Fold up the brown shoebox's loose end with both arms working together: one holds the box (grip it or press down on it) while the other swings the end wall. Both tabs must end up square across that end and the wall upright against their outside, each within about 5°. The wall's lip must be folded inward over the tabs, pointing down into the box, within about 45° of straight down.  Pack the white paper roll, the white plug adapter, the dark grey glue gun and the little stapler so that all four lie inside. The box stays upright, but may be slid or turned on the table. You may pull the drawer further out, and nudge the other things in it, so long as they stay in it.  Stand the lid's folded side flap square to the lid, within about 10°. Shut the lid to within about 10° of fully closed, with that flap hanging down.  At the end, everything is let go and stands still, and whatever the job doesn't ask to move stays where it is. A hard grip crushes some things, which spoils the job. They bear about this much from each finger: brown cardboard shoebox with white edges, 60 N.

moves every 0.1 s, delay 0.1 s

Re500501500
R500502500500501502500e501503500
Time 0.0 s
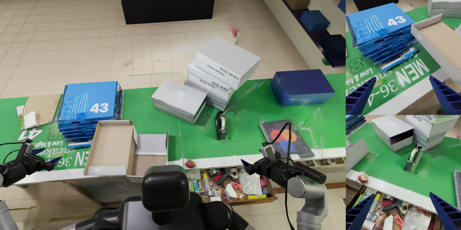C555 R583727352463556574589500545104e593708243 L349729358533557575591501459104e362712260

R500504501500501504500e502507501
R500506501499502506500e503512502
R499507501499503508500e505515503
R498509503499502509500e505519504
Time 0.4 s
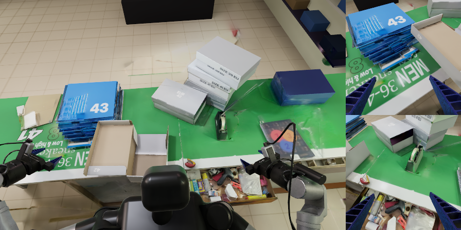C555 R583729353460554574590507543104e594712244 L349729358533557575591501459104e362712260

R497512503498502511500e506522506
R495513505498502513500e506524508
R492514507498502514500e506527510
R489516508496501515500e506530513
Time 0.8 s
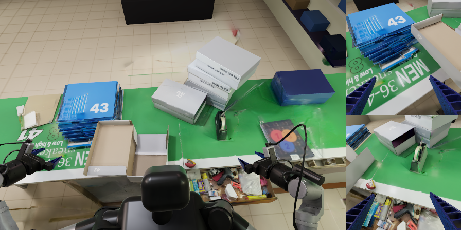C555 R580735355454549574589525539104e596722247 L349729358533557575591501459104e362712260

R485517510496500516500e507531517
R481517512495500517500e506533519
R476517513494498518500e505534523
R471516515493496517500e505533528
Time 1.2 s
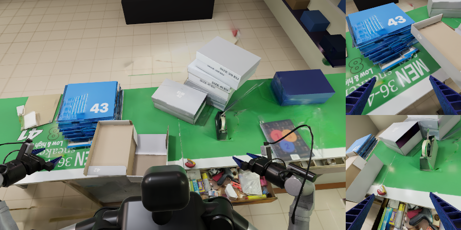C555 R572742359442542570579549537104e598735256 L349729358533557575591501459104e362712260

R466516517492496517500e503533532
R461515517491494516500e501532535
R455513516490492515500e500530540
R451510516490491514500e498527544
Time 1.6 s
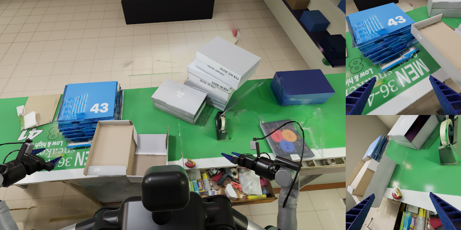C555 R557748366428536559563571533104e599747270 L349729358533557575591501459104e362712260

R447508515489489512500e496523547
R444506513488488509500e494519551
R441504510488487506500e491515552
R440502506489486504500e489511553
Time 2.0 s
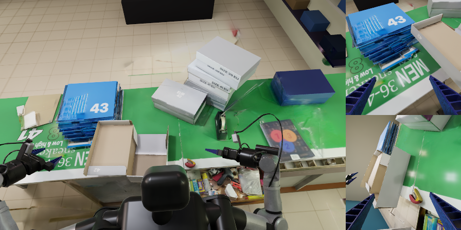C555 R531751371414535537546585527104e596756293 L349729358533557575591501459104e362712260

R440501503489486501500e486506554
R441501499488487498500e484500555
R442500496489487494500e482494554
R445500493491488491500e480489553
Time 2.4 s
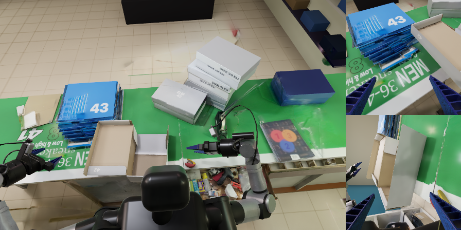C555 R509752370411543516545587521104e590756312 L349729358533557575591501459104e362712260

R450501491492489489500e479485550
R455503490493490487500e477480547
R460504490495492484500e476476544
R465505491497494482500e475472540
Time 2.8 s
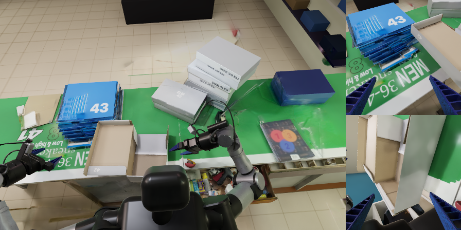C555 R491754366420560500559578518104e580748332 L349729358533557575591501459104e362712260

R471506492500496482500e475469536
R478506495502499481500e476467531
R483506497503501480500e475465527
R487505501505502481500e475463523
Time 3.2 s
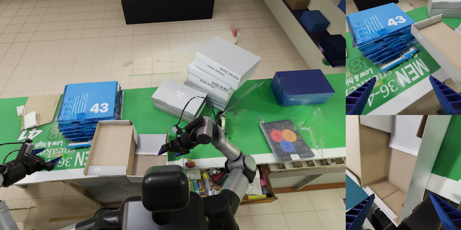C555 R480756364443582501580556520104e569733346 L349729358533557575591501459104e362712260

R492504504506504481500e476463519
R496502507508506482500e477463515
R499500510510506483500e478464511
R502498513510507484500e480465508
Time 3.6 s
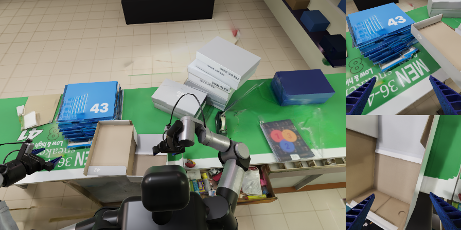C555 R479757368466593516593532517104e560718352 L349729358533557575591501459104e362712260

R504495514511508486500e481467505
R505493515511508488500e484469502
R506491515511508489500e485471500
R507490515511508491500e486474499
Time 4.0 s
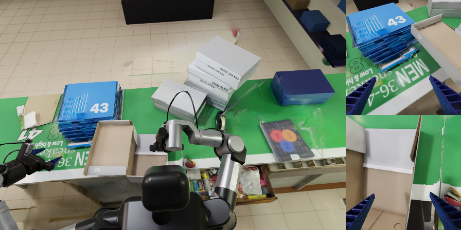C555 R482754374485593534599514508104e553706353 L349729358533557575591501459104e362712260

R506489514510507493500e489478498
R506490512509506493500e490481497
R505491511508505495500e491483497
R504492509507504496500e494487497
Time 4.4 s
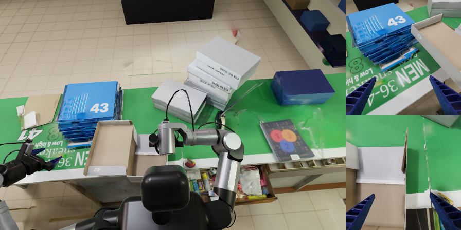C555 R484750379495589546600505501104e549698352 L349729358533557575591501459104e362712260

R504493507505504497500e495491498
R502496503503502498500e497495499
Re499498499
hold
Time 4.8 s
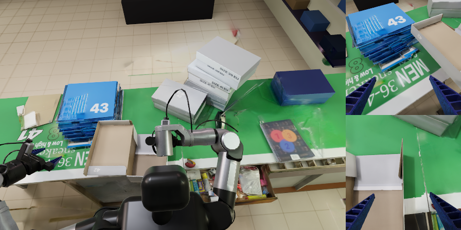C555 R485748380498587549600503498104e548696351 L349729358533557575591501459104e362712260

hold
hold
hold
R500506500500500500475
R500512501500500500475
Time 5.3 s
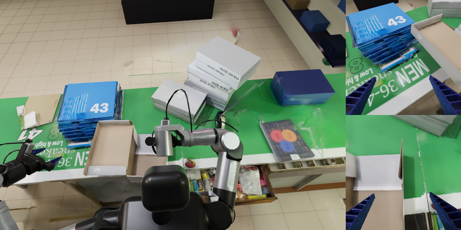C555 R484749380498587550600503498087e548696351 L349729358533557575591501459104e362712260

R501516500499500500486
R501516500e505490496
R500511500e504484494
R503508502501501499475
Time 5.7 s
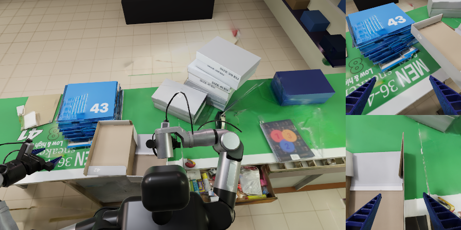C555 R484755380498587549600503499079e549695351 L349729358533557575591501459104e362712260

R502512500500500500475
R501515500500500500487
R502516501
R500511500e500497499
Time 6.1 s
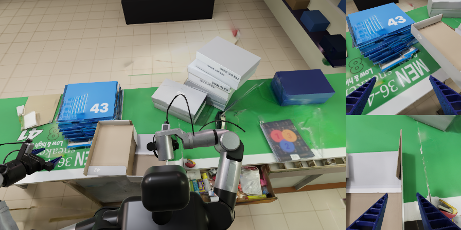C555 R485759381499586550600503498055e549695351 L349729358533557575591501459104e362712260

R500511499499500500475e500496499
R502512501500500500475
R502515501500500500487
R502516500
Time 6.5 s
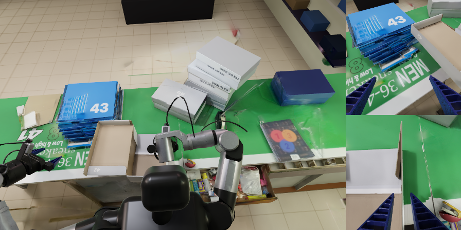C555 R485764381498587550600503498031e549695351 L349729358533557575591501459104e362712260

R501511500
R500505499499500499469
R500501499499500500469
R500501500500500500484
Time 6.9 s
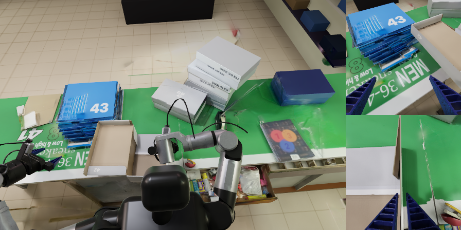C555 R485767381499587550600502498002e549697352 L349729358533557575591501459104e362712260

hold
hold
hold
R498493508500496500499
R496487516500493500499
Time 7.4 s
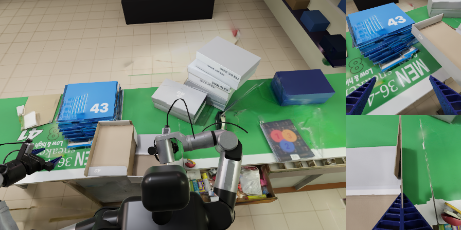C555 R485767382498587549600501502002e549697351 L349729358533557575591501459104e362712260

R497489515500495501499
R497495509500497501499
R498498506500497501499
R498498506
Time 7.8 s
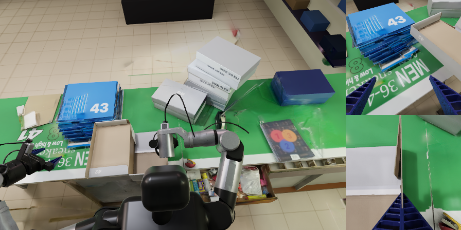C555 R484764386494587549600502508002e551697351 L349729358533557575591501459104e362712260

R498498506500498501499
R498499505
R499499504500498500499
R499498505
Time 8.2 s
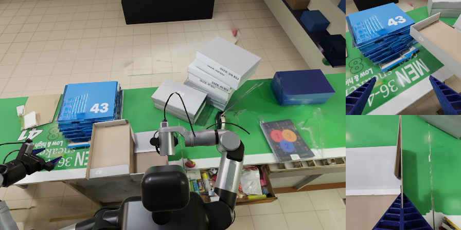C555 R483764388493587549599502511002e551697351 L349729358533557575591501459104e362712260

R498498505500498501499
R498499504
R499499504500499500499
R498498505500498500499
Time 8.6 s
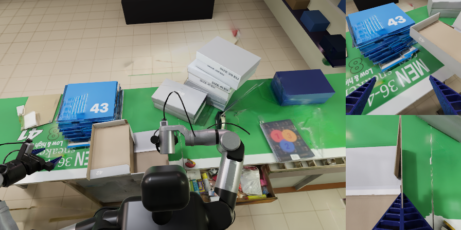C555 R483764390492587549599502513002e551698351 L349729358533557575591501459104e362712260

R498499504
R498499504500498501499
R498499504
R499498505500498500499
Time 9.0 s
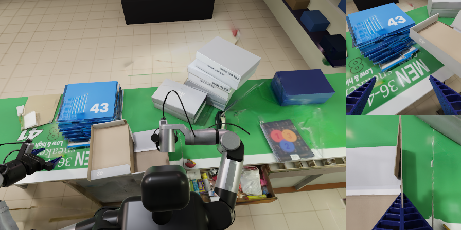C555 R482764391490587548599502517002e551698351 L349729358533557575591501459104e362712260

R499498503
hold
hold
hold
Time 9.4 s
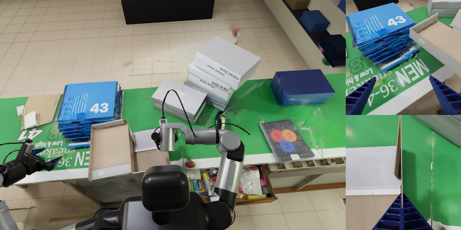C555 R482764392489587548598502519002e552698351 L349729358533557575591501459104e362712260

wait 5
R498500506500497500499
R497500512500494500499
R498500511500496501499
R497500510500496501499
R497500513500494500499
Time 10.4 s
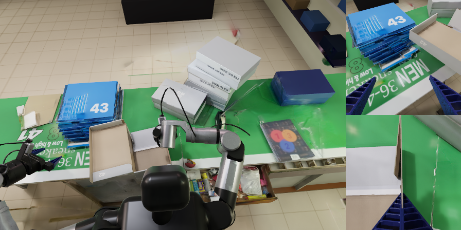C555 R480764396485587547597502526002e552699352 L349729358533557575591501459104e362712260

R498500511500495500499
R497500510500495500499
R496500512500493500499
R497501509500496500499
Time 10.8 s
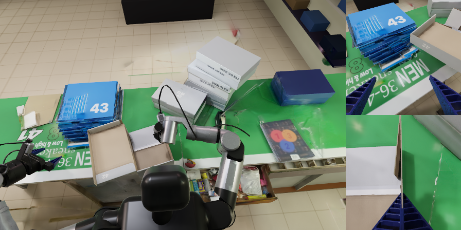C555 R479764401481587546594502535002e552700352 L349729358533557575591501459104e362712260

R498501509499496500499
R496500511500493500499
R498500510500496501499
R497500509500495501499
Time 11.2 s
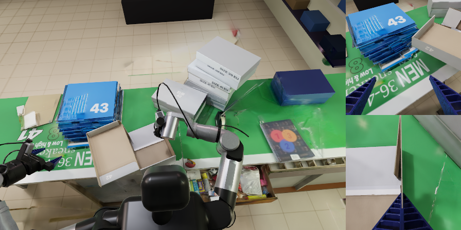C555 R478764405478587544591502541002e551702352 L349729358533557575591501459104e362712260

R495500511500493500499
R497500508499496500499
R497501508499495500499
R496500512500493500499
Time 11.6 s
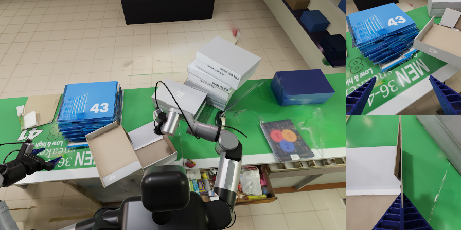C555 R477764409474587542587502550002e550703353 L349729358533557575591501459104e362712260

R497501508500496500499
R497500507500496501499
R496500509500492500499
R497500513500492500499
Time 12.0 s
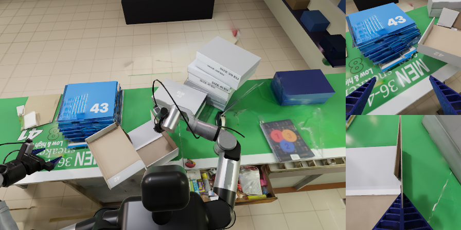C555 R475764414469587539580502560002e548705354 L349729358533557575591501459104e362712260

R496500513499493501499
R496501512499493501499
R496500511500492500499
R496500510500492500499
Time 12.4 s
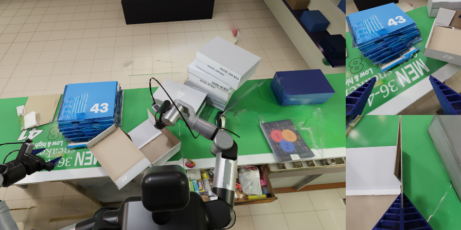C555 R473764418465587535573502568002e545706354 L349729358533557575591501459104e362712260

R496500511499493500499
R497506509499494500499
R498509508500494500499
R498510506500495500499
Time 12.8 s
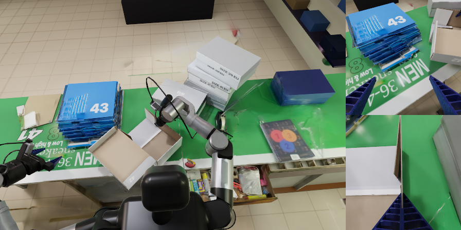C555 R472766422462587531565502576002e540708355 L349729358533557575591501459104e362712260

R498506503499498501534
R499501500499500501534
R501501499500500500523
R500502499500500499505
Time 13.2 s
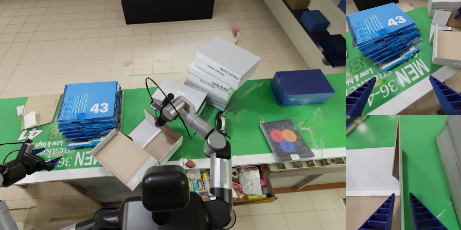C555 R471767423460587530564503577034e539709355 L349729358533557575591501459104e362712260

R501502499
hold
hold
R506482496
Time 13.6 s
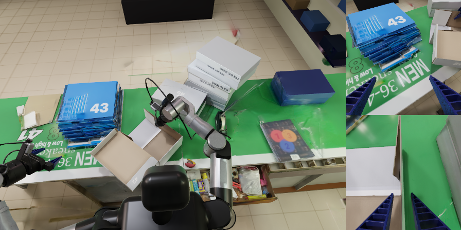C555 R472766423461587530564502577034e541707355 L349729358533557575591501459104e362712260

R510463492
R506455487502500502500
R502459481
R496466471503499502500
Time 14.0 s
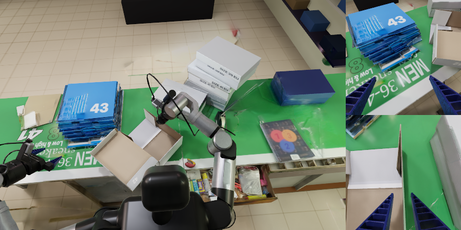C555 R475752418461587531565502576034e546702353 L349729358533557575591501459104e362712260

R490470465505499503500
R489473461505498503500
R489472462505498503500
R493483478503498502500
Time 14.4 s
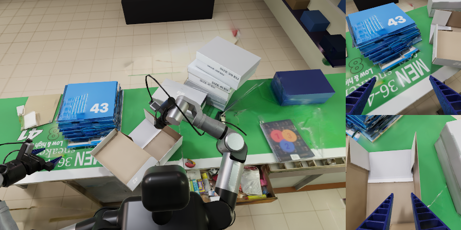C555 R472740402456582536564500577034e554697350 L349729358533557575591501459104e362712260

R497494493
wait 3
L501501501e500501500
L505503503499500499500e499503502
L511506507499501498500e499506504
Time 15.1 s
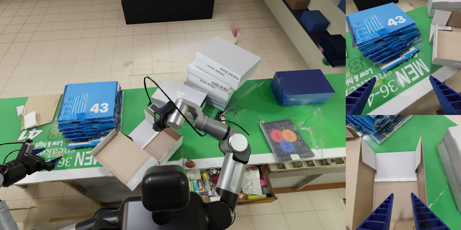C555 R471739401456582536564500577034e556695350 L350730359533557575591500459104e362713261

L518508510498501497500e498509506
L523510513498501496500e498512508
L530510517498503496500e497513511
L536511519497503496500e497514515
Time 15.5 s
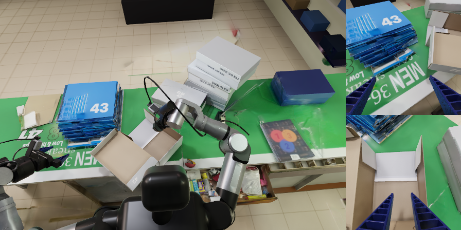C555 R471739401456582536564500577034e556695350 L360734366538558572590493458104e361718265

L542509521498504496500e497515518
L548507522498505496500e498515520
L553504522498505497500e499514524
L558501521499506498500e500513526
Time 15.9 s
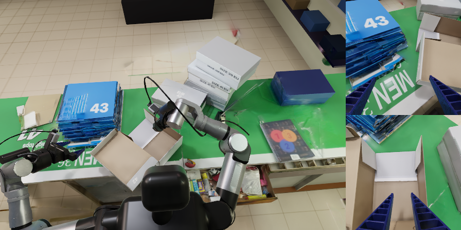C555 R471739401456582536564500577034e556695350 L377737374544559568588487454104e361722272

L563498520500507499500e501511529
L566495517501508500500e502509531
L567491513502508500500e503506532
L567489510502508501500e504502532
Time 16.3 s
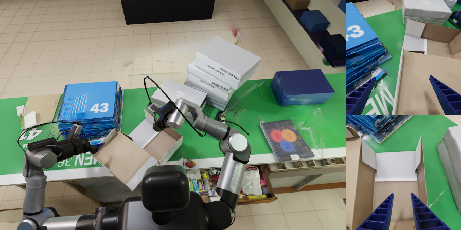C555 R471739401456582536564500577034e556695350 L407735382552558563583486446104e361726286

L567487506503508502500e506499532
L565486501504507503500e507497531
L561487497505507503500e507495528
L557487493505508503500e508493526
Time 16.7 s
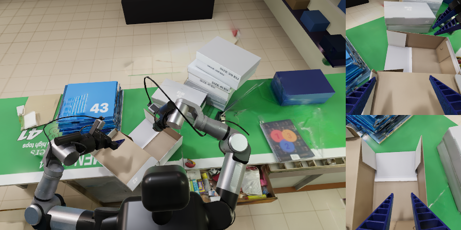C555 R471739401456582536564500577034e556695350 L429730383555557561578491439104e363725297

L550489491505507503500e508492523
L544490490505506503500e507492520
L537492490504505502500e507492517
L529494491504504502500e506493513
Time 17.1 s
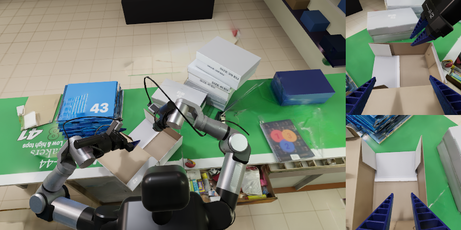C555 R471739401456582536564500577034e556695350 L449726379558555560573498432104e366722305

L521496493503503501500e504494509
L513497495e503496505
L505499498e501498503
hold
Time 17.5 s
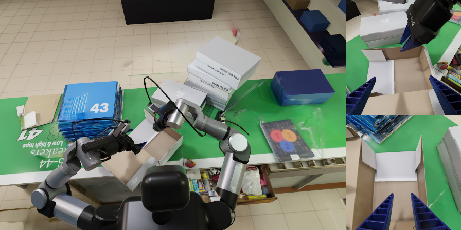C555 R471739401456582536564500577034e556695350 L453725378559554560572500430104e367720308

hold
hold
hold
L501515500500500500474
L501530500500500500474
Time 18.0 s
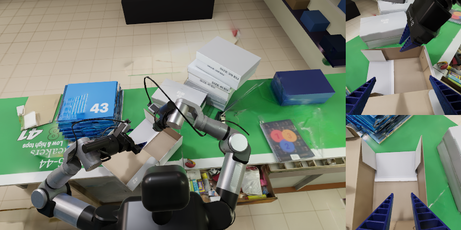C555 R471739401456582536564500577034e556695350 L453727378559554561572500431092e367722307

L500523498499500501486
L500522498500501501472
L500530500500500500473
L500524498499500500485
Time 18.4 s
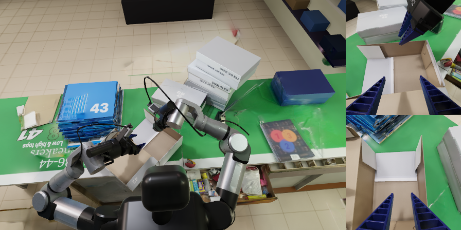C555 R471739401456582536564500577034e556695350 L453738378558554561572501430054e366727304

L500524498499500500472
L500527500500500500474
L500524498499500500485
L500519499499500500472
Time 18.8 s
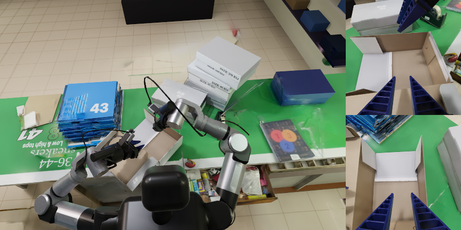C555 R471739401456582536564500577034e556695350 L453748378558554561572500431020e366734301

L500518499500501500473
L500518499499501500488
L500514499
L500511500
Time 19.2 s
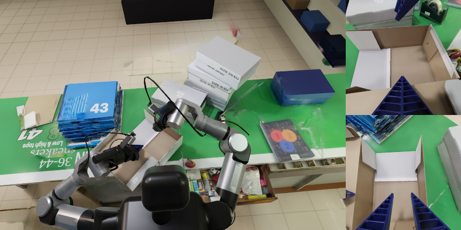C555 R471739401456582536564500577034e556695350 L454754378559554560571500430000e366737299

L500508500
L500507499
L500506499
L500506499
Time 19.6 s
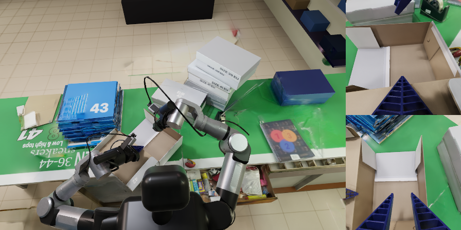C555 R471739401456582536564500577034e556695350 L454756378559554560571500430000e366739298

L500506500
L500506500
L499506499
L499504499
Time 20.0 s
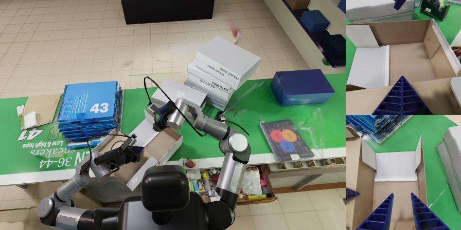C555 R471739401456582536564500577034e556695350 L454758378559554560571500430000e366739297

L499504499
L499504499
L499503499
L499503499
L499503499
L499503499
L499503499
R497512502501501499500e499504502 L499503499
R491543505501502498500e496515506 L499503499
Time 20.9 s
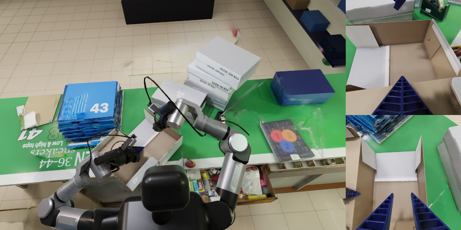C555 R471739402456581538564500576034e555698350 L454758378559554560571500430000e366740297

R484579501501502498500e493527510 L499503499
R480597488499499498500e493534510 L499503499
R480590475497496499500e493533508 L499503499
R486560476497496500500e496523504 L499503499
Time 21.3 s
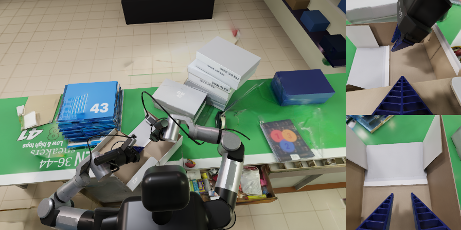C555 R462776398456582537564499577034e553707353 L454758378559554560571500430000e366740297

R495525487e499509501 L499503499
R499505497 L499503499
L499503499
L499503499
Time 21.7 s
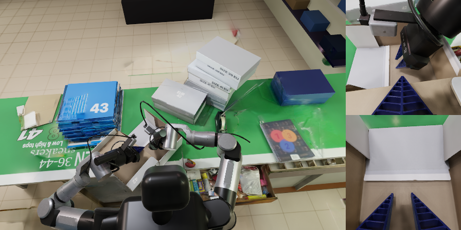C555 R462780396456582536563500578034e552710354 L454758378559554560571500430000e366740297

L499503499
L499503499
L499503499
L499503499
L499503499
R498502501 L499503499
R497504502 L499503499
R499505503 L499503499
R500505502 L499503499
R500505502 L499503499
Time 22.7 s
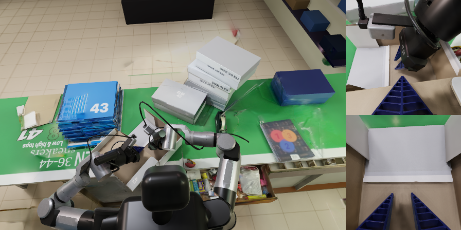C555 R461781396456582536563500578034e551711354 L454758378559554560571500430000e366740297

R499505502 L499503499
R500505502 L499503499
R500505502 L499503499
R500505502 L499503499
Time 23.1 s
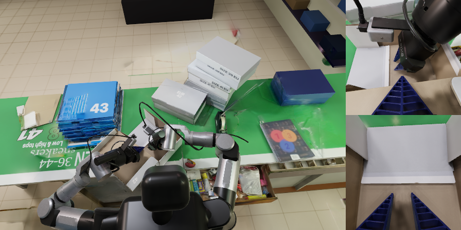C555 R460783397456582536563500578034e550712354 L454758378559554560571500430000e366740297

R499505502 L499503499
R499505502 L499503499
R500505502 L499503499
R500505502 L499503499
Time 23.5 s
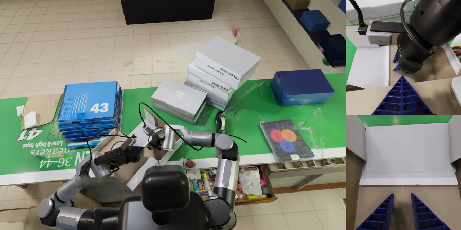C555 R459784398456582536563500578034e550713354 L454758378559554560571500430000e366740297

R500505502 L499503499
R500503501 L499503499
R501503500 L499503499
R502503500 L499503499
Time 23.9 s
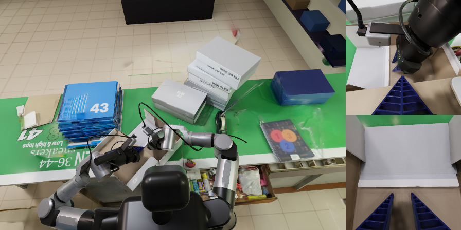C555 R459784398455582536563500578034e549713355 L454758378559554560571500430000e366740297

R502503500 L499503499
R502503500 L499503499
R502503500 L499503499
R502503500 L499503499
R502503500 L499503499
R501501501 L499503499
R500500501 L499503499
R497500504 L499503499
R494500506 L499503499
R500500500 L499503499
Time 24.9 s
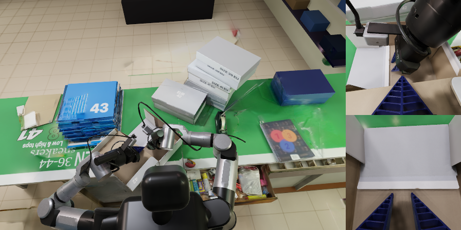C555 R458784399456582536563500578034e548713355 L454758378559554560571500430000e366740297

R500500500 L499503499
L499503499
L499503499
L499503499
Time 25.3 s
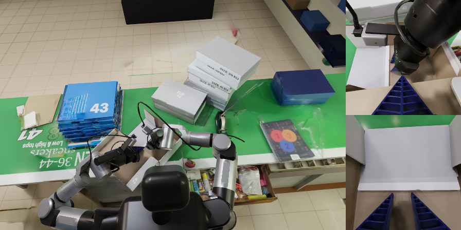C555 R458784399456582536563500578035e547713355 L454758378559554560571500430000e366740297

L499503499
R499500503 L499503499
R496500505 L499503499
R494499506 L499503499
R494499506 L499503499
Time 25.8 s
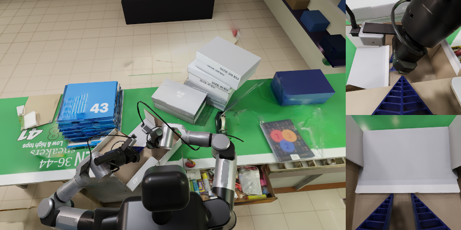C555 R456784401456582536563500578035e546713355 L454758378559554560571500430000e366740297

R494489505 L499503499
R495479504 L499503499
R491468507 L499503499
R489466509 L499503499
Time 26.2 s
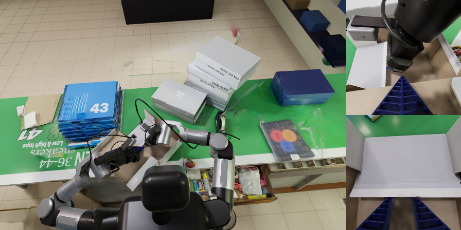C555 R455778402456583535563500578035e543711355 L454758378559554560571500430000e366740297

R485466512503500503500 L499503499
R483467514505500505500 L499503499
R481469515506500507500 L499503499
R479471516506500508500 L499503499
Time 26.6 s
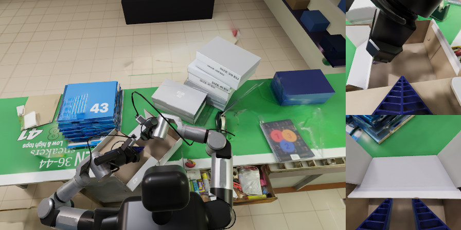C555 R447764408450577540563500578035e539707355 L454758378559554560571500430000e366740297

R478475519506500508500 L499503499
R477477521507500508500 L499503499
R483485517506500506500 L499503499
R488492513504500505500 L499503499
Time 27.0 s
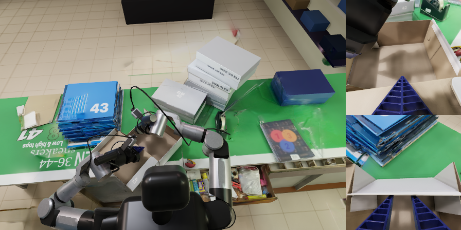C555 R439757415443568546563499578035e536708355 L454758378559554560571500430000e366740297

R490495512503500505500 L499503499
R491496512503500504500 L499503499
R492496511503500504500 L499503499
R491497510503500504500 L499503499
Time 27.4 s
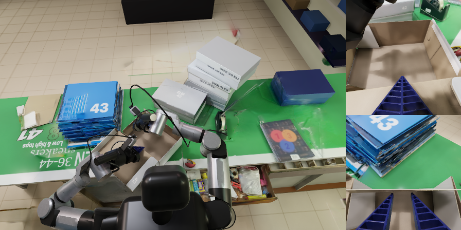C555 R436756419440563549563500578035e534709355 L454758378559554560571500430000e366740297

R490499510504500505500 L499503499
R488499509504500505500 L499503499
R494501506502500503500 L499503499
R502502497500498501500 L499503499
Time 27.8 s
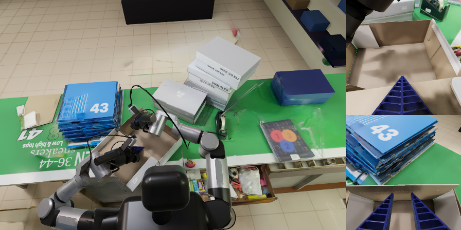C555 R432756423436557551562500578035e534711355 L454758378559554560571500430000e366740297

R508502491499496499500 L499503499
R509500489499495499500 L499503499
R508499488500495500500 L499503499
R509501488500495500500 L499503499
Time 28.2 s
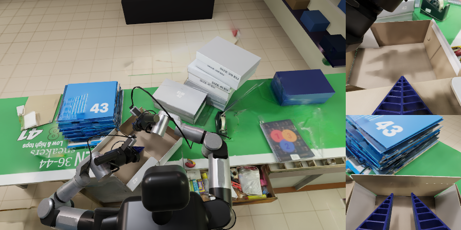C555 R435757419434559547557499582035e538712355 L454758378559554560571500430000e366740297

R505500491499496500500 L499503499
R505499491499496500500 L499503499
R507499490500495500500 L499503499
R509500489500495500500 L499503499
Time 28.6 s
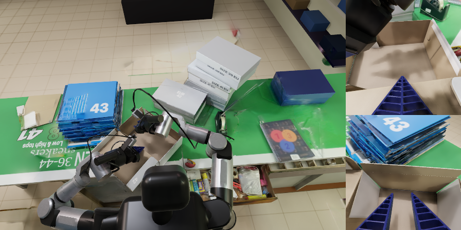C555 R438757414431560542551499586035e543712355 L454758378559554560571500430000e366740297

R508500488499495500500 L499503499
R508500488499495500500 L499503499
R507500492500497500500 L499503499
R504500490500496500500 L499503499
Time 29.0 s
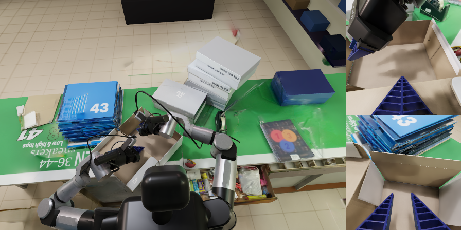C555 R441758409429561536545499589035e548713355 L454758378559554560571500430000e366740297

R503499487500494499500 L499503499
R504499487499495500500 L499503499
R503499489499496500500 L499503499
R503500490500496500500 L499503499
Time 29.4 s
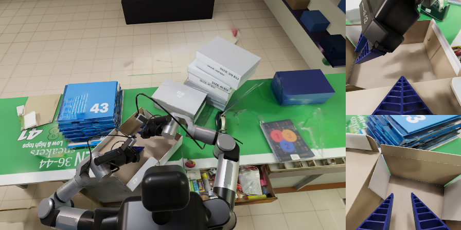C555 R443759405427562531539500592035e551713354 L454758378559554560571500430000e366740297

R502499491500496500500 L499503499
R500499492500497500500 L499503499
R498499493500497501500 L499503499
R498499493 L499503499
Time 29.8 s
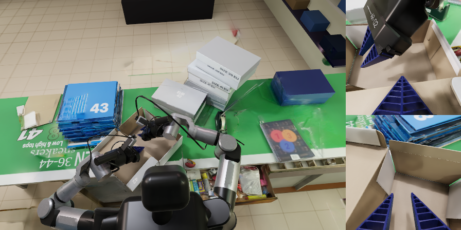C555 R442759401426562527533499594035e552714354 L454758378559554560571500430000e366740297

R499498494500498500500 L499503499
R498498494 L499503499
R498498495500498501500 L499503499
R497498495 L499503499
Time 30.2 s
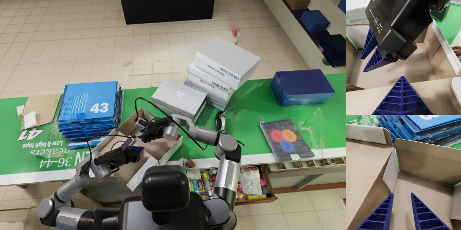C555 R442759398425562524531500595035e552714354 L454758378559554560571500430000e366740297

R498498496 L499503499
R499498497500499500500 L499503499
R499498497 L499503499
R499498497500499500500 L499503499
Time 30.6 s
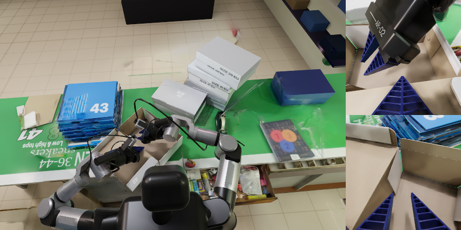C555 R441760397425562523530500595035e552714354 L454758378559554560571500430000e366740297

R498498496501498500500 L499503499
R497498496 L499503499
R497498495500498501500 L499503499
R497498495 L499503499
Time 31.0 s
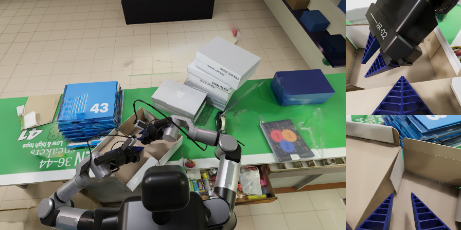C555 R441760395425562522527500596035e552714354 L454758378559554560571500430000e366740297

R498498496 L499503499
R498498496500498500500 L499503499
R499498497 L499503499
R499498499 L499503499
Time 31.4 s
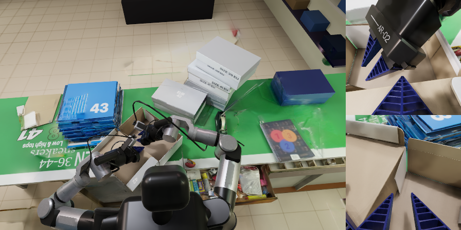C555 R440760394424562520525500597035e552714354 L454758378559554560571500430000e366740297

R499498500 L499503499
R499498500 L499503499
R499498500 L499503499
L499503499
L499503499
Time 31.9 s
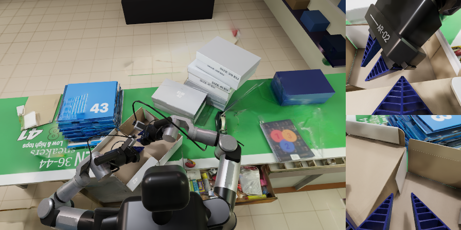C555 R440759394424562520525500597035e551714354 L454758378559554560571500430000e366740297

L499503499
L499503499
R494500500 L499503499
R488500501 L499503499
R488500501 L499503499
R490501505 L499503499
R490502509 L499503499
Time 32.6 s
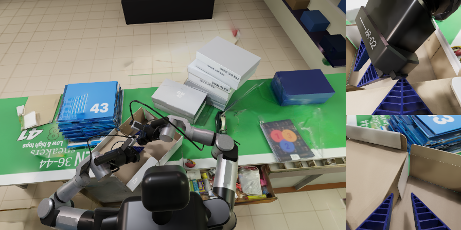C555 R435759395424562520525500597035e547715355 L454758378559554560571500430000e366740297

R491501509 L499503499
R498501511500504500500 L499503499
R504500513501508500500 L499503499
R508501514501508500500 L499503499
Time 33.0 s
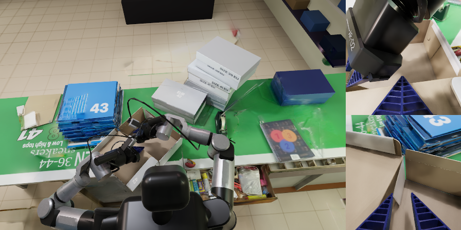C555 R434759399425562524531500595035e544714355 L454758378559554560571500430000e366740297

R507501512501507500500 L499503499
R505502514501507500500 L499503499
R503501514500506499500 L499503499
R503501515500506499500 L499503499
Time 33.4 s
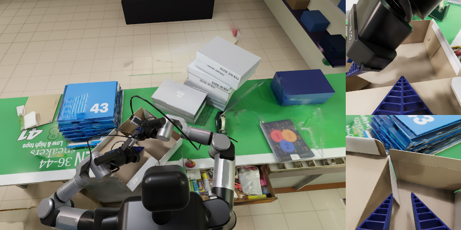C555 R436760405428562532541500591035e545713355 L454758378559554560571500430000e366740297

R503501515501506500500 L499503499
R502502512501505500500 L499503499
R499502511500505499500 L499503499
R497501513500506499500 L499503499
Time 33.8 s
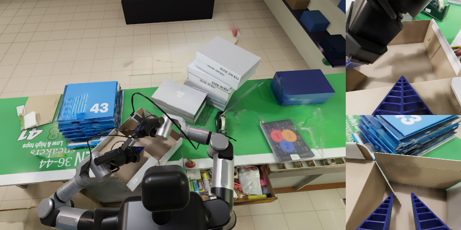C555 R436760410431562539549500587035e541713355 L454758378559554560571500430000e366740297

R498501515501506500500 L499503499
R498501515501506500500 L499503499
R499501512500505499500 L499503499
R496501511500505499500 L499503499
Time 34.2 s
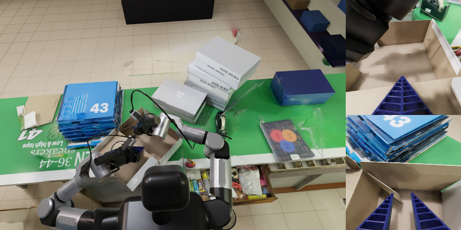C555 R434760415434562544555500583035e537712355 L454758378559554560571500430000e366740297

R495501513500505500500 L499503499
R494502512501504500500 L499503500
R494501513501504499500 L499503499
R492501512500504499500 L499503499
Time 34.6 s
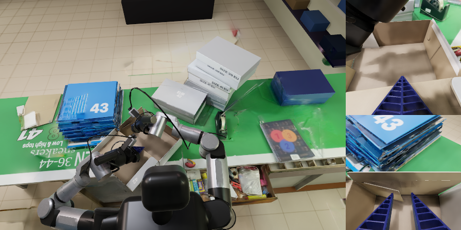C555 R432760420437562548561500579035e532712355 L454758378559554560571500430000e366740297

R495500509 L499503499
R505499503501503499500 L499503499
R512498499502503498500 L499503499
R515498496503503497500 L499503499
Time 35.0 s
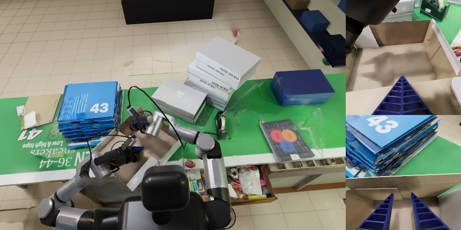C555 R432760422440562551565499576035e530711354 L454758378559554560571500430000e366740297

R515498496503503497500 L499503499
R514498495502502497500 L499503499
R514498496502503498500 L499503499
R514498496502503498500 L499503499
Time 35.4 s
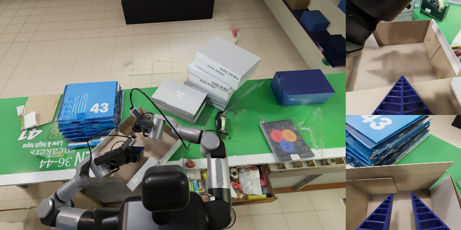C555 R439759420446562557569495572035e535709355 L454758378559554560571500430000e366740297

R514498495502503497500 L499503499
R509498498502502498500 L499503499
R509499497502501498500 L499503499
R514499497502503498500 L499503499
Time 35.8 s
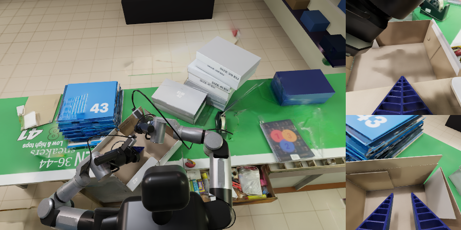C555 R442758419449562559571492570035e538707355 L454758378559554560571500430000e366740297

R515498497502504497500 L499503499
R514498497502503497500 L499503499
R515498497502503498500 L499503499
R516499497502503498500 L499503499
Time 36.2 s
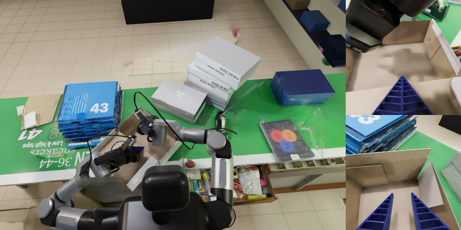C555 R449757417455562564575488565035e541705354 L454758378559554560571500430000e366740297

R515499496502503497500 L499503499
R512498497502503497500 L499503499
R512500500502502498500 L499503500
R514503503501502498500 L499503500
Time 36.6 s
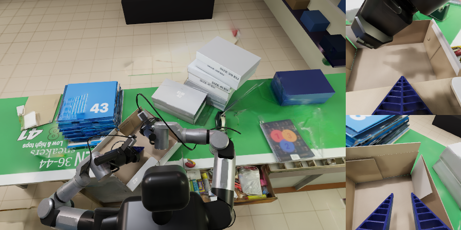C555 R454757417459561567577484562035e544704354 L454758378559554560571500430000e366740297

R516506505501503498500 L499503499
R516506504501503498500 L499503499
R516506503501503497500 L499503499
R516505504501503498500 L499503499
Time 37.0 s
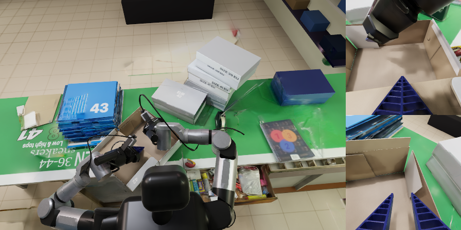C555 R460758418463561570579481558035e546704354 L454758378559554560571500430000e366740297

R515506504501503498500 L499503499
R515506504501503498500 L499503499
R507505507 L499503499
R503504512 L499503500
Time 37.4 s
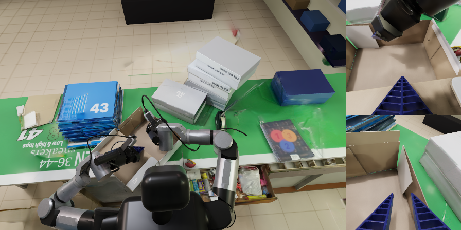C555 R463759420466561572581480555035e547704354 L454758378559554560571500430000e366740297

R500504511 L499503500
R496504509 L499503499
R493503510 L499503499
R493502510 L499503499
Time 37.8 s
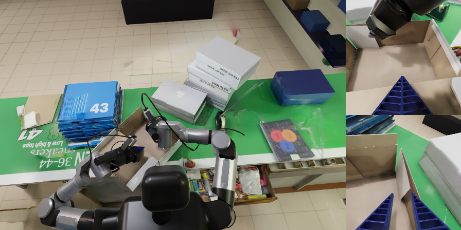C555 R460761424466561571581480556035e544705354 L454758378559554560571500430000e366740297

R492500504499498501500 L499503499
R490500497498496503500 L499503499
R489499494498495505500 L499503499
R489501493498494505500 L499503499
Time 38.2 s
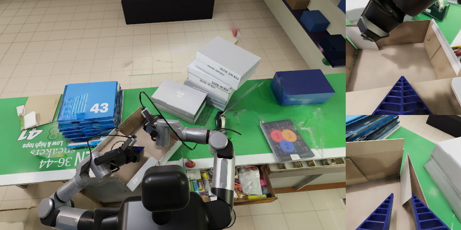C555 R456760424460561568579484560035e543706354 L454758378559554560571500430000e366740297

R492501495498496503500 L499503499
R491501496497496505500 L499503499
R488500497496494508500 L499503499
R489501498496494509500 L499503499
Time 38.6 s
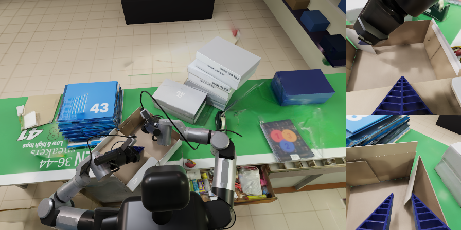C555 R451761421450561562574494567035e545708354 L454758378559554560571500430000e366740297

R489501501496495509500 L499503499
R488502502496496508500 L499503499
R488501503496497508500 L499502499
R489502500497497506500 L499503499
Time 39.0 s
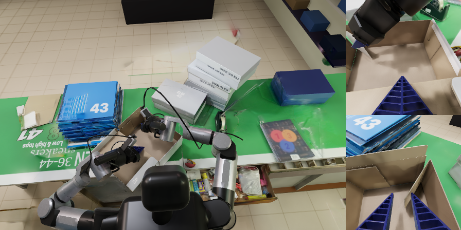C555 R446761421438557554569507572035e546712355 L454758378559554560571500430000e366740297

R490502502497498506500 L499503499
R487502502497498507500 L499502499
R488503504497498507500 L499502499
R489503503497498506500 L499503499
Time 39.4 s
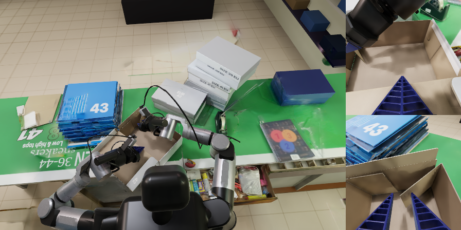C555 R440761421431554549566517573035e545715355 L454758378559554560571500430000e366740297

R491502504498499505500 L499503499
R495501502 L499502499
R496504501 L499502499
R494505501499500501500 L499503499
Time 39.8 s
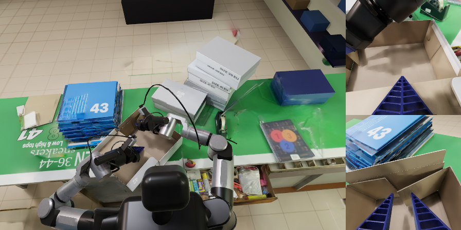C555 R437762422429551548564521574035e543718355 L454758378559554560571500430000e366740297

R494506501 L499503499
R496505501500500501500 L499502499
R496505500 L499502499
R496505500500500501500 L499503499
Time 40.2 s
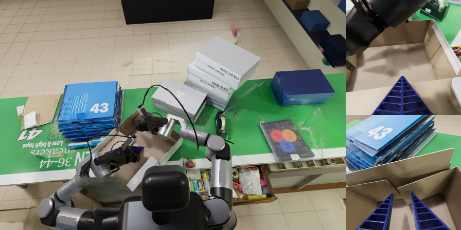C555 R435763422428551547564522574035e541719355 L454758378559554560571500430000e366740297

R497505501 L499503499
R498505501 L499502499
R498505501499500500500 L499502499
R498505500 L499503499
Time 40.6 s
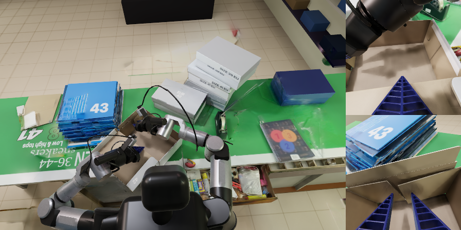C555 R433765422427550547564524573035e540720355 L454758378559554560571500430000e366740297

R498504500 L499503499
R498504500500500501500 L499502499
R498504501 L499502499
R498505501 L499503499
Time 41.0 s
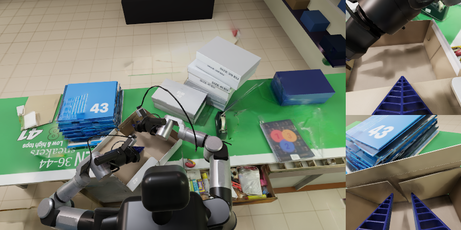C555 R433766422427550547564525573035e539721355 L454758378559554560571500430000e366740297

R497504500 L499503499
R497505500 L499502499
R498505501500500501500 L499502499
R498505501 L499503499
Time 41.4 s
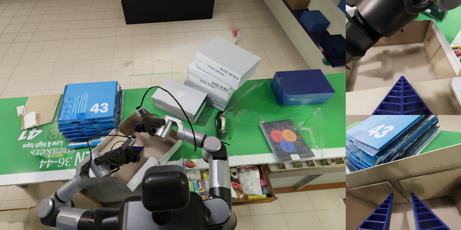C555 R431767422426549547563525573035e538722355 L454758378559554560571500430000e366740297

R499504500 L499503499
R500502500 L499502499
R500502500 L499502499
R500502499 L499503499
R500502499 L499503499
L499502499
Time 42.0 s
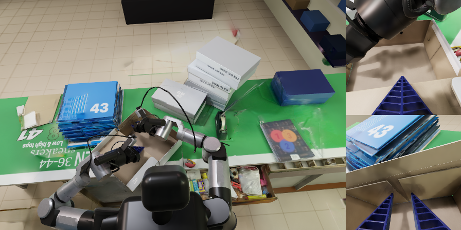C555 R431768423426549547563526573035e537722355 L454758378559554560571500430000e366739297

L499502499
L499503499
L499503499
L499502499
L499503499
L493485507499499501500
L487466515498498502500
L478457532499497503500
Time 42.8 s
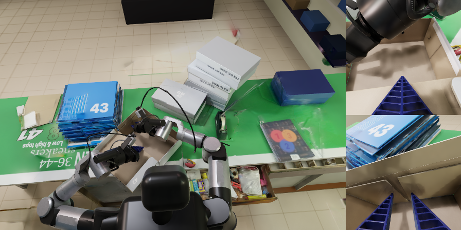C555 R431768422426549547563525573035e537723355 L451753380558557559572499431000e367736300

L472462540499497503500
L474473538498496503500
L478479532498497502500
L481481529498498501500
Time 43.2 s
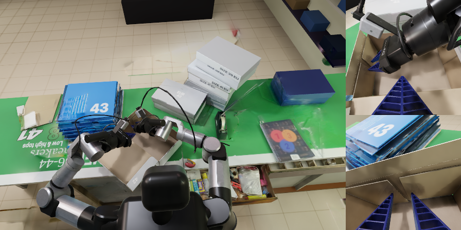C555 R431768422426549547563526573035e537723355 L439742395552563558574500433000e369727310

L489487519
L490494519500499500514
L484499525499499502511
L480498531498498501507
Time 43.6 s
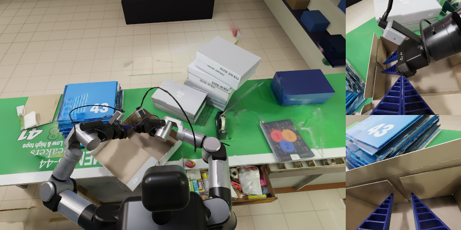C555 R431768422426549547563526573035e537723355 L433741404550565557575500434011e372725316

L489496520
L489499519499499500511
L485502526499499502511
L482503529499498501506
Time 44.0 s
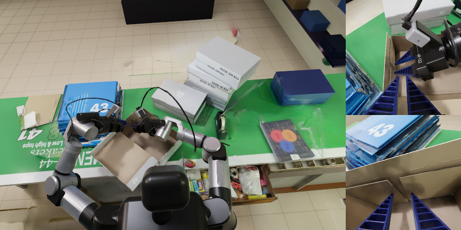C555 R431768422426549547563526573035e537723355 L428743412548568556576500435021e376724320

L488500521
L489500518499498500511
L490500517499499501511
L491499515500499501506
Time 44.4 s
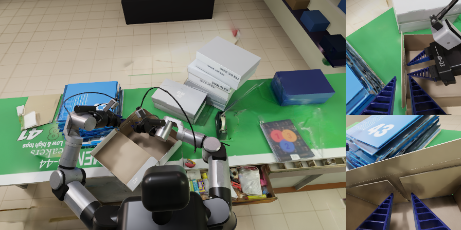C555 R431768422426549547563526573035e537723355 L423745419546570555577500436031e380723325

L492499513
L494498511
L496498509
L497497507500499500500
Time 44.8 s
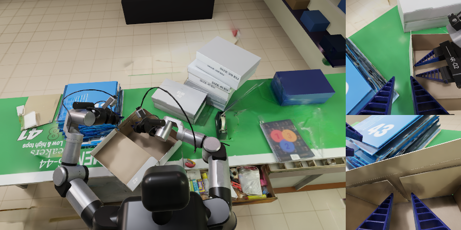C555 R431768422426549547563526573035e537723355 L420746423545570555577500436031e382722328

L497498507
L498497507
L498497506
L498497506
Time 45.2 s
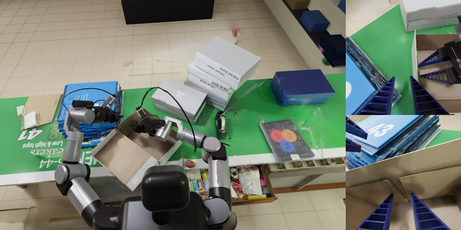C555 R431768422426549547563525573035e537723355 L418746425545571555577500437031e384721330

L498497505
L499497503
L500496502
L501496502
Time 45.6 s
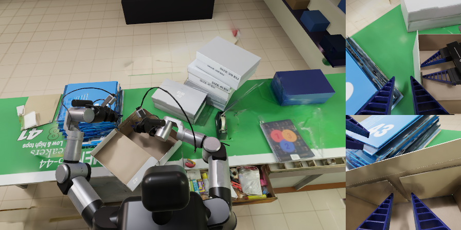C555 R431768422426549547563525573035e537723355 L418746426545571555578500437031e385720330

L501496502
L501496502
L500497501
L500498501
L500498501
hold
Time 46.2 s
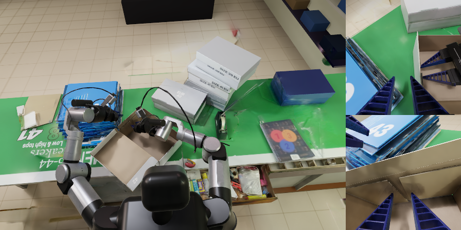C555 R431768422426549547563525573035e537723355 L418746426545570555578500437031e385721330

hold
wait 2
L502513498
L504527496
L510523488
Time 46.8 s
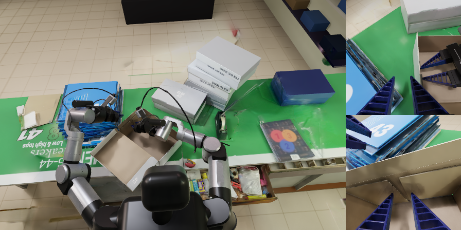C555 R431768422426549547563525573035e537723355 L419750426545570556578500437031e384723329

L516508484
L515503487
L509508491
L505512493
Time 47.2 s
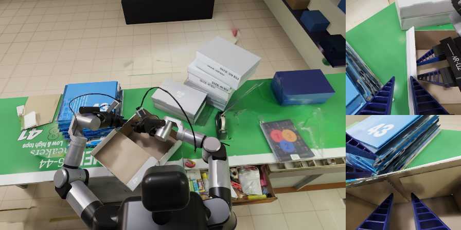C555 R431768422426549547563525573035e537723355 L425753422545570556578500437031e381727326

L505514493
L504516494499500501489
L503517495499500501489
L501513497499500500488
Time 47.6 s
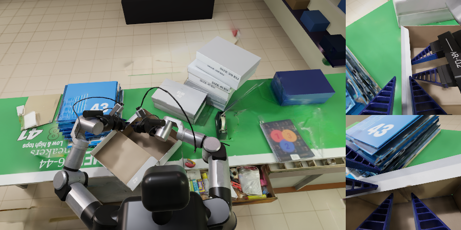C555 R431768422426549547563525573035e537723355 L427758420545570556578501437022e380729324

L500507498499500500493
L500502499
hold
hold
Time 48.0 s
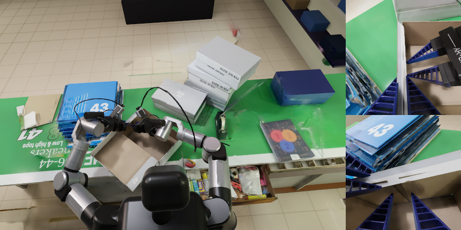C555 R431768422426549547563525573035e537723355 L427760419545570556578500437016e379730324

hold
L500502499499500500513
L500501499499500500513
L500500500500500500507
hold
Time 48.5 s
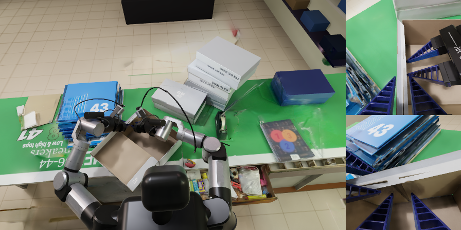C555 R431768422426549547563525573035e537723355 L427760419545571555578500437028e379729323

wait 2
L494480495
L488460491
L491456481502504499500
L496467469503508497500
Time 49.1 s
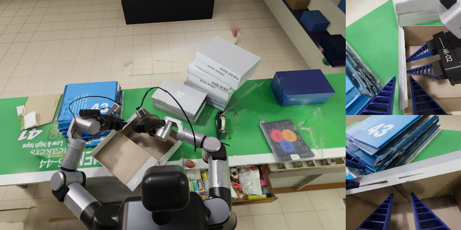C555 R431768422426549547563525573035e537723355 L424748414547570554576499435028e377726321

L499481465503510497491
L501489466503511498491
L502492467503510498494
L503493467503510497493
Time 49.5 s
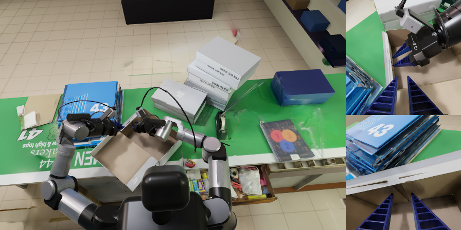C555 R431768422426549547563525573035e537723355 L425741400558565549565499424019e371725313

L504494466503511497493
L503495469502510498500
L506498469502511496500
L509501467502513494500
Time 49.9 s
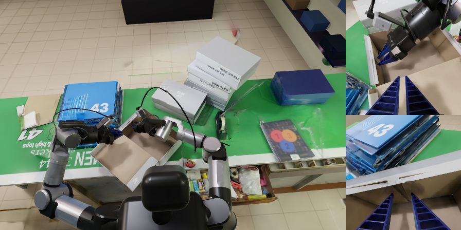C555 R431768422426549547563525573035e537723355 L428739386569560541551500414013e367728306

L505503479501508497500
L506504480502508497500
L511506471502513494500
L507506479500509496500
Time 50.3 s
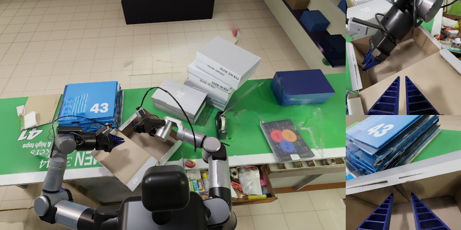C555 R431768422426549547563525573035e537723355 L432741375579553529535499406013e366733301

L506505482501507497494
L509504478502510496494
L508506479501509496500
L504503489501505497500
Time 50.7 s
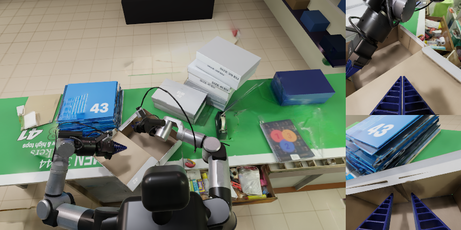C555 R431768422426549547563525573035e537723355 L436743367585549521524499403004e367738299

L504503490501504498496
L504502488501505498500
L504503488501505498500
L503502491500504498500
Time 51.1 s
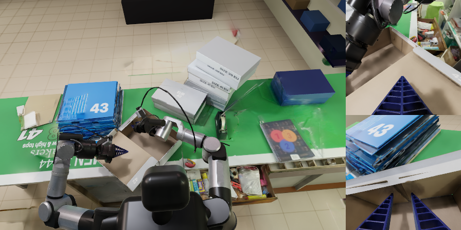C555 R431768422426549547563525573035e537723355 L437743363588546516518500402000e367741298

L503502493500503499500
L502501495500502499500e504508502
L502501494501502499500e504509502
L502501495501502499500
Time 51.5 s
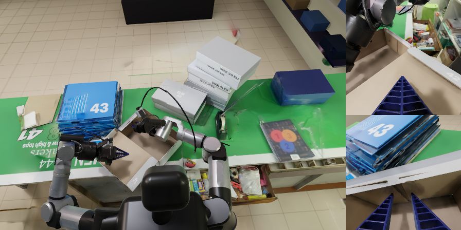C555 R431768422426549547563525573035e537723355 L438744361589544513515500401000e368744298

L501502495501502500500
L501501495500502499500
L501500497
hold
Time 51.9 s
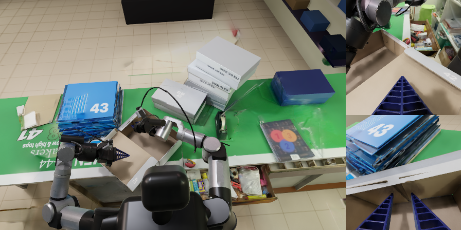C555 R431768422426549547563525573035e541721355 L439744359589543511513500401000e369745298

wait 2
R515485492
R530471483
R536463480
R532464475
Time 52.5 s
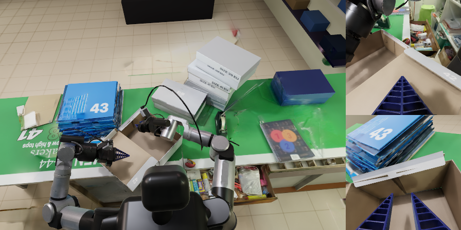C555 R442759418427549547564526572035e549716354 L439744359589543511513500401000e369745298

R533466473498498494510
R533468471496496487510
R532465472496495485516
R534466473496496486511
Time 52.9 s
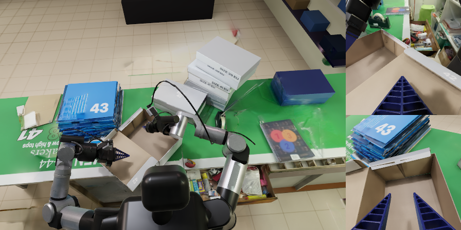C555 R457746407434563541564520574049e560704350 L439744359589543511513500401000e369745298

R534467473496496486516
R534468472496496486511
R534467473496496486516
R535467474496496486511
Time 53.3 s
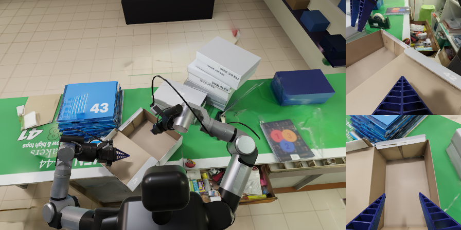C555 R472734394447579532563511577069e563693346 L439744359589543511512500401000e369745298

R519479486499498492506
R504491498
hold
hold
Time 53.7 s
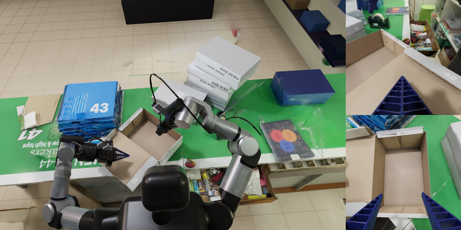C555 R477729391452582531562507578074e564688344 L439744359589543511512500401000e369745298

hold
R504502493499500499500e503500499
R515507476497499496500e512502496
R529512458495497493500e523504491
R540517447495496490500e529505487
R545519448497497488500e529505485
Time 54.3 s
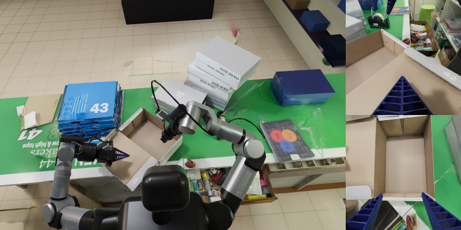C555 R491734374462589524561505579074e571689340 L439744359589543511512500401000e369745298

R542517456498497489500e525504485
R529511472499498492500e516503490
R512505489500500497500e506501496
R502501497
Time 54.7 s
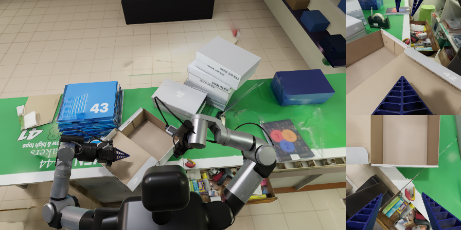C555 R501738365470593523560500580074e578690337 L439744359589543511512500401000e369745298

hold
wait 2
R503508502e504504499
R512531509500502500500e514512494
R524558511501502499500e525521487
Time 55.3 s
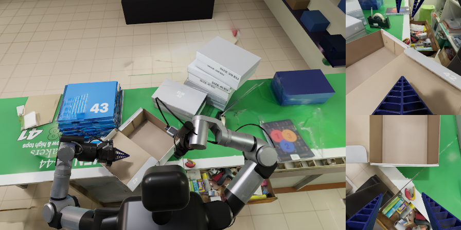C555 R502743367469592524561500579074e581693335 L439744359589543511512500401000e369745298

R532575501e532525480
R532577487e531523476
R527565477497498499500e525517477
R517541478497497500500e515509483
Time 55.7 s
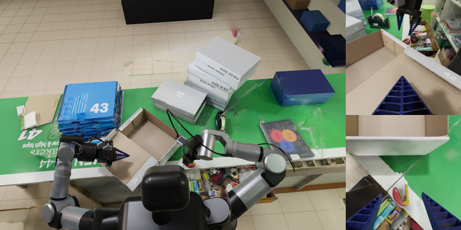C555 R514772365470592524561499579074e591700328 L439744359589543511512500401000e369745298

R507516489e506503493
R501504497
hold
hold
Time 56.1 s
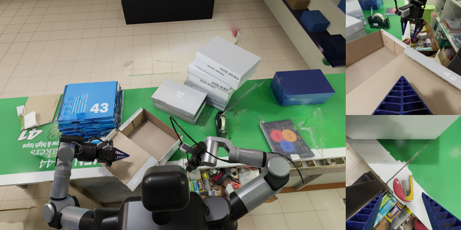C555 R516776362470593523560500580074e594702325 L439744359589543511512500401000e369745298

hold
R499507500
R498512501
R498515500
R498515500
R499515500
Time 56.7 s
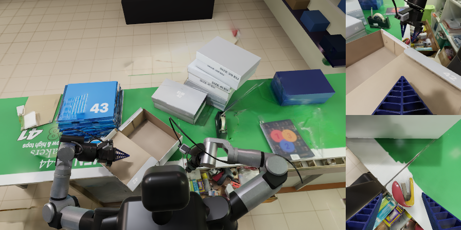C555 R515781363469592523560500580074e594705327 L439744359589543511512500401000e369745298

R499515500
R499509500499500499460
R500503500499500499460
R501500501500500500460
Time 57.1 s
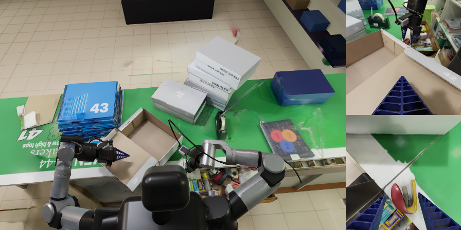C555 R514784363470593522560500580041e593706328 L439744359589543511512500401000e369745298

R501500500500500500460
R501500500500500500461
R501501499500500500461
R501501500500500500461
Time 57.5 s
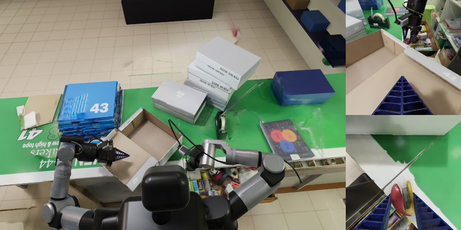C555 R515784363470593522560500580039e594705327 L439744359589543511512500401000e369745298

R503479498
R505458496
R504446501
R504448500
R504448501
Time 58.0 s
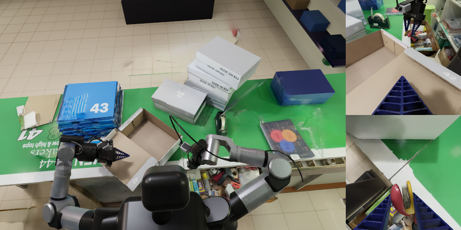C555 R517766360470593521560501580039e594699324 L439744359589543511512500401000e369745298

R504447500
R491454508502499501490
R478460515503497502490
R468466518502495503490
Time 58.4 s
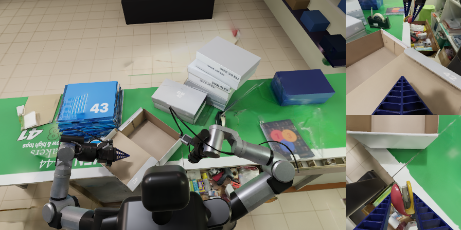C555 R513747363469592522557500582039e589694327 L439744359589543511512500401000e369745298

R464468522502495504490
R462469522502495504490
R463470522502495503490
R463471522502495503490
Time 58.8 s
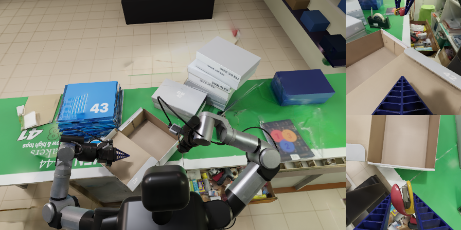C555 R497734372463590521550501587039e576691338 L439744359589543511512500401000e369745298

R463470523502495503490
R463470522502495503490
R463470522502495503490
R479482513501498502490
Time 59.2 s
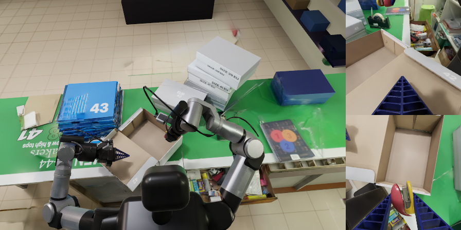C555 R483724379458589520543501590039e565689344 L439744359589543511512500401000e369745298

R494494504
hold
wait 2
R493504504499499501490e495502503
R475517513497498503490e483507509
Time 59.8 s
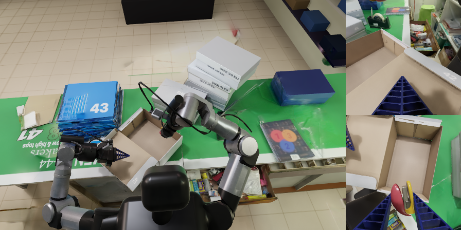C555 R481723381457588519543501590039e557689346 L439744359589543511512500401000e369745298

R453536523495496504490e468515516
R440556531494496505490e455523520
R436571536496497504490e448530518
R441582538500497502490e444535513
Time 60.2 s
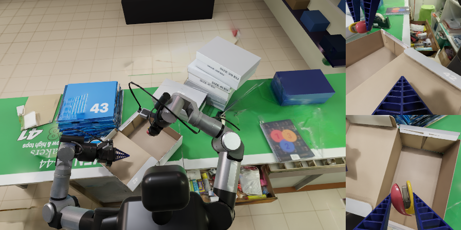C555 R457743392450586511537509592039e542696351 L439744359589543511512500401000e369745298

R448583534504497500490e446536507
R461574529506498499490e453533501
R473557521506498498490e463526497
R486535514505499498490e478516497
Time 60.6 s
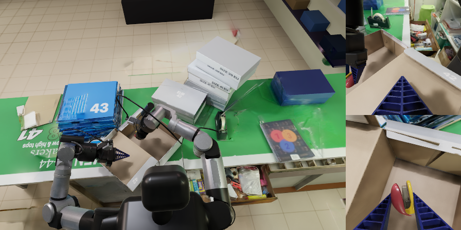C555 R438774404450585516532501595039e524708353 L439744359589543511512500401000e369745298

R495514506e492506499
R500503502
hold
hold
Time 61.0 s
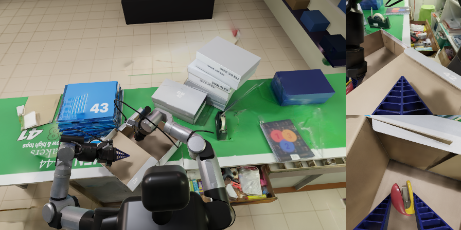C555 R437776405450585517532500595039e520711352 L439744359589543511512500401000e369745298

hold
R499506499
R500512499
R501516499
R500510499499500500523
R499505499499500500523
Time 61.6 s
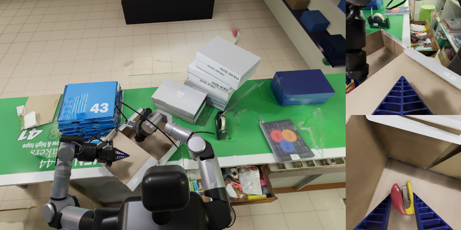C555 R437781405450585517532500595043e520713353 L439744359589543511512500401000e369745298

R499501499500500500519
R499501498
hold
hold
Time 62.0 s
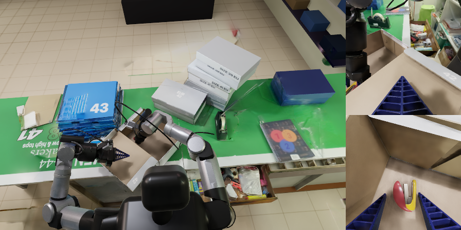C555 R437781405450585517532500595061e521712353 L439744359589543511512500401000e369745298

hold
R504480498
R508460494
R506447493
R505449490
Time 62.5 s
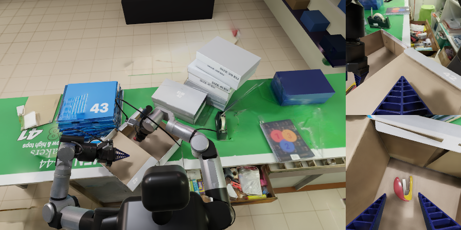C555 R440768404450585517533500595061e524706353 L439744359589543511512500401000e369745298

R509452488499501500500
R513455486499502500500
R520462480497504499515
R526468475495507498515
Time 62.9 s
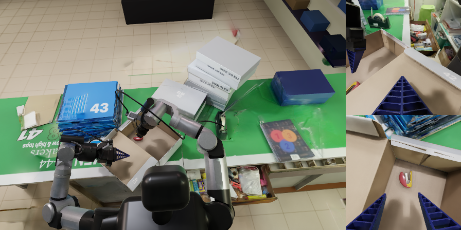C555 R447751398452586517537503593068e532696351 L439744359589543511512500401000e369745298

R529471473494508498519
R530471472494507498512
R516482484498503499506e515495497
R502493494e504503501
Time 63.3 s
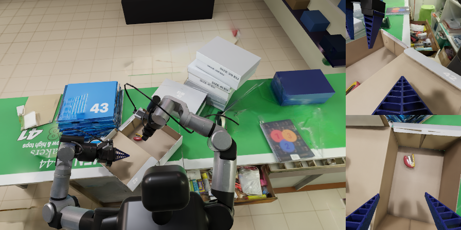C555 R459740390456588516547507588086e541689349 L439744359589543511512500401000e369745298

R498501496
R498500498
R499500498
R499500498
hold
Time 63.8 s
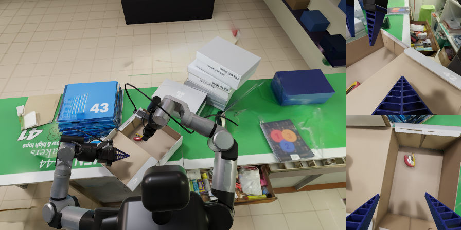C555 R458740389456588515547508588086e542690350 L439744359589543511512500401000e369745298

hold
hold
R503500500e502500500
R511501501499502499500e508499499
R524501501498505499500e518498497
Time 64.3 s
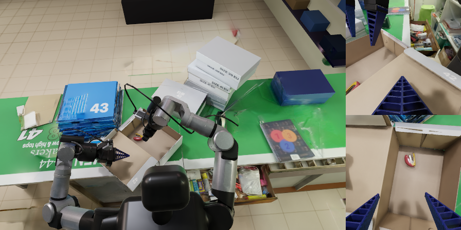C555 R460740389456589515547508588086e544690349 L439744359589543511512500401000e369745298

R537503500497507498500e528498495
R548506498496509497500e535498492
R557508494495511497500e541498488
R564511489494512496500e546498483
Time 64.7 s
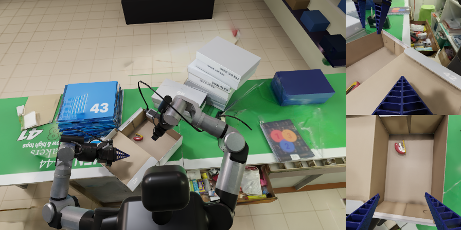C555 R479742389461591516559511580086e557689346 L439744359589543511512500401000e369745298

R569514482492513496500e548499478
R572517475491514495500e550500473
R573519468491515495500e550501467
R570521458490516495500e548503461
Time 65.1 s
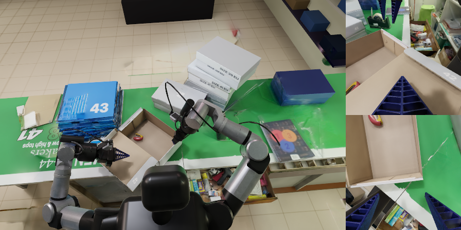C555 R508748380470595513575515564086e577689335 L439744359589543511512500401000e369745298

R568523450488516495500e545504456
R561523445488516496500e539505453
R554522441488516496500e534506450
R545521437487515497500e528506450
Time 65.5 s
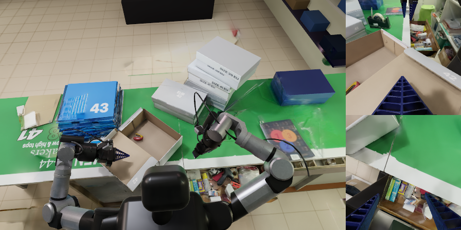C555 R535757358478598503590519540086e594690316 L439744359589543511512500401000e369745298

R536519437488514498500e522506450
R528517439489513498500e517506452
R520514444490512498500e511506458
R513512450490510499500e507505463
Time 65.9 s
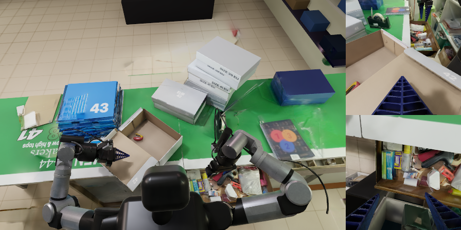C555 R548763334481598491596520518086e603693297 L439744359589543511512500401000e369745298

R508509459492508500500e504504470
R505506471495506500500e502504477
R502503482497503500500e501502487
R500501493e500501496
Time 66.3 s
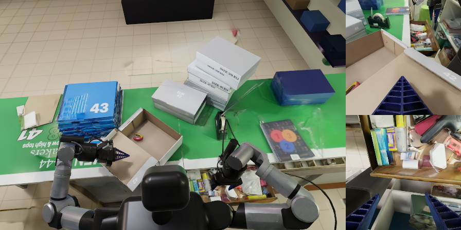C555 R551766321481597485597521508086e604694287 L439744359589543511512500401000e369745298

hold
hold
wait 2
R500506502e500500503
R501524506499502499500e499499508
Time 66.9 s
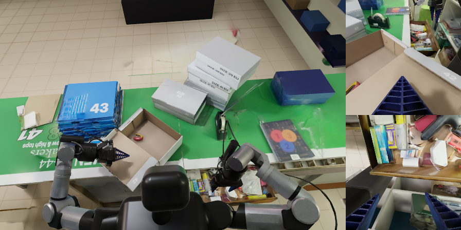C555 R551767321480597486598521508086e604694288 L439744359589543511512500401000e369745298

R502544507e499498515
R503557501e499500517
R503559494e500502516
R501550487498498501500e500503513
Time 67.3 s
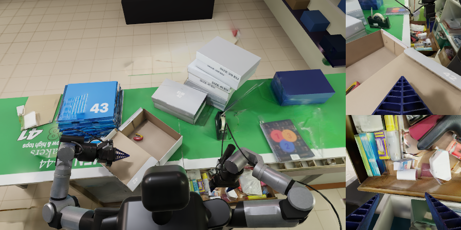C555 R552788324481597486598520506086e604694292 L439744359589543511512500401000e369745298

R500531487e500503508
R499512492e500501503
R499503497
hold
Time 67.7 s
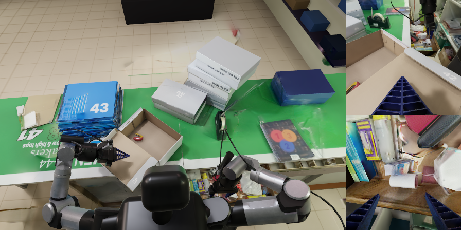C555 R552796321481597484598520507086e604695296 L439744359589543511512500401000e369745298

hold
hold
R499506500
R498512499
R499515497
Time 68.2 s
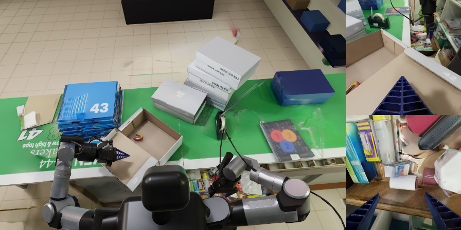C555 R552798321481597485598520508086e604696297 L439744359589543511512500401000e369745298

R499515497
R500509498
R499509498
R499512499
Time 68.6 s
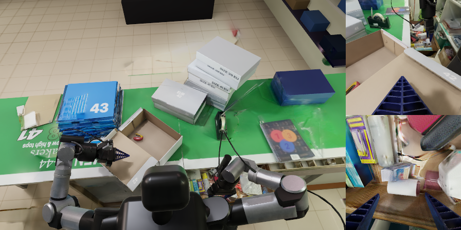C555 R551804321481597485598521508086e604697300 L439744359589543511512500401000e369745298

R499514497
R500515497
R500509498
R501503499499500500460
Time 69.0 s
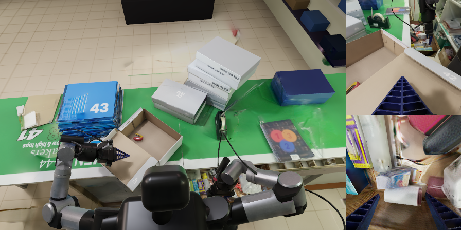C555 R551808320481597485597521508086e604699303 L439744359589543511512500401000e369745298

R501501500500500500460
R500501499500500500460
R500500499500500500460
R500500499500501500460
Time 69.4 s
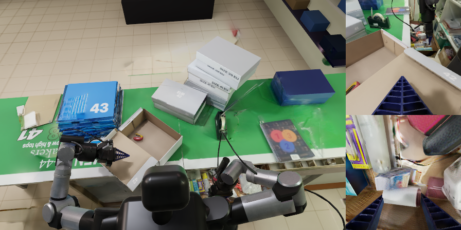C555 R551808320481597485597521508066e604699303 L439744359589543511512500401000e369745298

R500500499500501500460
R501483501
R501466503
R488460518504498500490
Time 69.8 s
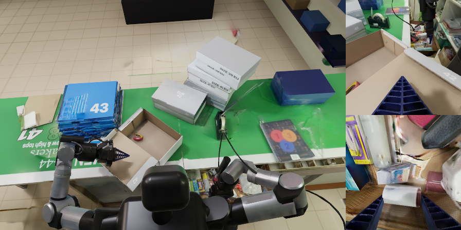C555 R551799321481597484598520507066e603697302 L439744359589543511512500401000e369745298

R477462526507497500490
R470465532509496500490
R467467535509496500490
R466468536510496500490
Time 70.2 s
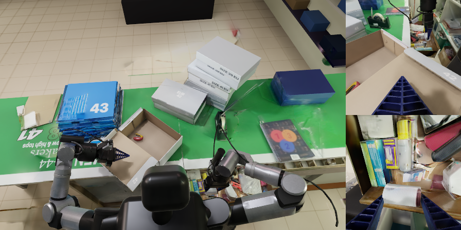C555 R540787331481598492597520512066e601695305 L439744359589543511512500401000e369745298

R466467537510496500490
R466467536509496500490
R466467537510496500490
R466467536510496500490
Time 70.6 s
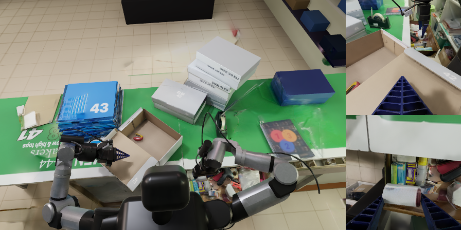C555 R526774345482598504597517520066e595693319 L439744359589543511512500401000e369745298

R465466535509497500490e477497532
R465466535509497500490e475497531
R464467535509497501490
R465466535510497501490
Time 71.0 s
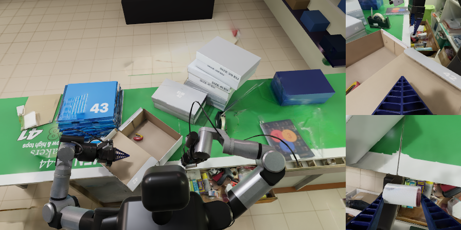C555 R512761359482597515595514526066e584690331 L439744359589543511512500401000e369745298

R465466535510497500490
R465466535509497500490
R465466535509497500490
R465465535509497501490
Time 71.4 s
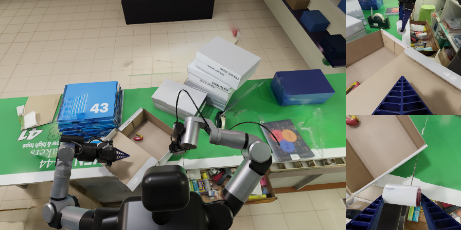C555 R496747375481594528594509533066e569686340 L439744359589543511512500401000e369745298

R465465533509497501490
R480478520506499500490e479501510
R493492506e493505506
hold
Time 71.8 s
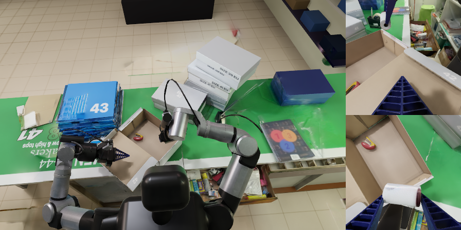C555 R489740381481592534593507536066e561685343 L439744359589543511512500401000e369745298

hold
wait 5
R497500502e499501501
R490501509500499502490e493503505
R479504519500499503490e485506509
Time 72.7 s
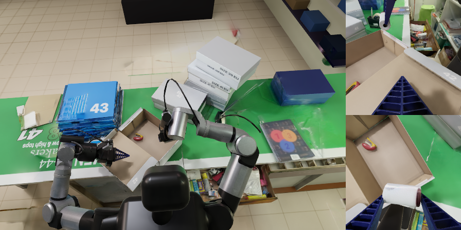C555 R486740383479592534593508536066e558686345 L439744359589543511512500401000e369745298

R470508528501499504490e476509512
R464513533502499503490e469513514
R462518538502499503490e464517514
R460524539502499503490e460520513
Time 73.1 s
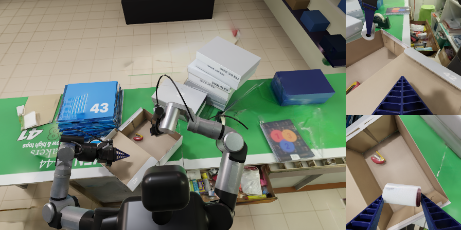C555 R471744396473589536591512539065e546691349 L439744359589543511512500401000e369745298

R463529541503500501490e458522510
R465534538504500500490e456524507
R469536535505500499490e457525503
R475538530505499497490e459525500
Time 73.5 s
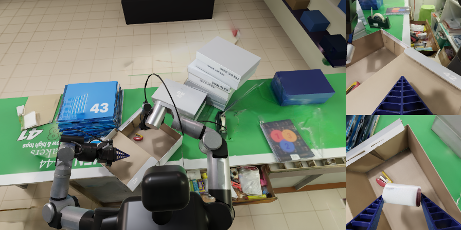C555 R455757412472587541591510541065e528700352 L439744359589543511512500401000e369745298

R480536525504499496490e461524496
R485533520504500496490e466521494
R489528515504500497490e474518494
R495521510503500497490e482513495
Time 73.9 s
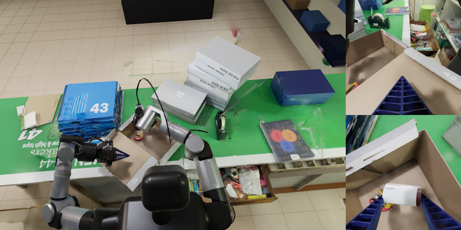C555 R447770420476585547590503543065e515709350 L439744359589543511512500401000e369745298

R498513506e489508496
R500505503e495503498
hold
hold
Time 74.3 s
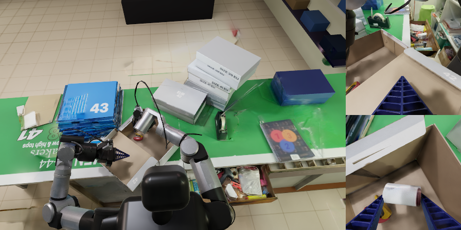C555 R447774421477585548591501542065e511712349 L439744359589543511512500401000e369745298

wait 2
R501506501
R500512500
R501515500
R499509499500499499518
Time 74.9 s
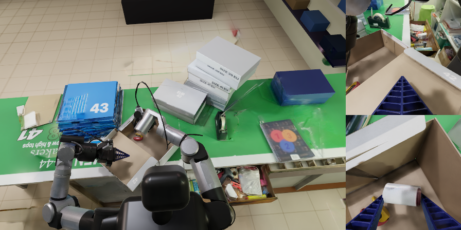C555 R447778422477585548591501542066e512713350 L439744359589543511512500401000e369745298

R499504499500499499518
R499500499501500500515
hold
hold
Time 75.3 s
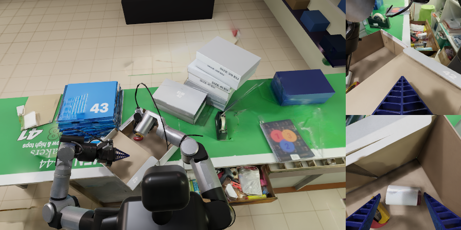C555 R446778421477585548591500542082e512714350 L439744359589543511512500401000e369745298

hold
hold
R504481496
R508460493
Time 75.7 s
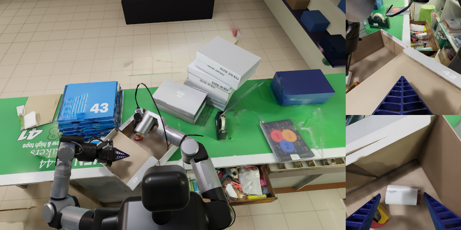C555 R448776420478585548591500542082e513711350 L439744359589543511512500401000e369745298

R508447494
R507449491
R513454487499500500500
R518458484
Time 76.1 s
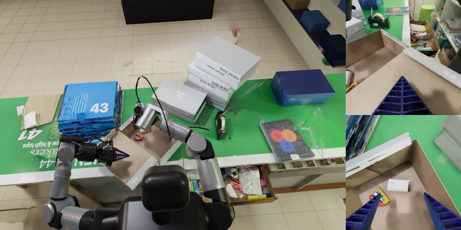C555 R454755416478586547591500542082e522701351 L439744359589543511512500401000e369745298

R525465480498500499490
R529469476497500499490
R530470475497500499488
R531469475497500499493
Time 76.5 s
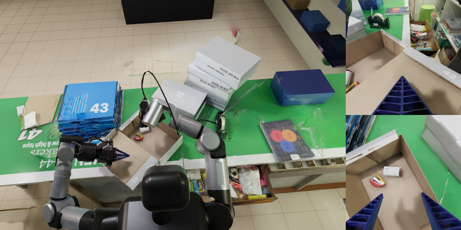C555 R466744408480588543591500541070e531694351 L439744359589543511512500401000e369745298

R517481485
R503492496
R498499498
R499499498
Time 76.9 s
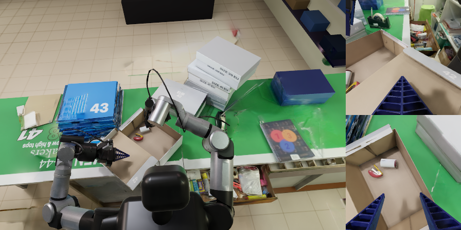C555 R470739404481589542591500541067e537691350 L439744359589543511512500401000e369745298

R499499499
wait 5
R503499500e503499500
R511498499e510498499
R522497499e520497498
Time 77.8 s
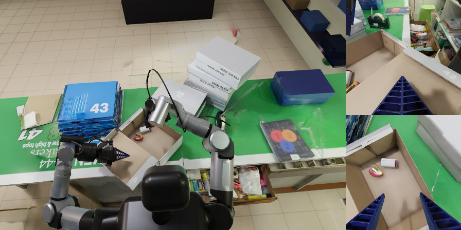C555 R473738404480588542591501542067e542690350 L439744359589543511512500401000e369745298

R533498498499500499500e528497497
R543500496499500498500e536496494
R552501492499500497500e543496490
R559504486498500496500e548496485
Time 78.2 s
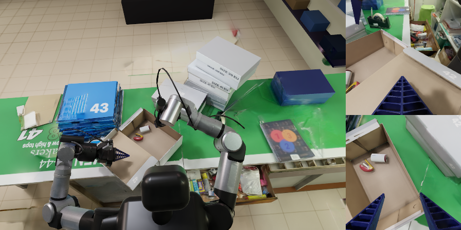C555 R488737402482589542591499541067e554689347 L439744359589543511512500401000e369745298

R564507479496500496500e551497479
R567510473495501496500e553498473
R568514466495501495500e552500467
R568518457494501495500e551501461
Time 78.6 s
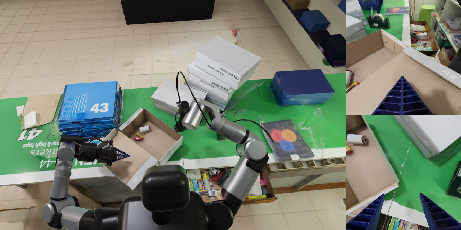C555 R516739392487592536592497540067e575688336 L439744359589543511512500401000e369745298

R565521450493501495500e548503455
R560523444492501495500e542504452
R554525439491502496500e536505449
R547526437490502496500e530506448
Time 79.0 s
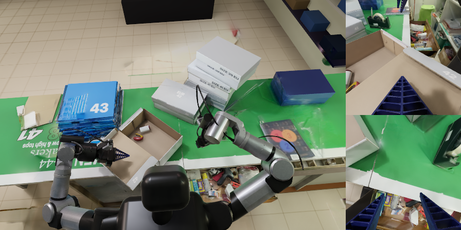C555 R543749366494597525593496538067e595689314 L439744359589543511512500401000e369745298

R539525437490502497500e523506449
R531523439491502498500e518507451
R523520443492502499500e512507456
R516518450492501499500e508505462
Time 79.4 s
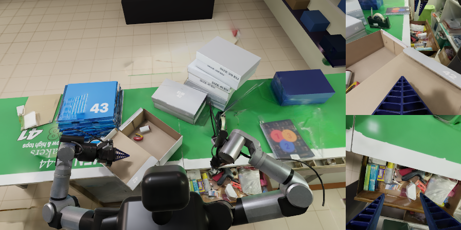C555 R555757344496599514594499535067e602691297 L439744359589543511512500401000e369745298

R511514459493501499500e504504470
R507510469495501499500e502503477
R504507481e501502486
R502503493e500501494
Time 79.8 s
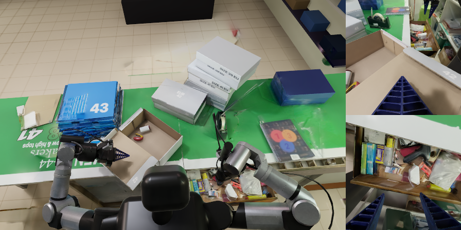C555 R558761332498600507594500534067e604693287 L439744359589543511512500401000e369745298

R500501498
hold
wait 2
R501505501e500500499
R505516506500501501500e500500499
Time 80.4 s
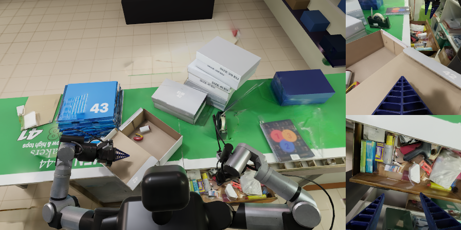C555 R559763332497600508594500534067e604693286 L439744359589543511512500401000e369745298

R510531509499502501500e500500498
R515544507e500499498
R520552502e500499497
R522556493499500499500e500499494
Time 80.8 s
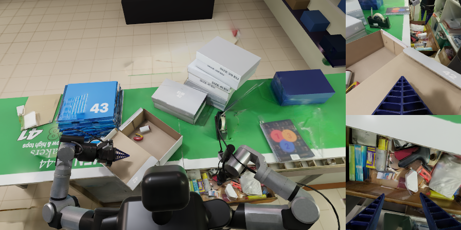C555 R564778337497600508594500533067e604693285 L439744359589543511512500401000e369745298

R522553485498498499500e499499494
R518546479497497500500e499498495
R514535479498498500500e499498495
R508521484498498500500e499498496
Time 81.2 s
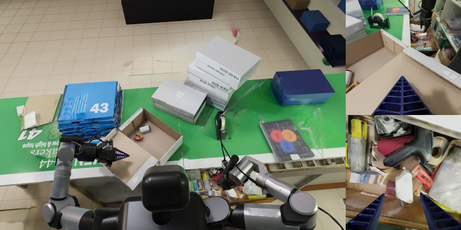C555 R572797331498600507593499537067e604692284 L439744359589543511512500401000e369745298

R503509492e500499499
R501503497
hold
hold
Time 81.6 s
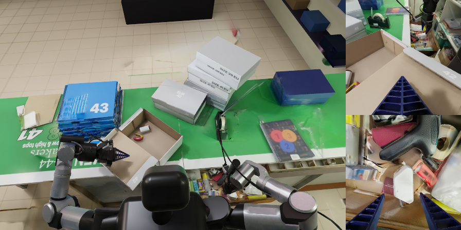C555 R573799329498600507593500537067e604692284 L439744359589543511512500401000e369745298

hold
R500507499
R500512500
R500514499500501500500
R501511499
R501512499499501500500
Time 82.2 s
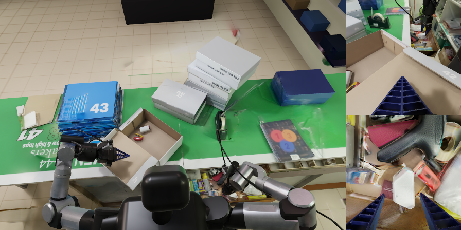C555 R572803329498600507593500537067e604693287 L439744359589543511512500401000e369745298

R501514501
R501515500499502500500
R501511499
R501505499500501500460
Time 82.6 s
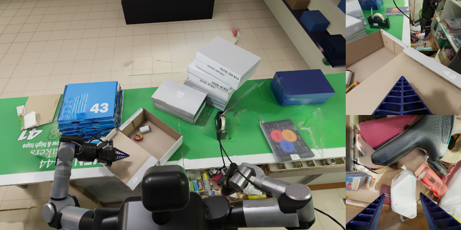C555 R572809330498600506593500536067e604694291 L439744359589543511512500401000e369745298

R501501500500500500460
R500500499500500500460
R500500499500500500460
R501500500500500500460
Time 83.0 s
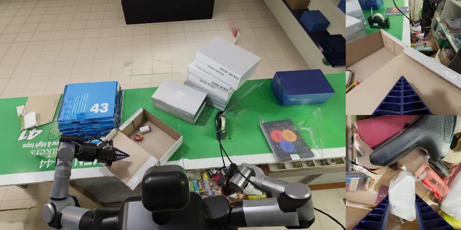C555 R572809330497600507593500536043e604694290 L439744359589543511512500401000e369745298

R501500500500501500460
R501486495
R501471490
R499456497e491481467
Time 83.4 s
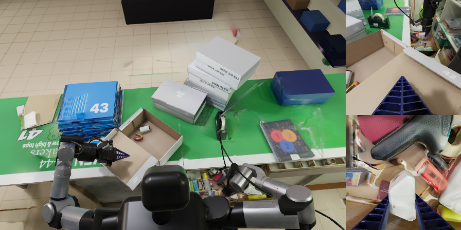C555 R573803327498600505594500534043e604692286 L439744359589543511512500401000e369745298

R498449502e490483468
R489454512502497500490
R476461521503495500490
R467466526503493501490
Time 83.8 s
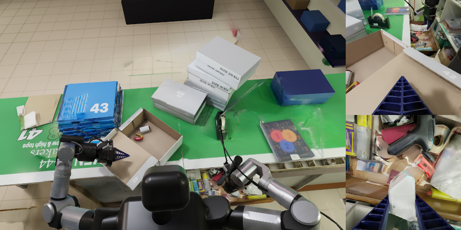C555 R568785329497600506593501537043e602689281 L439744359589543511512500401000e369745298

R464468528503492501490
R463468529504493501490
R462468529504493501490
R462469529503493501490
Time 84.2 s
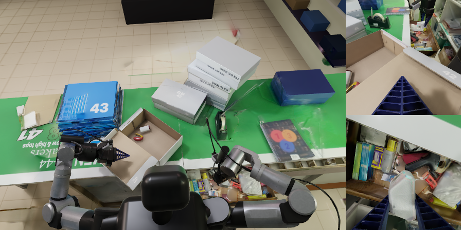C555 R553772339495600508589501545043e602691296 L439744359589543511512500401000e369745298

R462468529503493501490
R462468528503493502490
R461468528503493502490
R461468528503494502490
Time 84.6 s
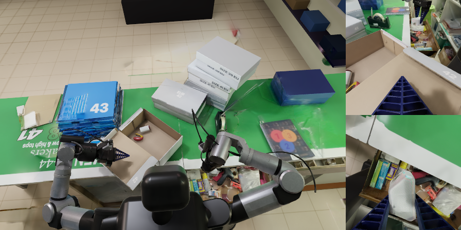C555 R535758351492599510584501555043e594692318 L439744359589543511512500401000e369745298

R461468527503494502490
R461468526503494502490
R461468526502493502490
R461467526502493502490
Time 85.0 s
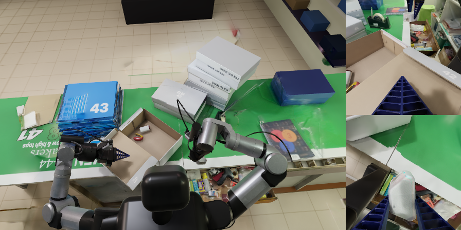C555 R521748360489599512579501562043e583690331 L439744359589543511512500401000e369745298

R461467526502494502490e462482521
R461468526503494501490e460481517
R462469526503495501490
R478481515501497501490
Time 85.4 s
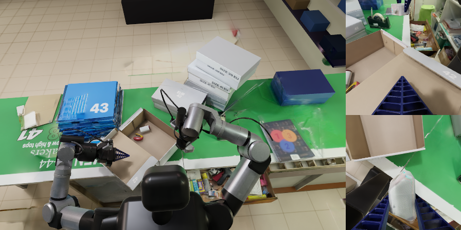C555 R505735371486598514573501569043e570685339 L439744359589543511512500401000e369745298

R494493505
hold
hold
hold
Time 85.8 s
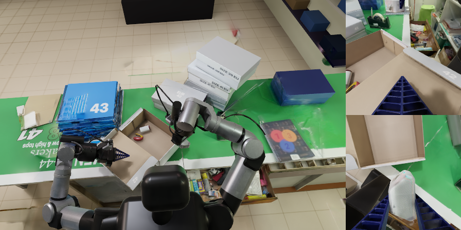C555 R503733372485598514573501569043e564684341 L439744359589543511512500401000e369745298

R496500502e497500501
R488504508500499501490e491502506
R477509516499498503490e482506511
R467516523498498504490e474509515
R461522528498498503490e466512517
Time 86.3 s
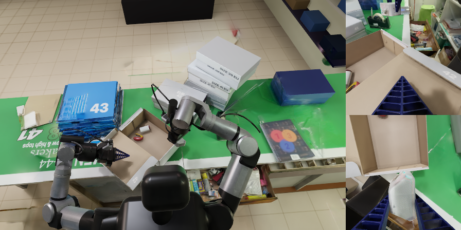C555 R492738379481598512570505571043e555687346 L439744359589543511512500401000e369745298

R457528531499498503490e459516518
R455534532499498503490e457520516
R456539532500498502490e454522513
R459543529501498500490e453524509
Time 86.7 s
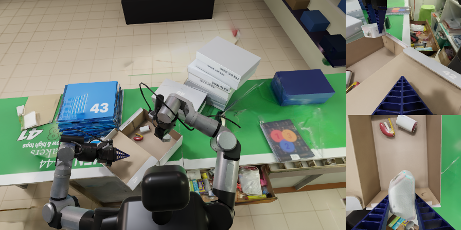C555 R475750391478597511567507574043e540694350 L439744359589543511512500401000e369745298

R464545525501498499490e454524505
R469544521502498498490e458524501
R476539518503499498490e464522498
R481533512503499498490e471519497
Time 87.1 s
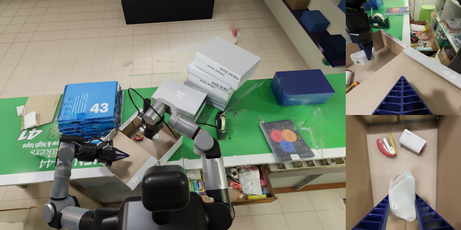C555 R461768399479597513564503577043e523702352 L439744359589543511512500401000e369745298

R488525509502499498490e478514496
R493515504e486509497
R498506503e495504499
R499502501
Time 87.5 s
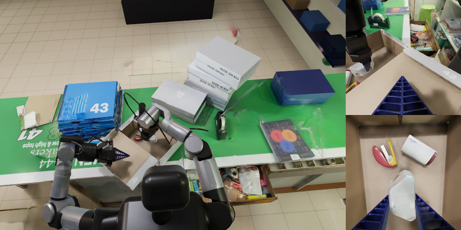C555 R457775402481597515563500578043e516707351 L439744359589543511512500401000e369745298

hold
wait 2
R499506500
R500512500
R501516500
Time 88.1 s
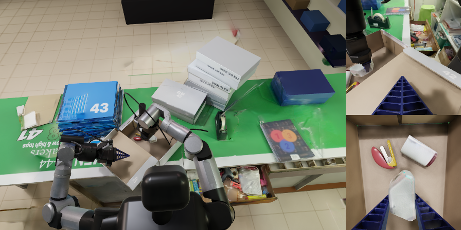C555 R457777402481597515563501578043e516708351 L439744359589543511512500401000e369745298

R501510500500500499518
R501503500501500499518
R500500500501500500515
hold
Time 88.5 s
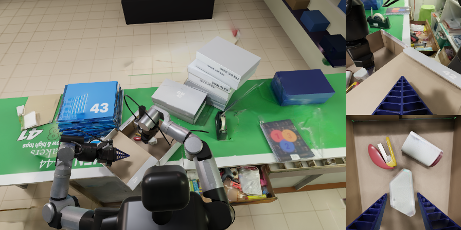C555 R457779401481597515563500578059e516709351 L439744359589543511512500401000e369745298

R502500501
R502500501
hold
R504480497
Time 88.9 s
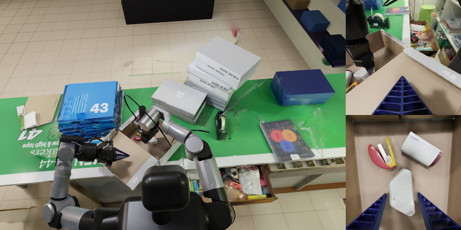C555 R457779401481597515563500578059e517708351 L439744359589543511512500401000e369745298

R508459494
R507447493
R507448491
R514453490
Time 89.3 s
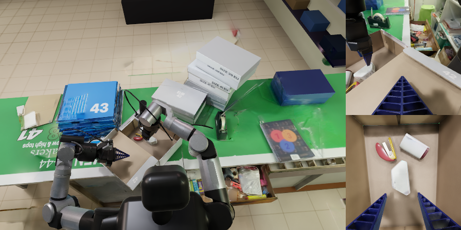C555 R462761399482597515563500578059e523700351 L439744359589543511512500401000e369745298

R521458489501502501500
R530465487502504502500
R535468485503503502500
R538470485503503502495
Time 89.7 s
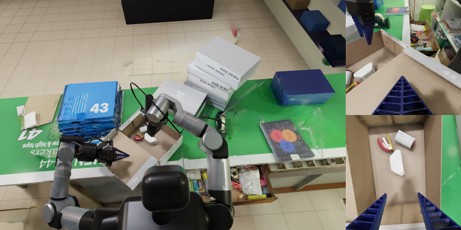C555 R474746395481596519568499574059e537692350 L439744359589543511512500401000e369745298

R537471484503503502495
R538471484503504502494
R537471484503504502500
R537470485502504501500
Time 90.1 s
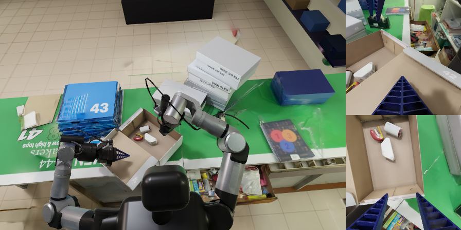C555 R491735389479595523573499569053e555686346 L439744359589543511512500401000e369745298

R538469485503504501500
R521482491502502501500
R504494497
R498500498
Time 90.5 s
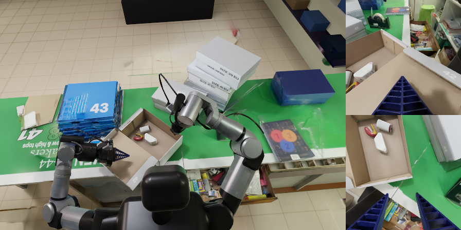C555 R501727386479594526575498566053e564683341 L439744359589543511512500401000e369745298

R499499498
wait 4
R503502501e504501499
R514509503499502500500e512505497
R531521506498506500500e523510494
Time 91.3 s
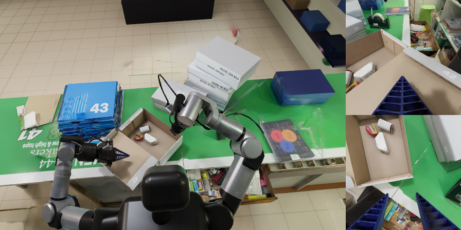C555 R503728386479594526576498565053e567684340 L439744359589543511512500401000e369745298

R546533505496509499500e533514489
R559543501494511498500e538516483
R568551494493512497500e543518476
R575556484492513496500e544518469
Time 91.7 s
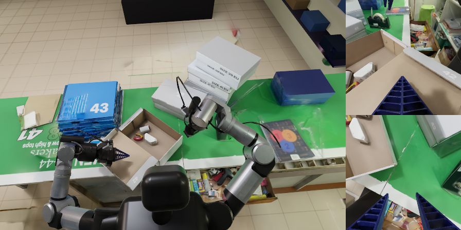C555 R529747386486597521586501551053e583691331 L439744359589543511512500401000e369745298

R578559471491513496500e543516461
R577560458489514496500e539512454
R574558445488514495500e533507449
R568552434487514495500e526502446
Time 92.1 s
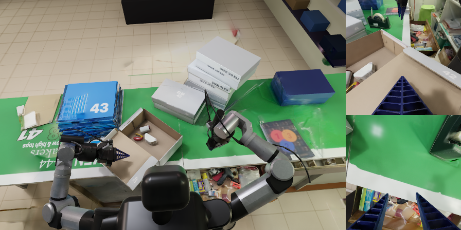C555 R561770368495599509594502533053e598694312 L439744359589543511512500401000e369745298

R558545428487513496500e518497445
R548537425488512497500e511493447
R538528427489511497500e504489451
R528520433490510497500e499487459
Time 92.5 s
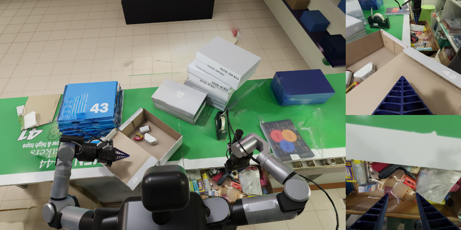C555 R579783342499600495598501517053e603693295 L439744359589543511512500401000e369745298

R519513445492508498500e496488467
R512509458494506499500e496490476
R507505474497503499500e497494486
R503502489e498497494
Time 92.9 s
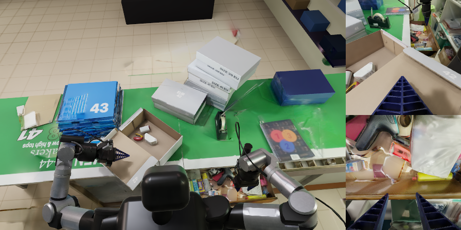C555 R585786325501599487600500509053e602689284 L439744359589543511512500401000e369745298

R501501497
hold
hold
hold
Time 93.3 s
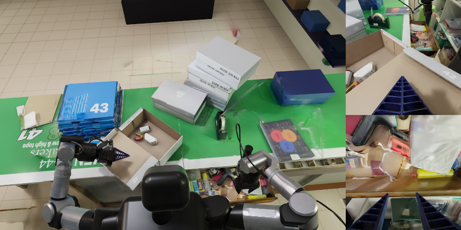C555 R585787324501599487600500509053e602688283 L439744359589543511512500401000e369745298

R500506498
R501512497
R500515494
R499515494
R499514494
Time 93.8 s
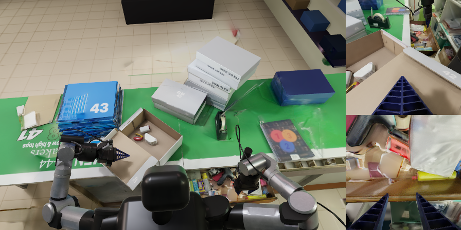C555 R585792323501599487600500509053e602689284 L439744359589543511512500401000e369745298

R500514493
R500514493
R499512493
R500508489
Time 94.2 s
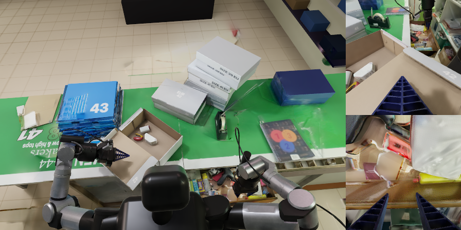C555 R585797321501599487600500509053e602689284 L439744359589543511512500401000e369745298

R500504486
R501502489
R501501489
R501500486
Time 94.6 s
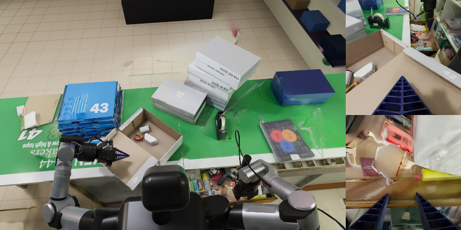C555 R586798317501599487600500509053e602688282 L439744359589543511512500401000e369745298

R500500488
R500501485
R501501484
R501501485
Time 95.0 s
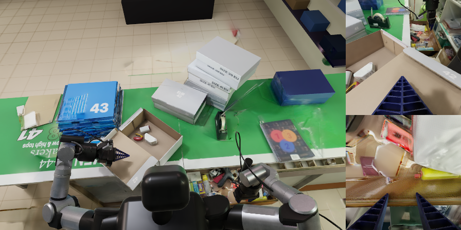C555 R586798312501599488600500509052e600686277 L439744359589543511512500401000e369745298

R494482505502497501500
R488463524507494501500
R484456536513491501500
R481455535514489502500
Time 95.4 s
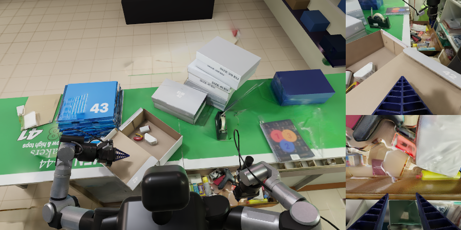C555 R581786319500600496599501517052e599685273 L439744359589543511512500401000e369745298

R489473520508494501500
R498492507503498499500
hold
hold
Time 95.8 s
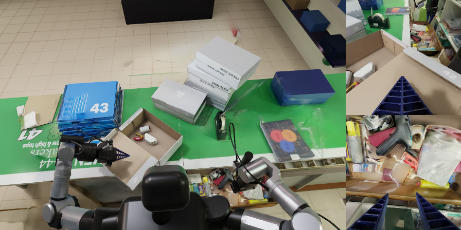C555 R579779324499600503597500523052e598685269 L439744359589543511512500401000e369745298

hold
hold
R500504509502500501500e502502504
R500514529507497502500e507505515
R497527549512494504500e512510528
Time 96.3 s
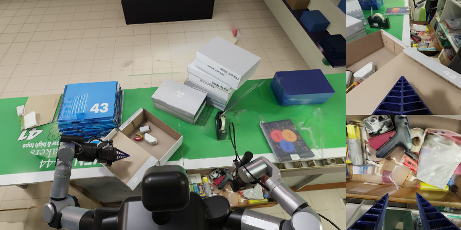C555 R578783333497599511597500526052e600687274 L439744359589543511512500401000e369745298

R493534557513492505500e513514536
R490536554513491505500e512515539
R489531544511491504500e508514533
R492522524505494502500e504510522
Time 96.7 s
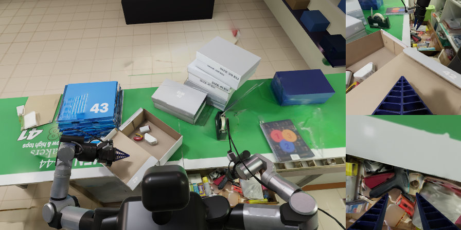C555 R574795353489596527593500537052e603690284 L439744359589543511512500401000e369745298

R497510508502497501500e502504509
R500503501
R502501498
R501501498
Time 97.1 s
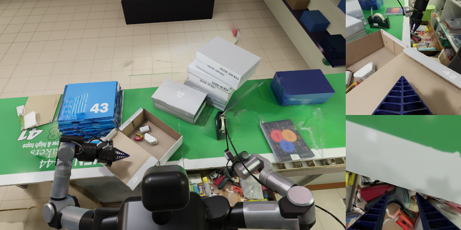C555 R573797356488595529592500540052e604692289 L439744359589543511512500401000e369745298

R501501499
R500501499
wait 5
R500506501
R499512503499499500500
R499511503
R500511504500498500500
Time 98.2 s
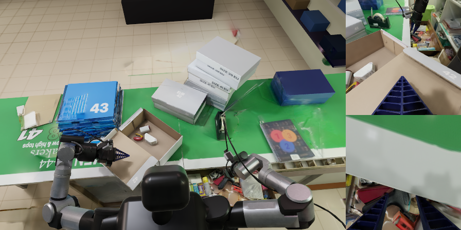C555 R573800356487595528591501540052e604693291 L439744359589543511512500401000e369745298

R500513504
R500511503501498500500
R500504502501499500460
R501501501500500499460
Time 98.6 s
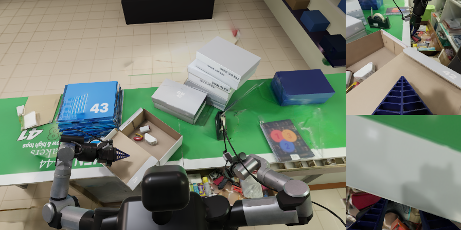C555 R573804357486595528591501542038e604695294 L439744359589543511512500401000e369745298

R500500501500500499462
R500500501500499500465
R500500501500499500465
R500500501500500500465
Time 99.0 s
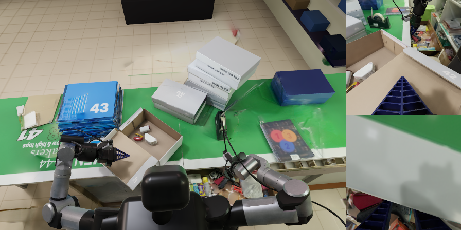C555 R573804357487595528591500542036e604694293 L439744359589543511512500401000e369745298

R500491492
R501483484
R501470482
R500461481
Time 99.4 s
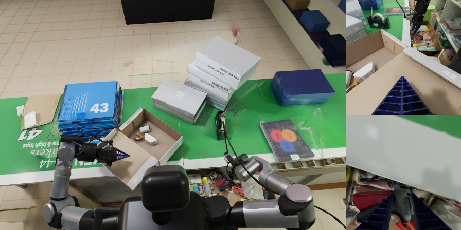C555 R574796349487596526591501542036e603691284 L439744359589543511512500401000e369745298

R499451491
R499445501
R487448513503497499490
R477455518503495499490
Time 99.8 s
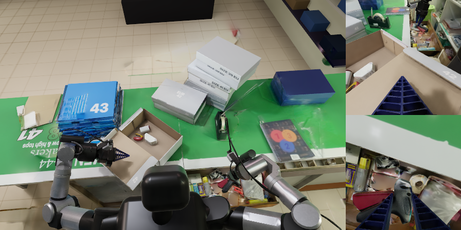C555 R572778348487596526591501542036e601689277 L439744359589543511512500401000e369745298

R464462521502493500490
R460465524502494500490
R458466525503493501490
R458466525503492501490
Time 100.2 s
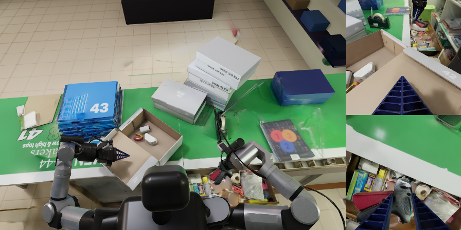C555 R556764356484595526586501550036e602690289 L439744359589543511512500401000e369745298

R458466524502493500490
R457465524502493500490
R457465524503493501490
R456465524503493501490
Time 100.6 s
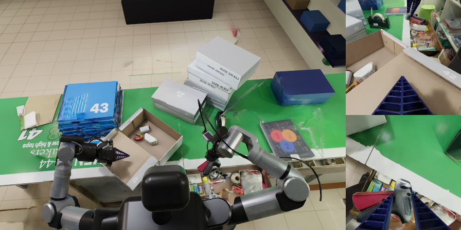C555 R538752364482595525581500559036e598692310 L439744359589543511512500401000e369745298

R456465523502493501490
R457465523502494501490
R458465523502494501490
R457465523502494501490
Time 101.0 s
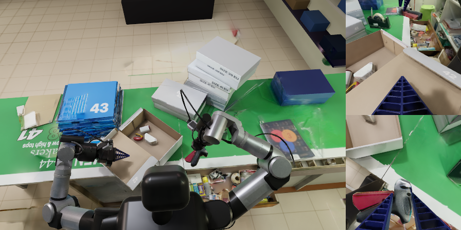C555 R521739373479595524575500566036e585690329 L439744359589543511512500401000e369745298

R457465522502494501490
R457466522501494501490
R458466522501494501490e453480517
R458466522501494501490e451479512
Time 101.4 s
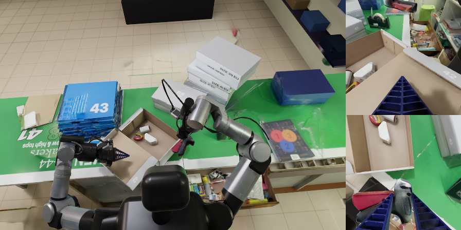C555 R500724382476594522567500574036e563684341 L439744359589543511512500401000e369745298

R458466521501494501490
R458466522501495501490
R476479513
R494492504
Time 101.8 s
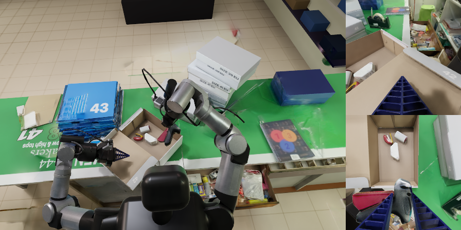C555 R487714388474594521563500578036e548679343 L439744359589543511512500401000e369745298

R502498501
R501498501
R501498501
R501498501
R500498501
hold
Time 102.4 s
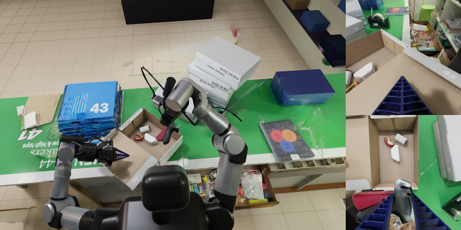C555 R487714389474594521563500578036e546678343 L439744359589543511512500401000e369745298

hold
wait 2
R498505503e501502501
R494520510502501499490e502507504
R489542518503502499490e504513508
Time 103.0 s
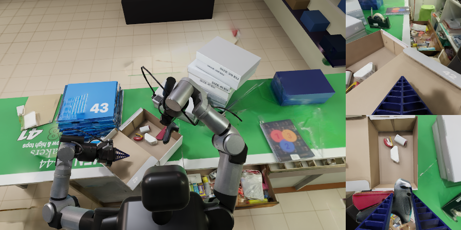C555 R486716391474594523563499577036e546680344 L439744359589543511512500401000e369745298

R488562521502502498490e505519511
R489576518e505522512
R488584508e506524512
R490586497498498499490e506524510
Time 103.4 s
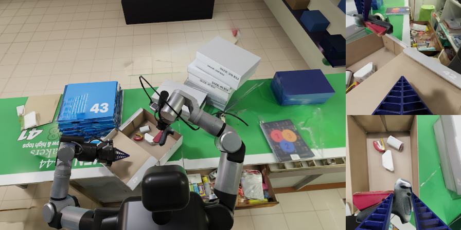C555 R479749398475593526565496576036e549688348 L439744359589543511512500401000e369745298

R492578488496497500490e506522508
R496562484496498501490e505518506
R498539487497499501490e504511504
R500516493e501505501
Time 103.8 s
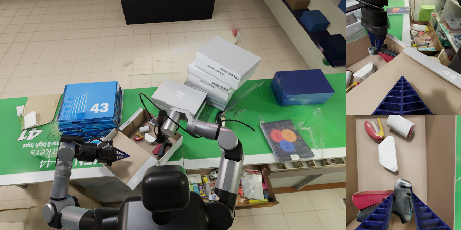C555 R477770394473594522563500578036e550694350 L439744359589543511512500401000e369745298

R500503499
hold
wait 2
R500507500
R500513500
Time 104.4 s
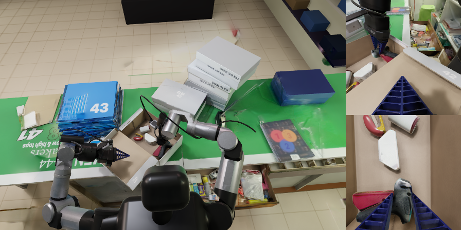C555 R477771394473594522563500578036e550695351 L439744359589543511512500401000e369745298

R500516498
R499510498499499499519
R500504498500499499519
R500501499500500500516
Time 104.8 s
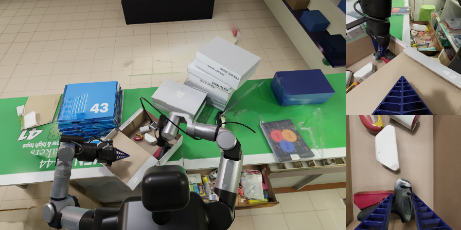C555 R477775394473594522562500578052e550697351 L439744359589543511512500401000e369745298

hold
hold
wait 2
R505479496
R509457493
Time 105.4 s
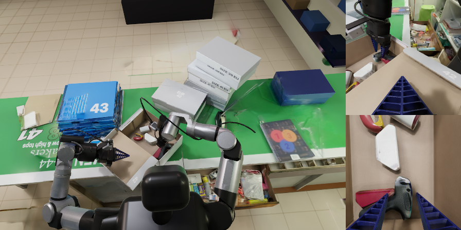C555 R479770392474594521563500578054e552694350 L439744359589543511512500401000e369745298

R508445495
R509448494
R515454506503499503500
R520459517505498507500e525501492
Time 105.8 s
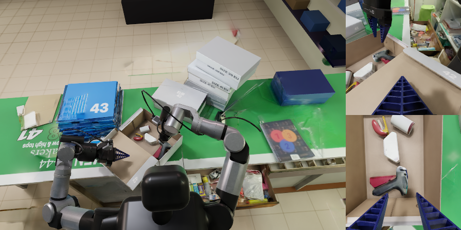C555 R484752392472593522562500579054e557689346 L439744359589543511512500401000e369745298

R527466525506498508500e530508493
R529469529507497509500
R530470531507498509500
R530470532507498510500
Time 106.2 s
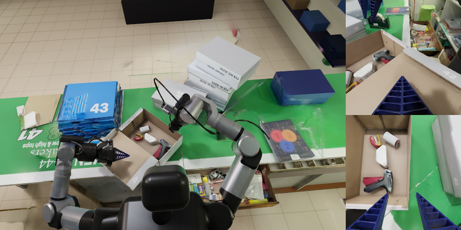C555 R496738403460587529558500581054e567690343 L439744359589543511512500401000e369745298

R530470532507497510500
R531470532506498509500
R517482518503500505500
R505495505
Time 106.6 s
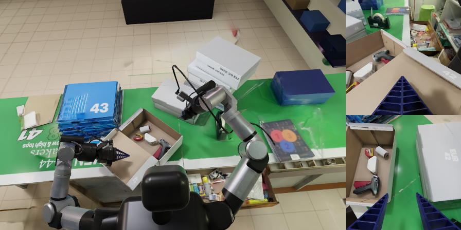C555 R506728415449579535556500583054e572691341 L439744359589543511512500401000e369745298

hold
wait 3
L512508498500506500500
L525516497500512500500
L530519496500515500500
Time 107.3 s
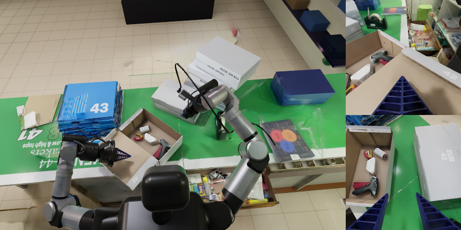C555 R506728415449579534556500583054e573691341 L444748359590543504504500400000e371747302

L529518496500515500500
L527516496500512500500
L524513495500509501500
L519507491500505501500
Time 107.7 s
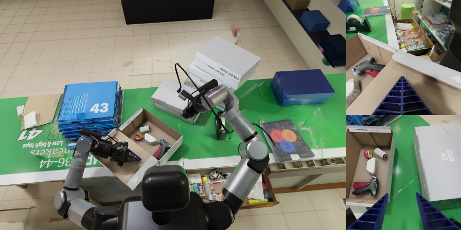C555 R506728415449579534556500583054e573691341 L456754356589544487486500401000e377750310

L515502489
L509496493
L504492496
L504488497
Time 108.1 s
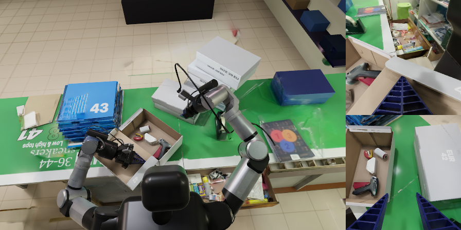C555 R506728415449579534556500583054e573691341 L459753354589544486485500401000e378750311

L505488496
L507489495
L508490494
L508492493
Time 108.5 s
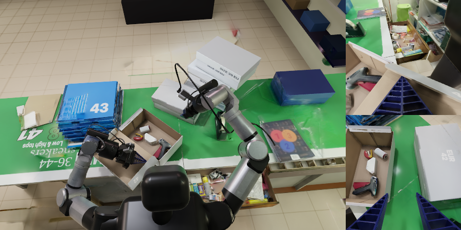C555 R506728415449579534556500583054e573691341 L462749352589544486485500401000e378749312

L509493492
L507496493
L505498495
L505499496
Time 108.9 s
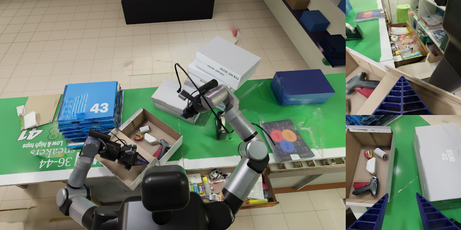C555 R506728415449579534556500583054e573691341 L465747349589544486485500401000e378749312

L505499496
L503500497
hold
L490493504500497500500
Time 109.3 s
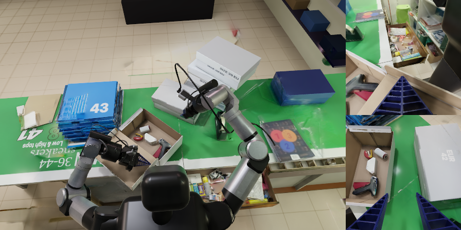C555 R506728415449579534556500583054e573691341 L465746348589544487485500401000e377748311

L481485509500494500500
L476482512500493500500
L475482511500493500500
L485490507499495500500
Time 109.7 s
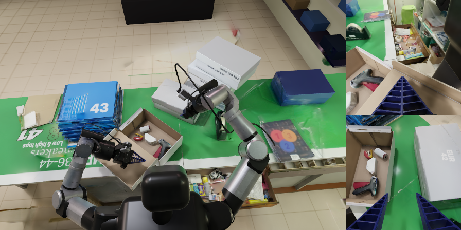C555 R506728415449579534556500583054e573691341 L457740352590544494493501400000e374745310

L496498502
hold
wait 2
L486497494500493499500
L473494489501487497500
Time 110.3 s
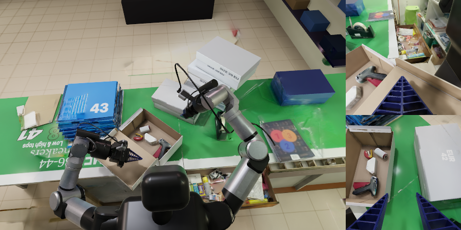C555 R506728415449579534556500583054e573691341 L453738351591542501502500400000e371745303

L477496491501489498500
L478496490500489499500
L472493487501486498500
L477495491501489498500
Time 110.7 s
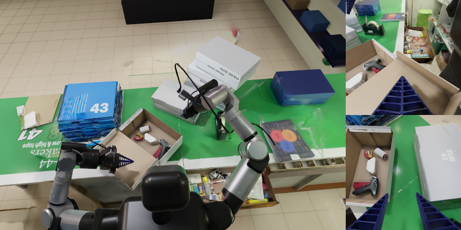C555 R506728415449579534556500583054e573691341 L443736347590540516518500402000e368747290

L477497491500489498500
L471497487500486498500
L477498489501489498500
L477500490501490498500
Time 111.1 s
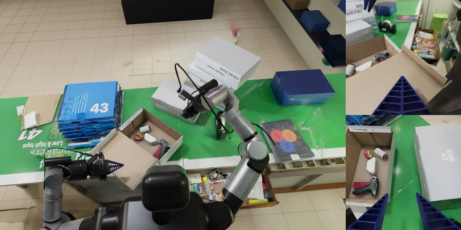C555 R506728415449579534556500583054e573691341 L434735343587537531534500406000e369752276

L471502487501488498500
L472502487502489498500
L472503487502489497500
L469504487502487497500e515508461
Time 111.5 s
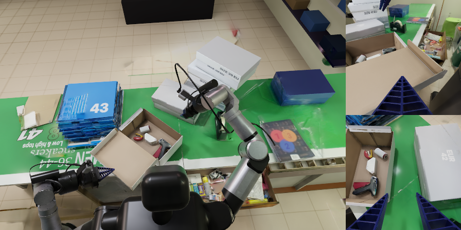C555 R506728415449579534556500583054e573691341 L421736337582532548550501414000e375758262

L473504489501488498500e513502463
L474513493501488498500
L473520495502487497500
L481515497500491497500
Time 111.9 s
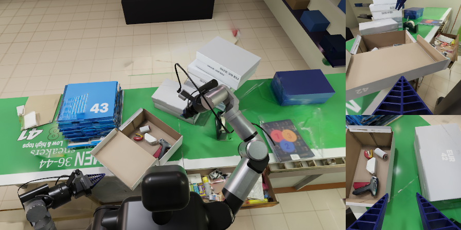C555 R506728415449579534556500583054e573691341 L411741334574529561563501423000e381762252

L488519503500494498500e514504483
L489529507502494499500e519509485
L489533507500493498500
L492531510501493498500
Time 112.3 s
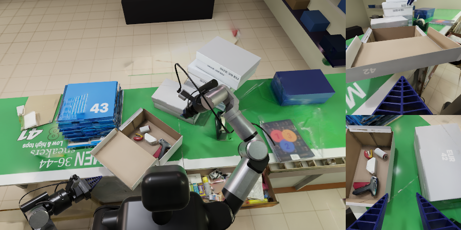C555 R506728415449579534556500583054e573691341 L406751336568526568570500429000e390767247

L494532512501493498500
L495529512501494498500
L505518516501497499500
L514510521e510514517
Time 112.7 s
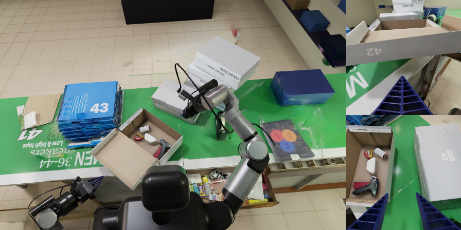C555 R506728415449579534556500583054e573691341 L405764343563525574576500435000e398773249

L519503522e506513520
L520498522
L516490517
L512484512
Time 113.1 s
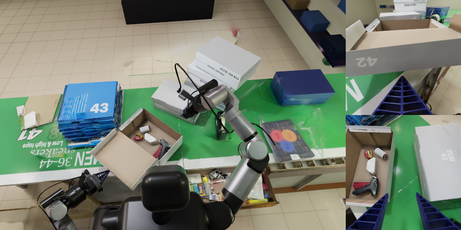C555 R506728415449579534556500583054e573691341 L412763350563524574576499435000e398776253

L506478508
L504474505
L503471504
L503472505
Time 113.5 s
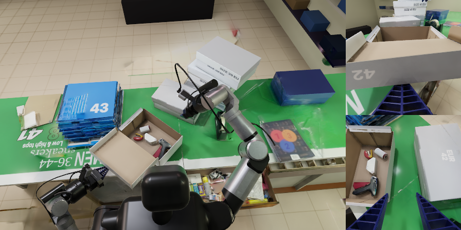C555 R506728415449579534556500583054e573691341 L414751353563524574576499435000e391773259

L507466510
L511461515
L517463521500501502500
L520468525498501503500
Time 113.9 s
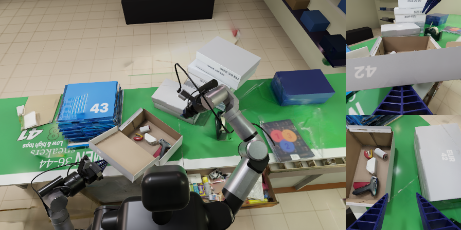C555 R506728415449579534556500583054e573691341 L417738359563525574576499435000e381766266

L522474524498501503500
L521479524499501503500e479475535
L517486519499501503500e486480528
L517489520498501503500
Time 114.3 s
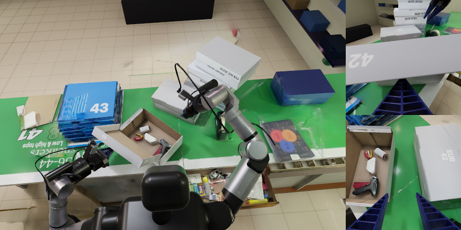C555 R506728415449579534556500583054e573691341 L425730368562530572576500435000e371755279

L520491525497500503500
L518492522
L519497522498501502500
L521500526497500503500
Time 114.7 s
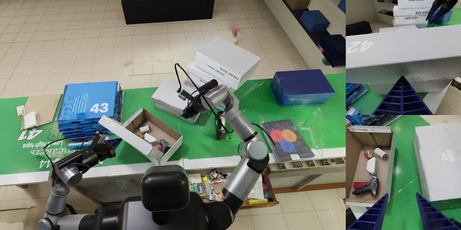C555 R506728415449579534556500583054e573691341 L433727378561535571576499435000e367745289

L519501522498500503500
L519504521498501503500
L520506525497501503500
L518505522497500503500
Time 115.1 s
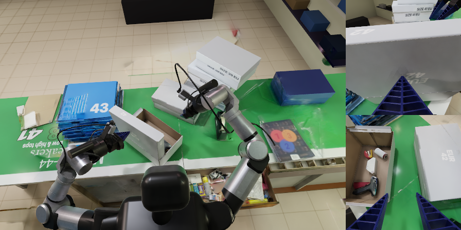C555 R506728415449579534556500583054e573691341 L441729388560540569576500435000e367738300

L517509521497500503500
L519514523497500503500
L517513519497500502500
L515517516497501503500
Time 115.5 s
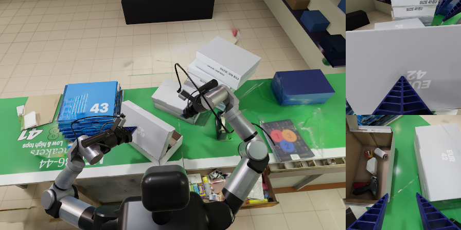C555 R506728415449579534556500583054e573691341 L449735398558546567576500435000e371735311

L515523518496500504500
L513521515496500503500
L511523512497500502500
L510529512498500503500
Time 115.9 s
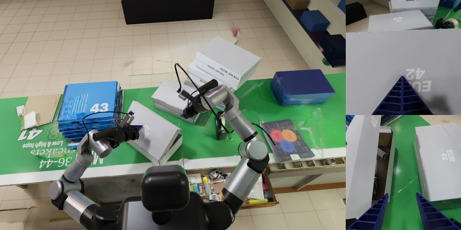C555 R506728415449579534556500583054e573691341 L453745404556552565576500435000e376737317

L508527507
L505520504
L503519504
L503521503
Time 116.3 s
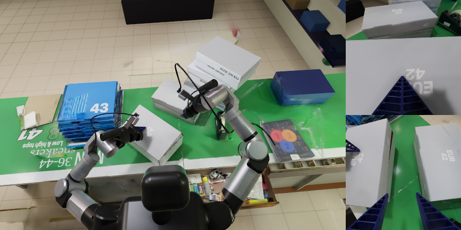C555 R506728415449579534556500583054e573691341 L456753406555553565576501435000e377739318

L496491496499500500514
L489462488499500500511
L483445485502500500540
L481450480502500500539
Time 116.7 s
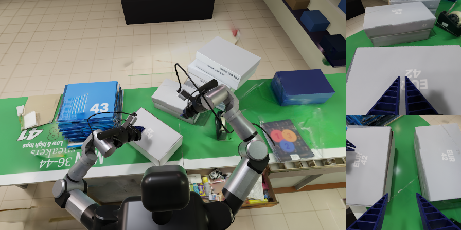C555 R506728415449579534556500583054e573691341 L452743401556554563575499434024e376736317

L488470488502500500526
L497490497501500500508e495491496
Le498495498
hold
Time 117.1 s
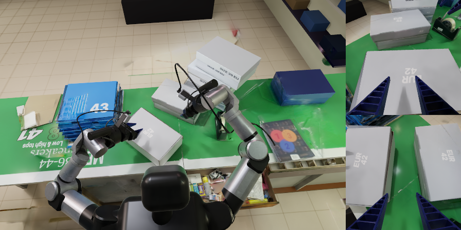C555 R506728415449579534556500583054e573691341 L449736398556553564576500435050e373731315

hold
hold
hold
hold
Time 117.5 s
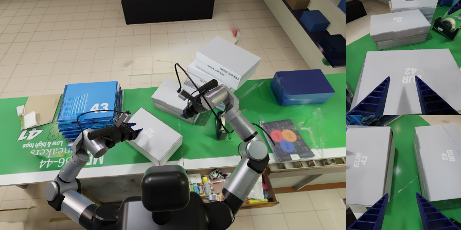C555 R506728415449579534556500583054e573691341 L449735398556553564576500434050e373731315

hold
hold
hold
hold
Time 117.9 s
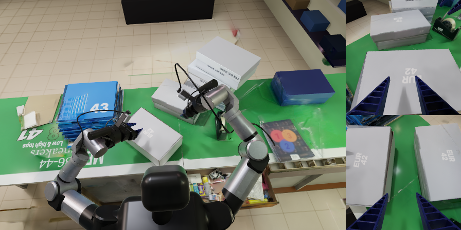C555 R506728415449579534556500583054e573691341 L449735398556553564576500435050e373731315

hold
hold
hold
hold
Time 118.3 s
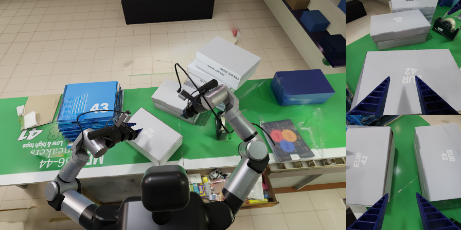C555 R506728415449579534556500583054e573691341 L449735398556553564576500435050e373731315

done
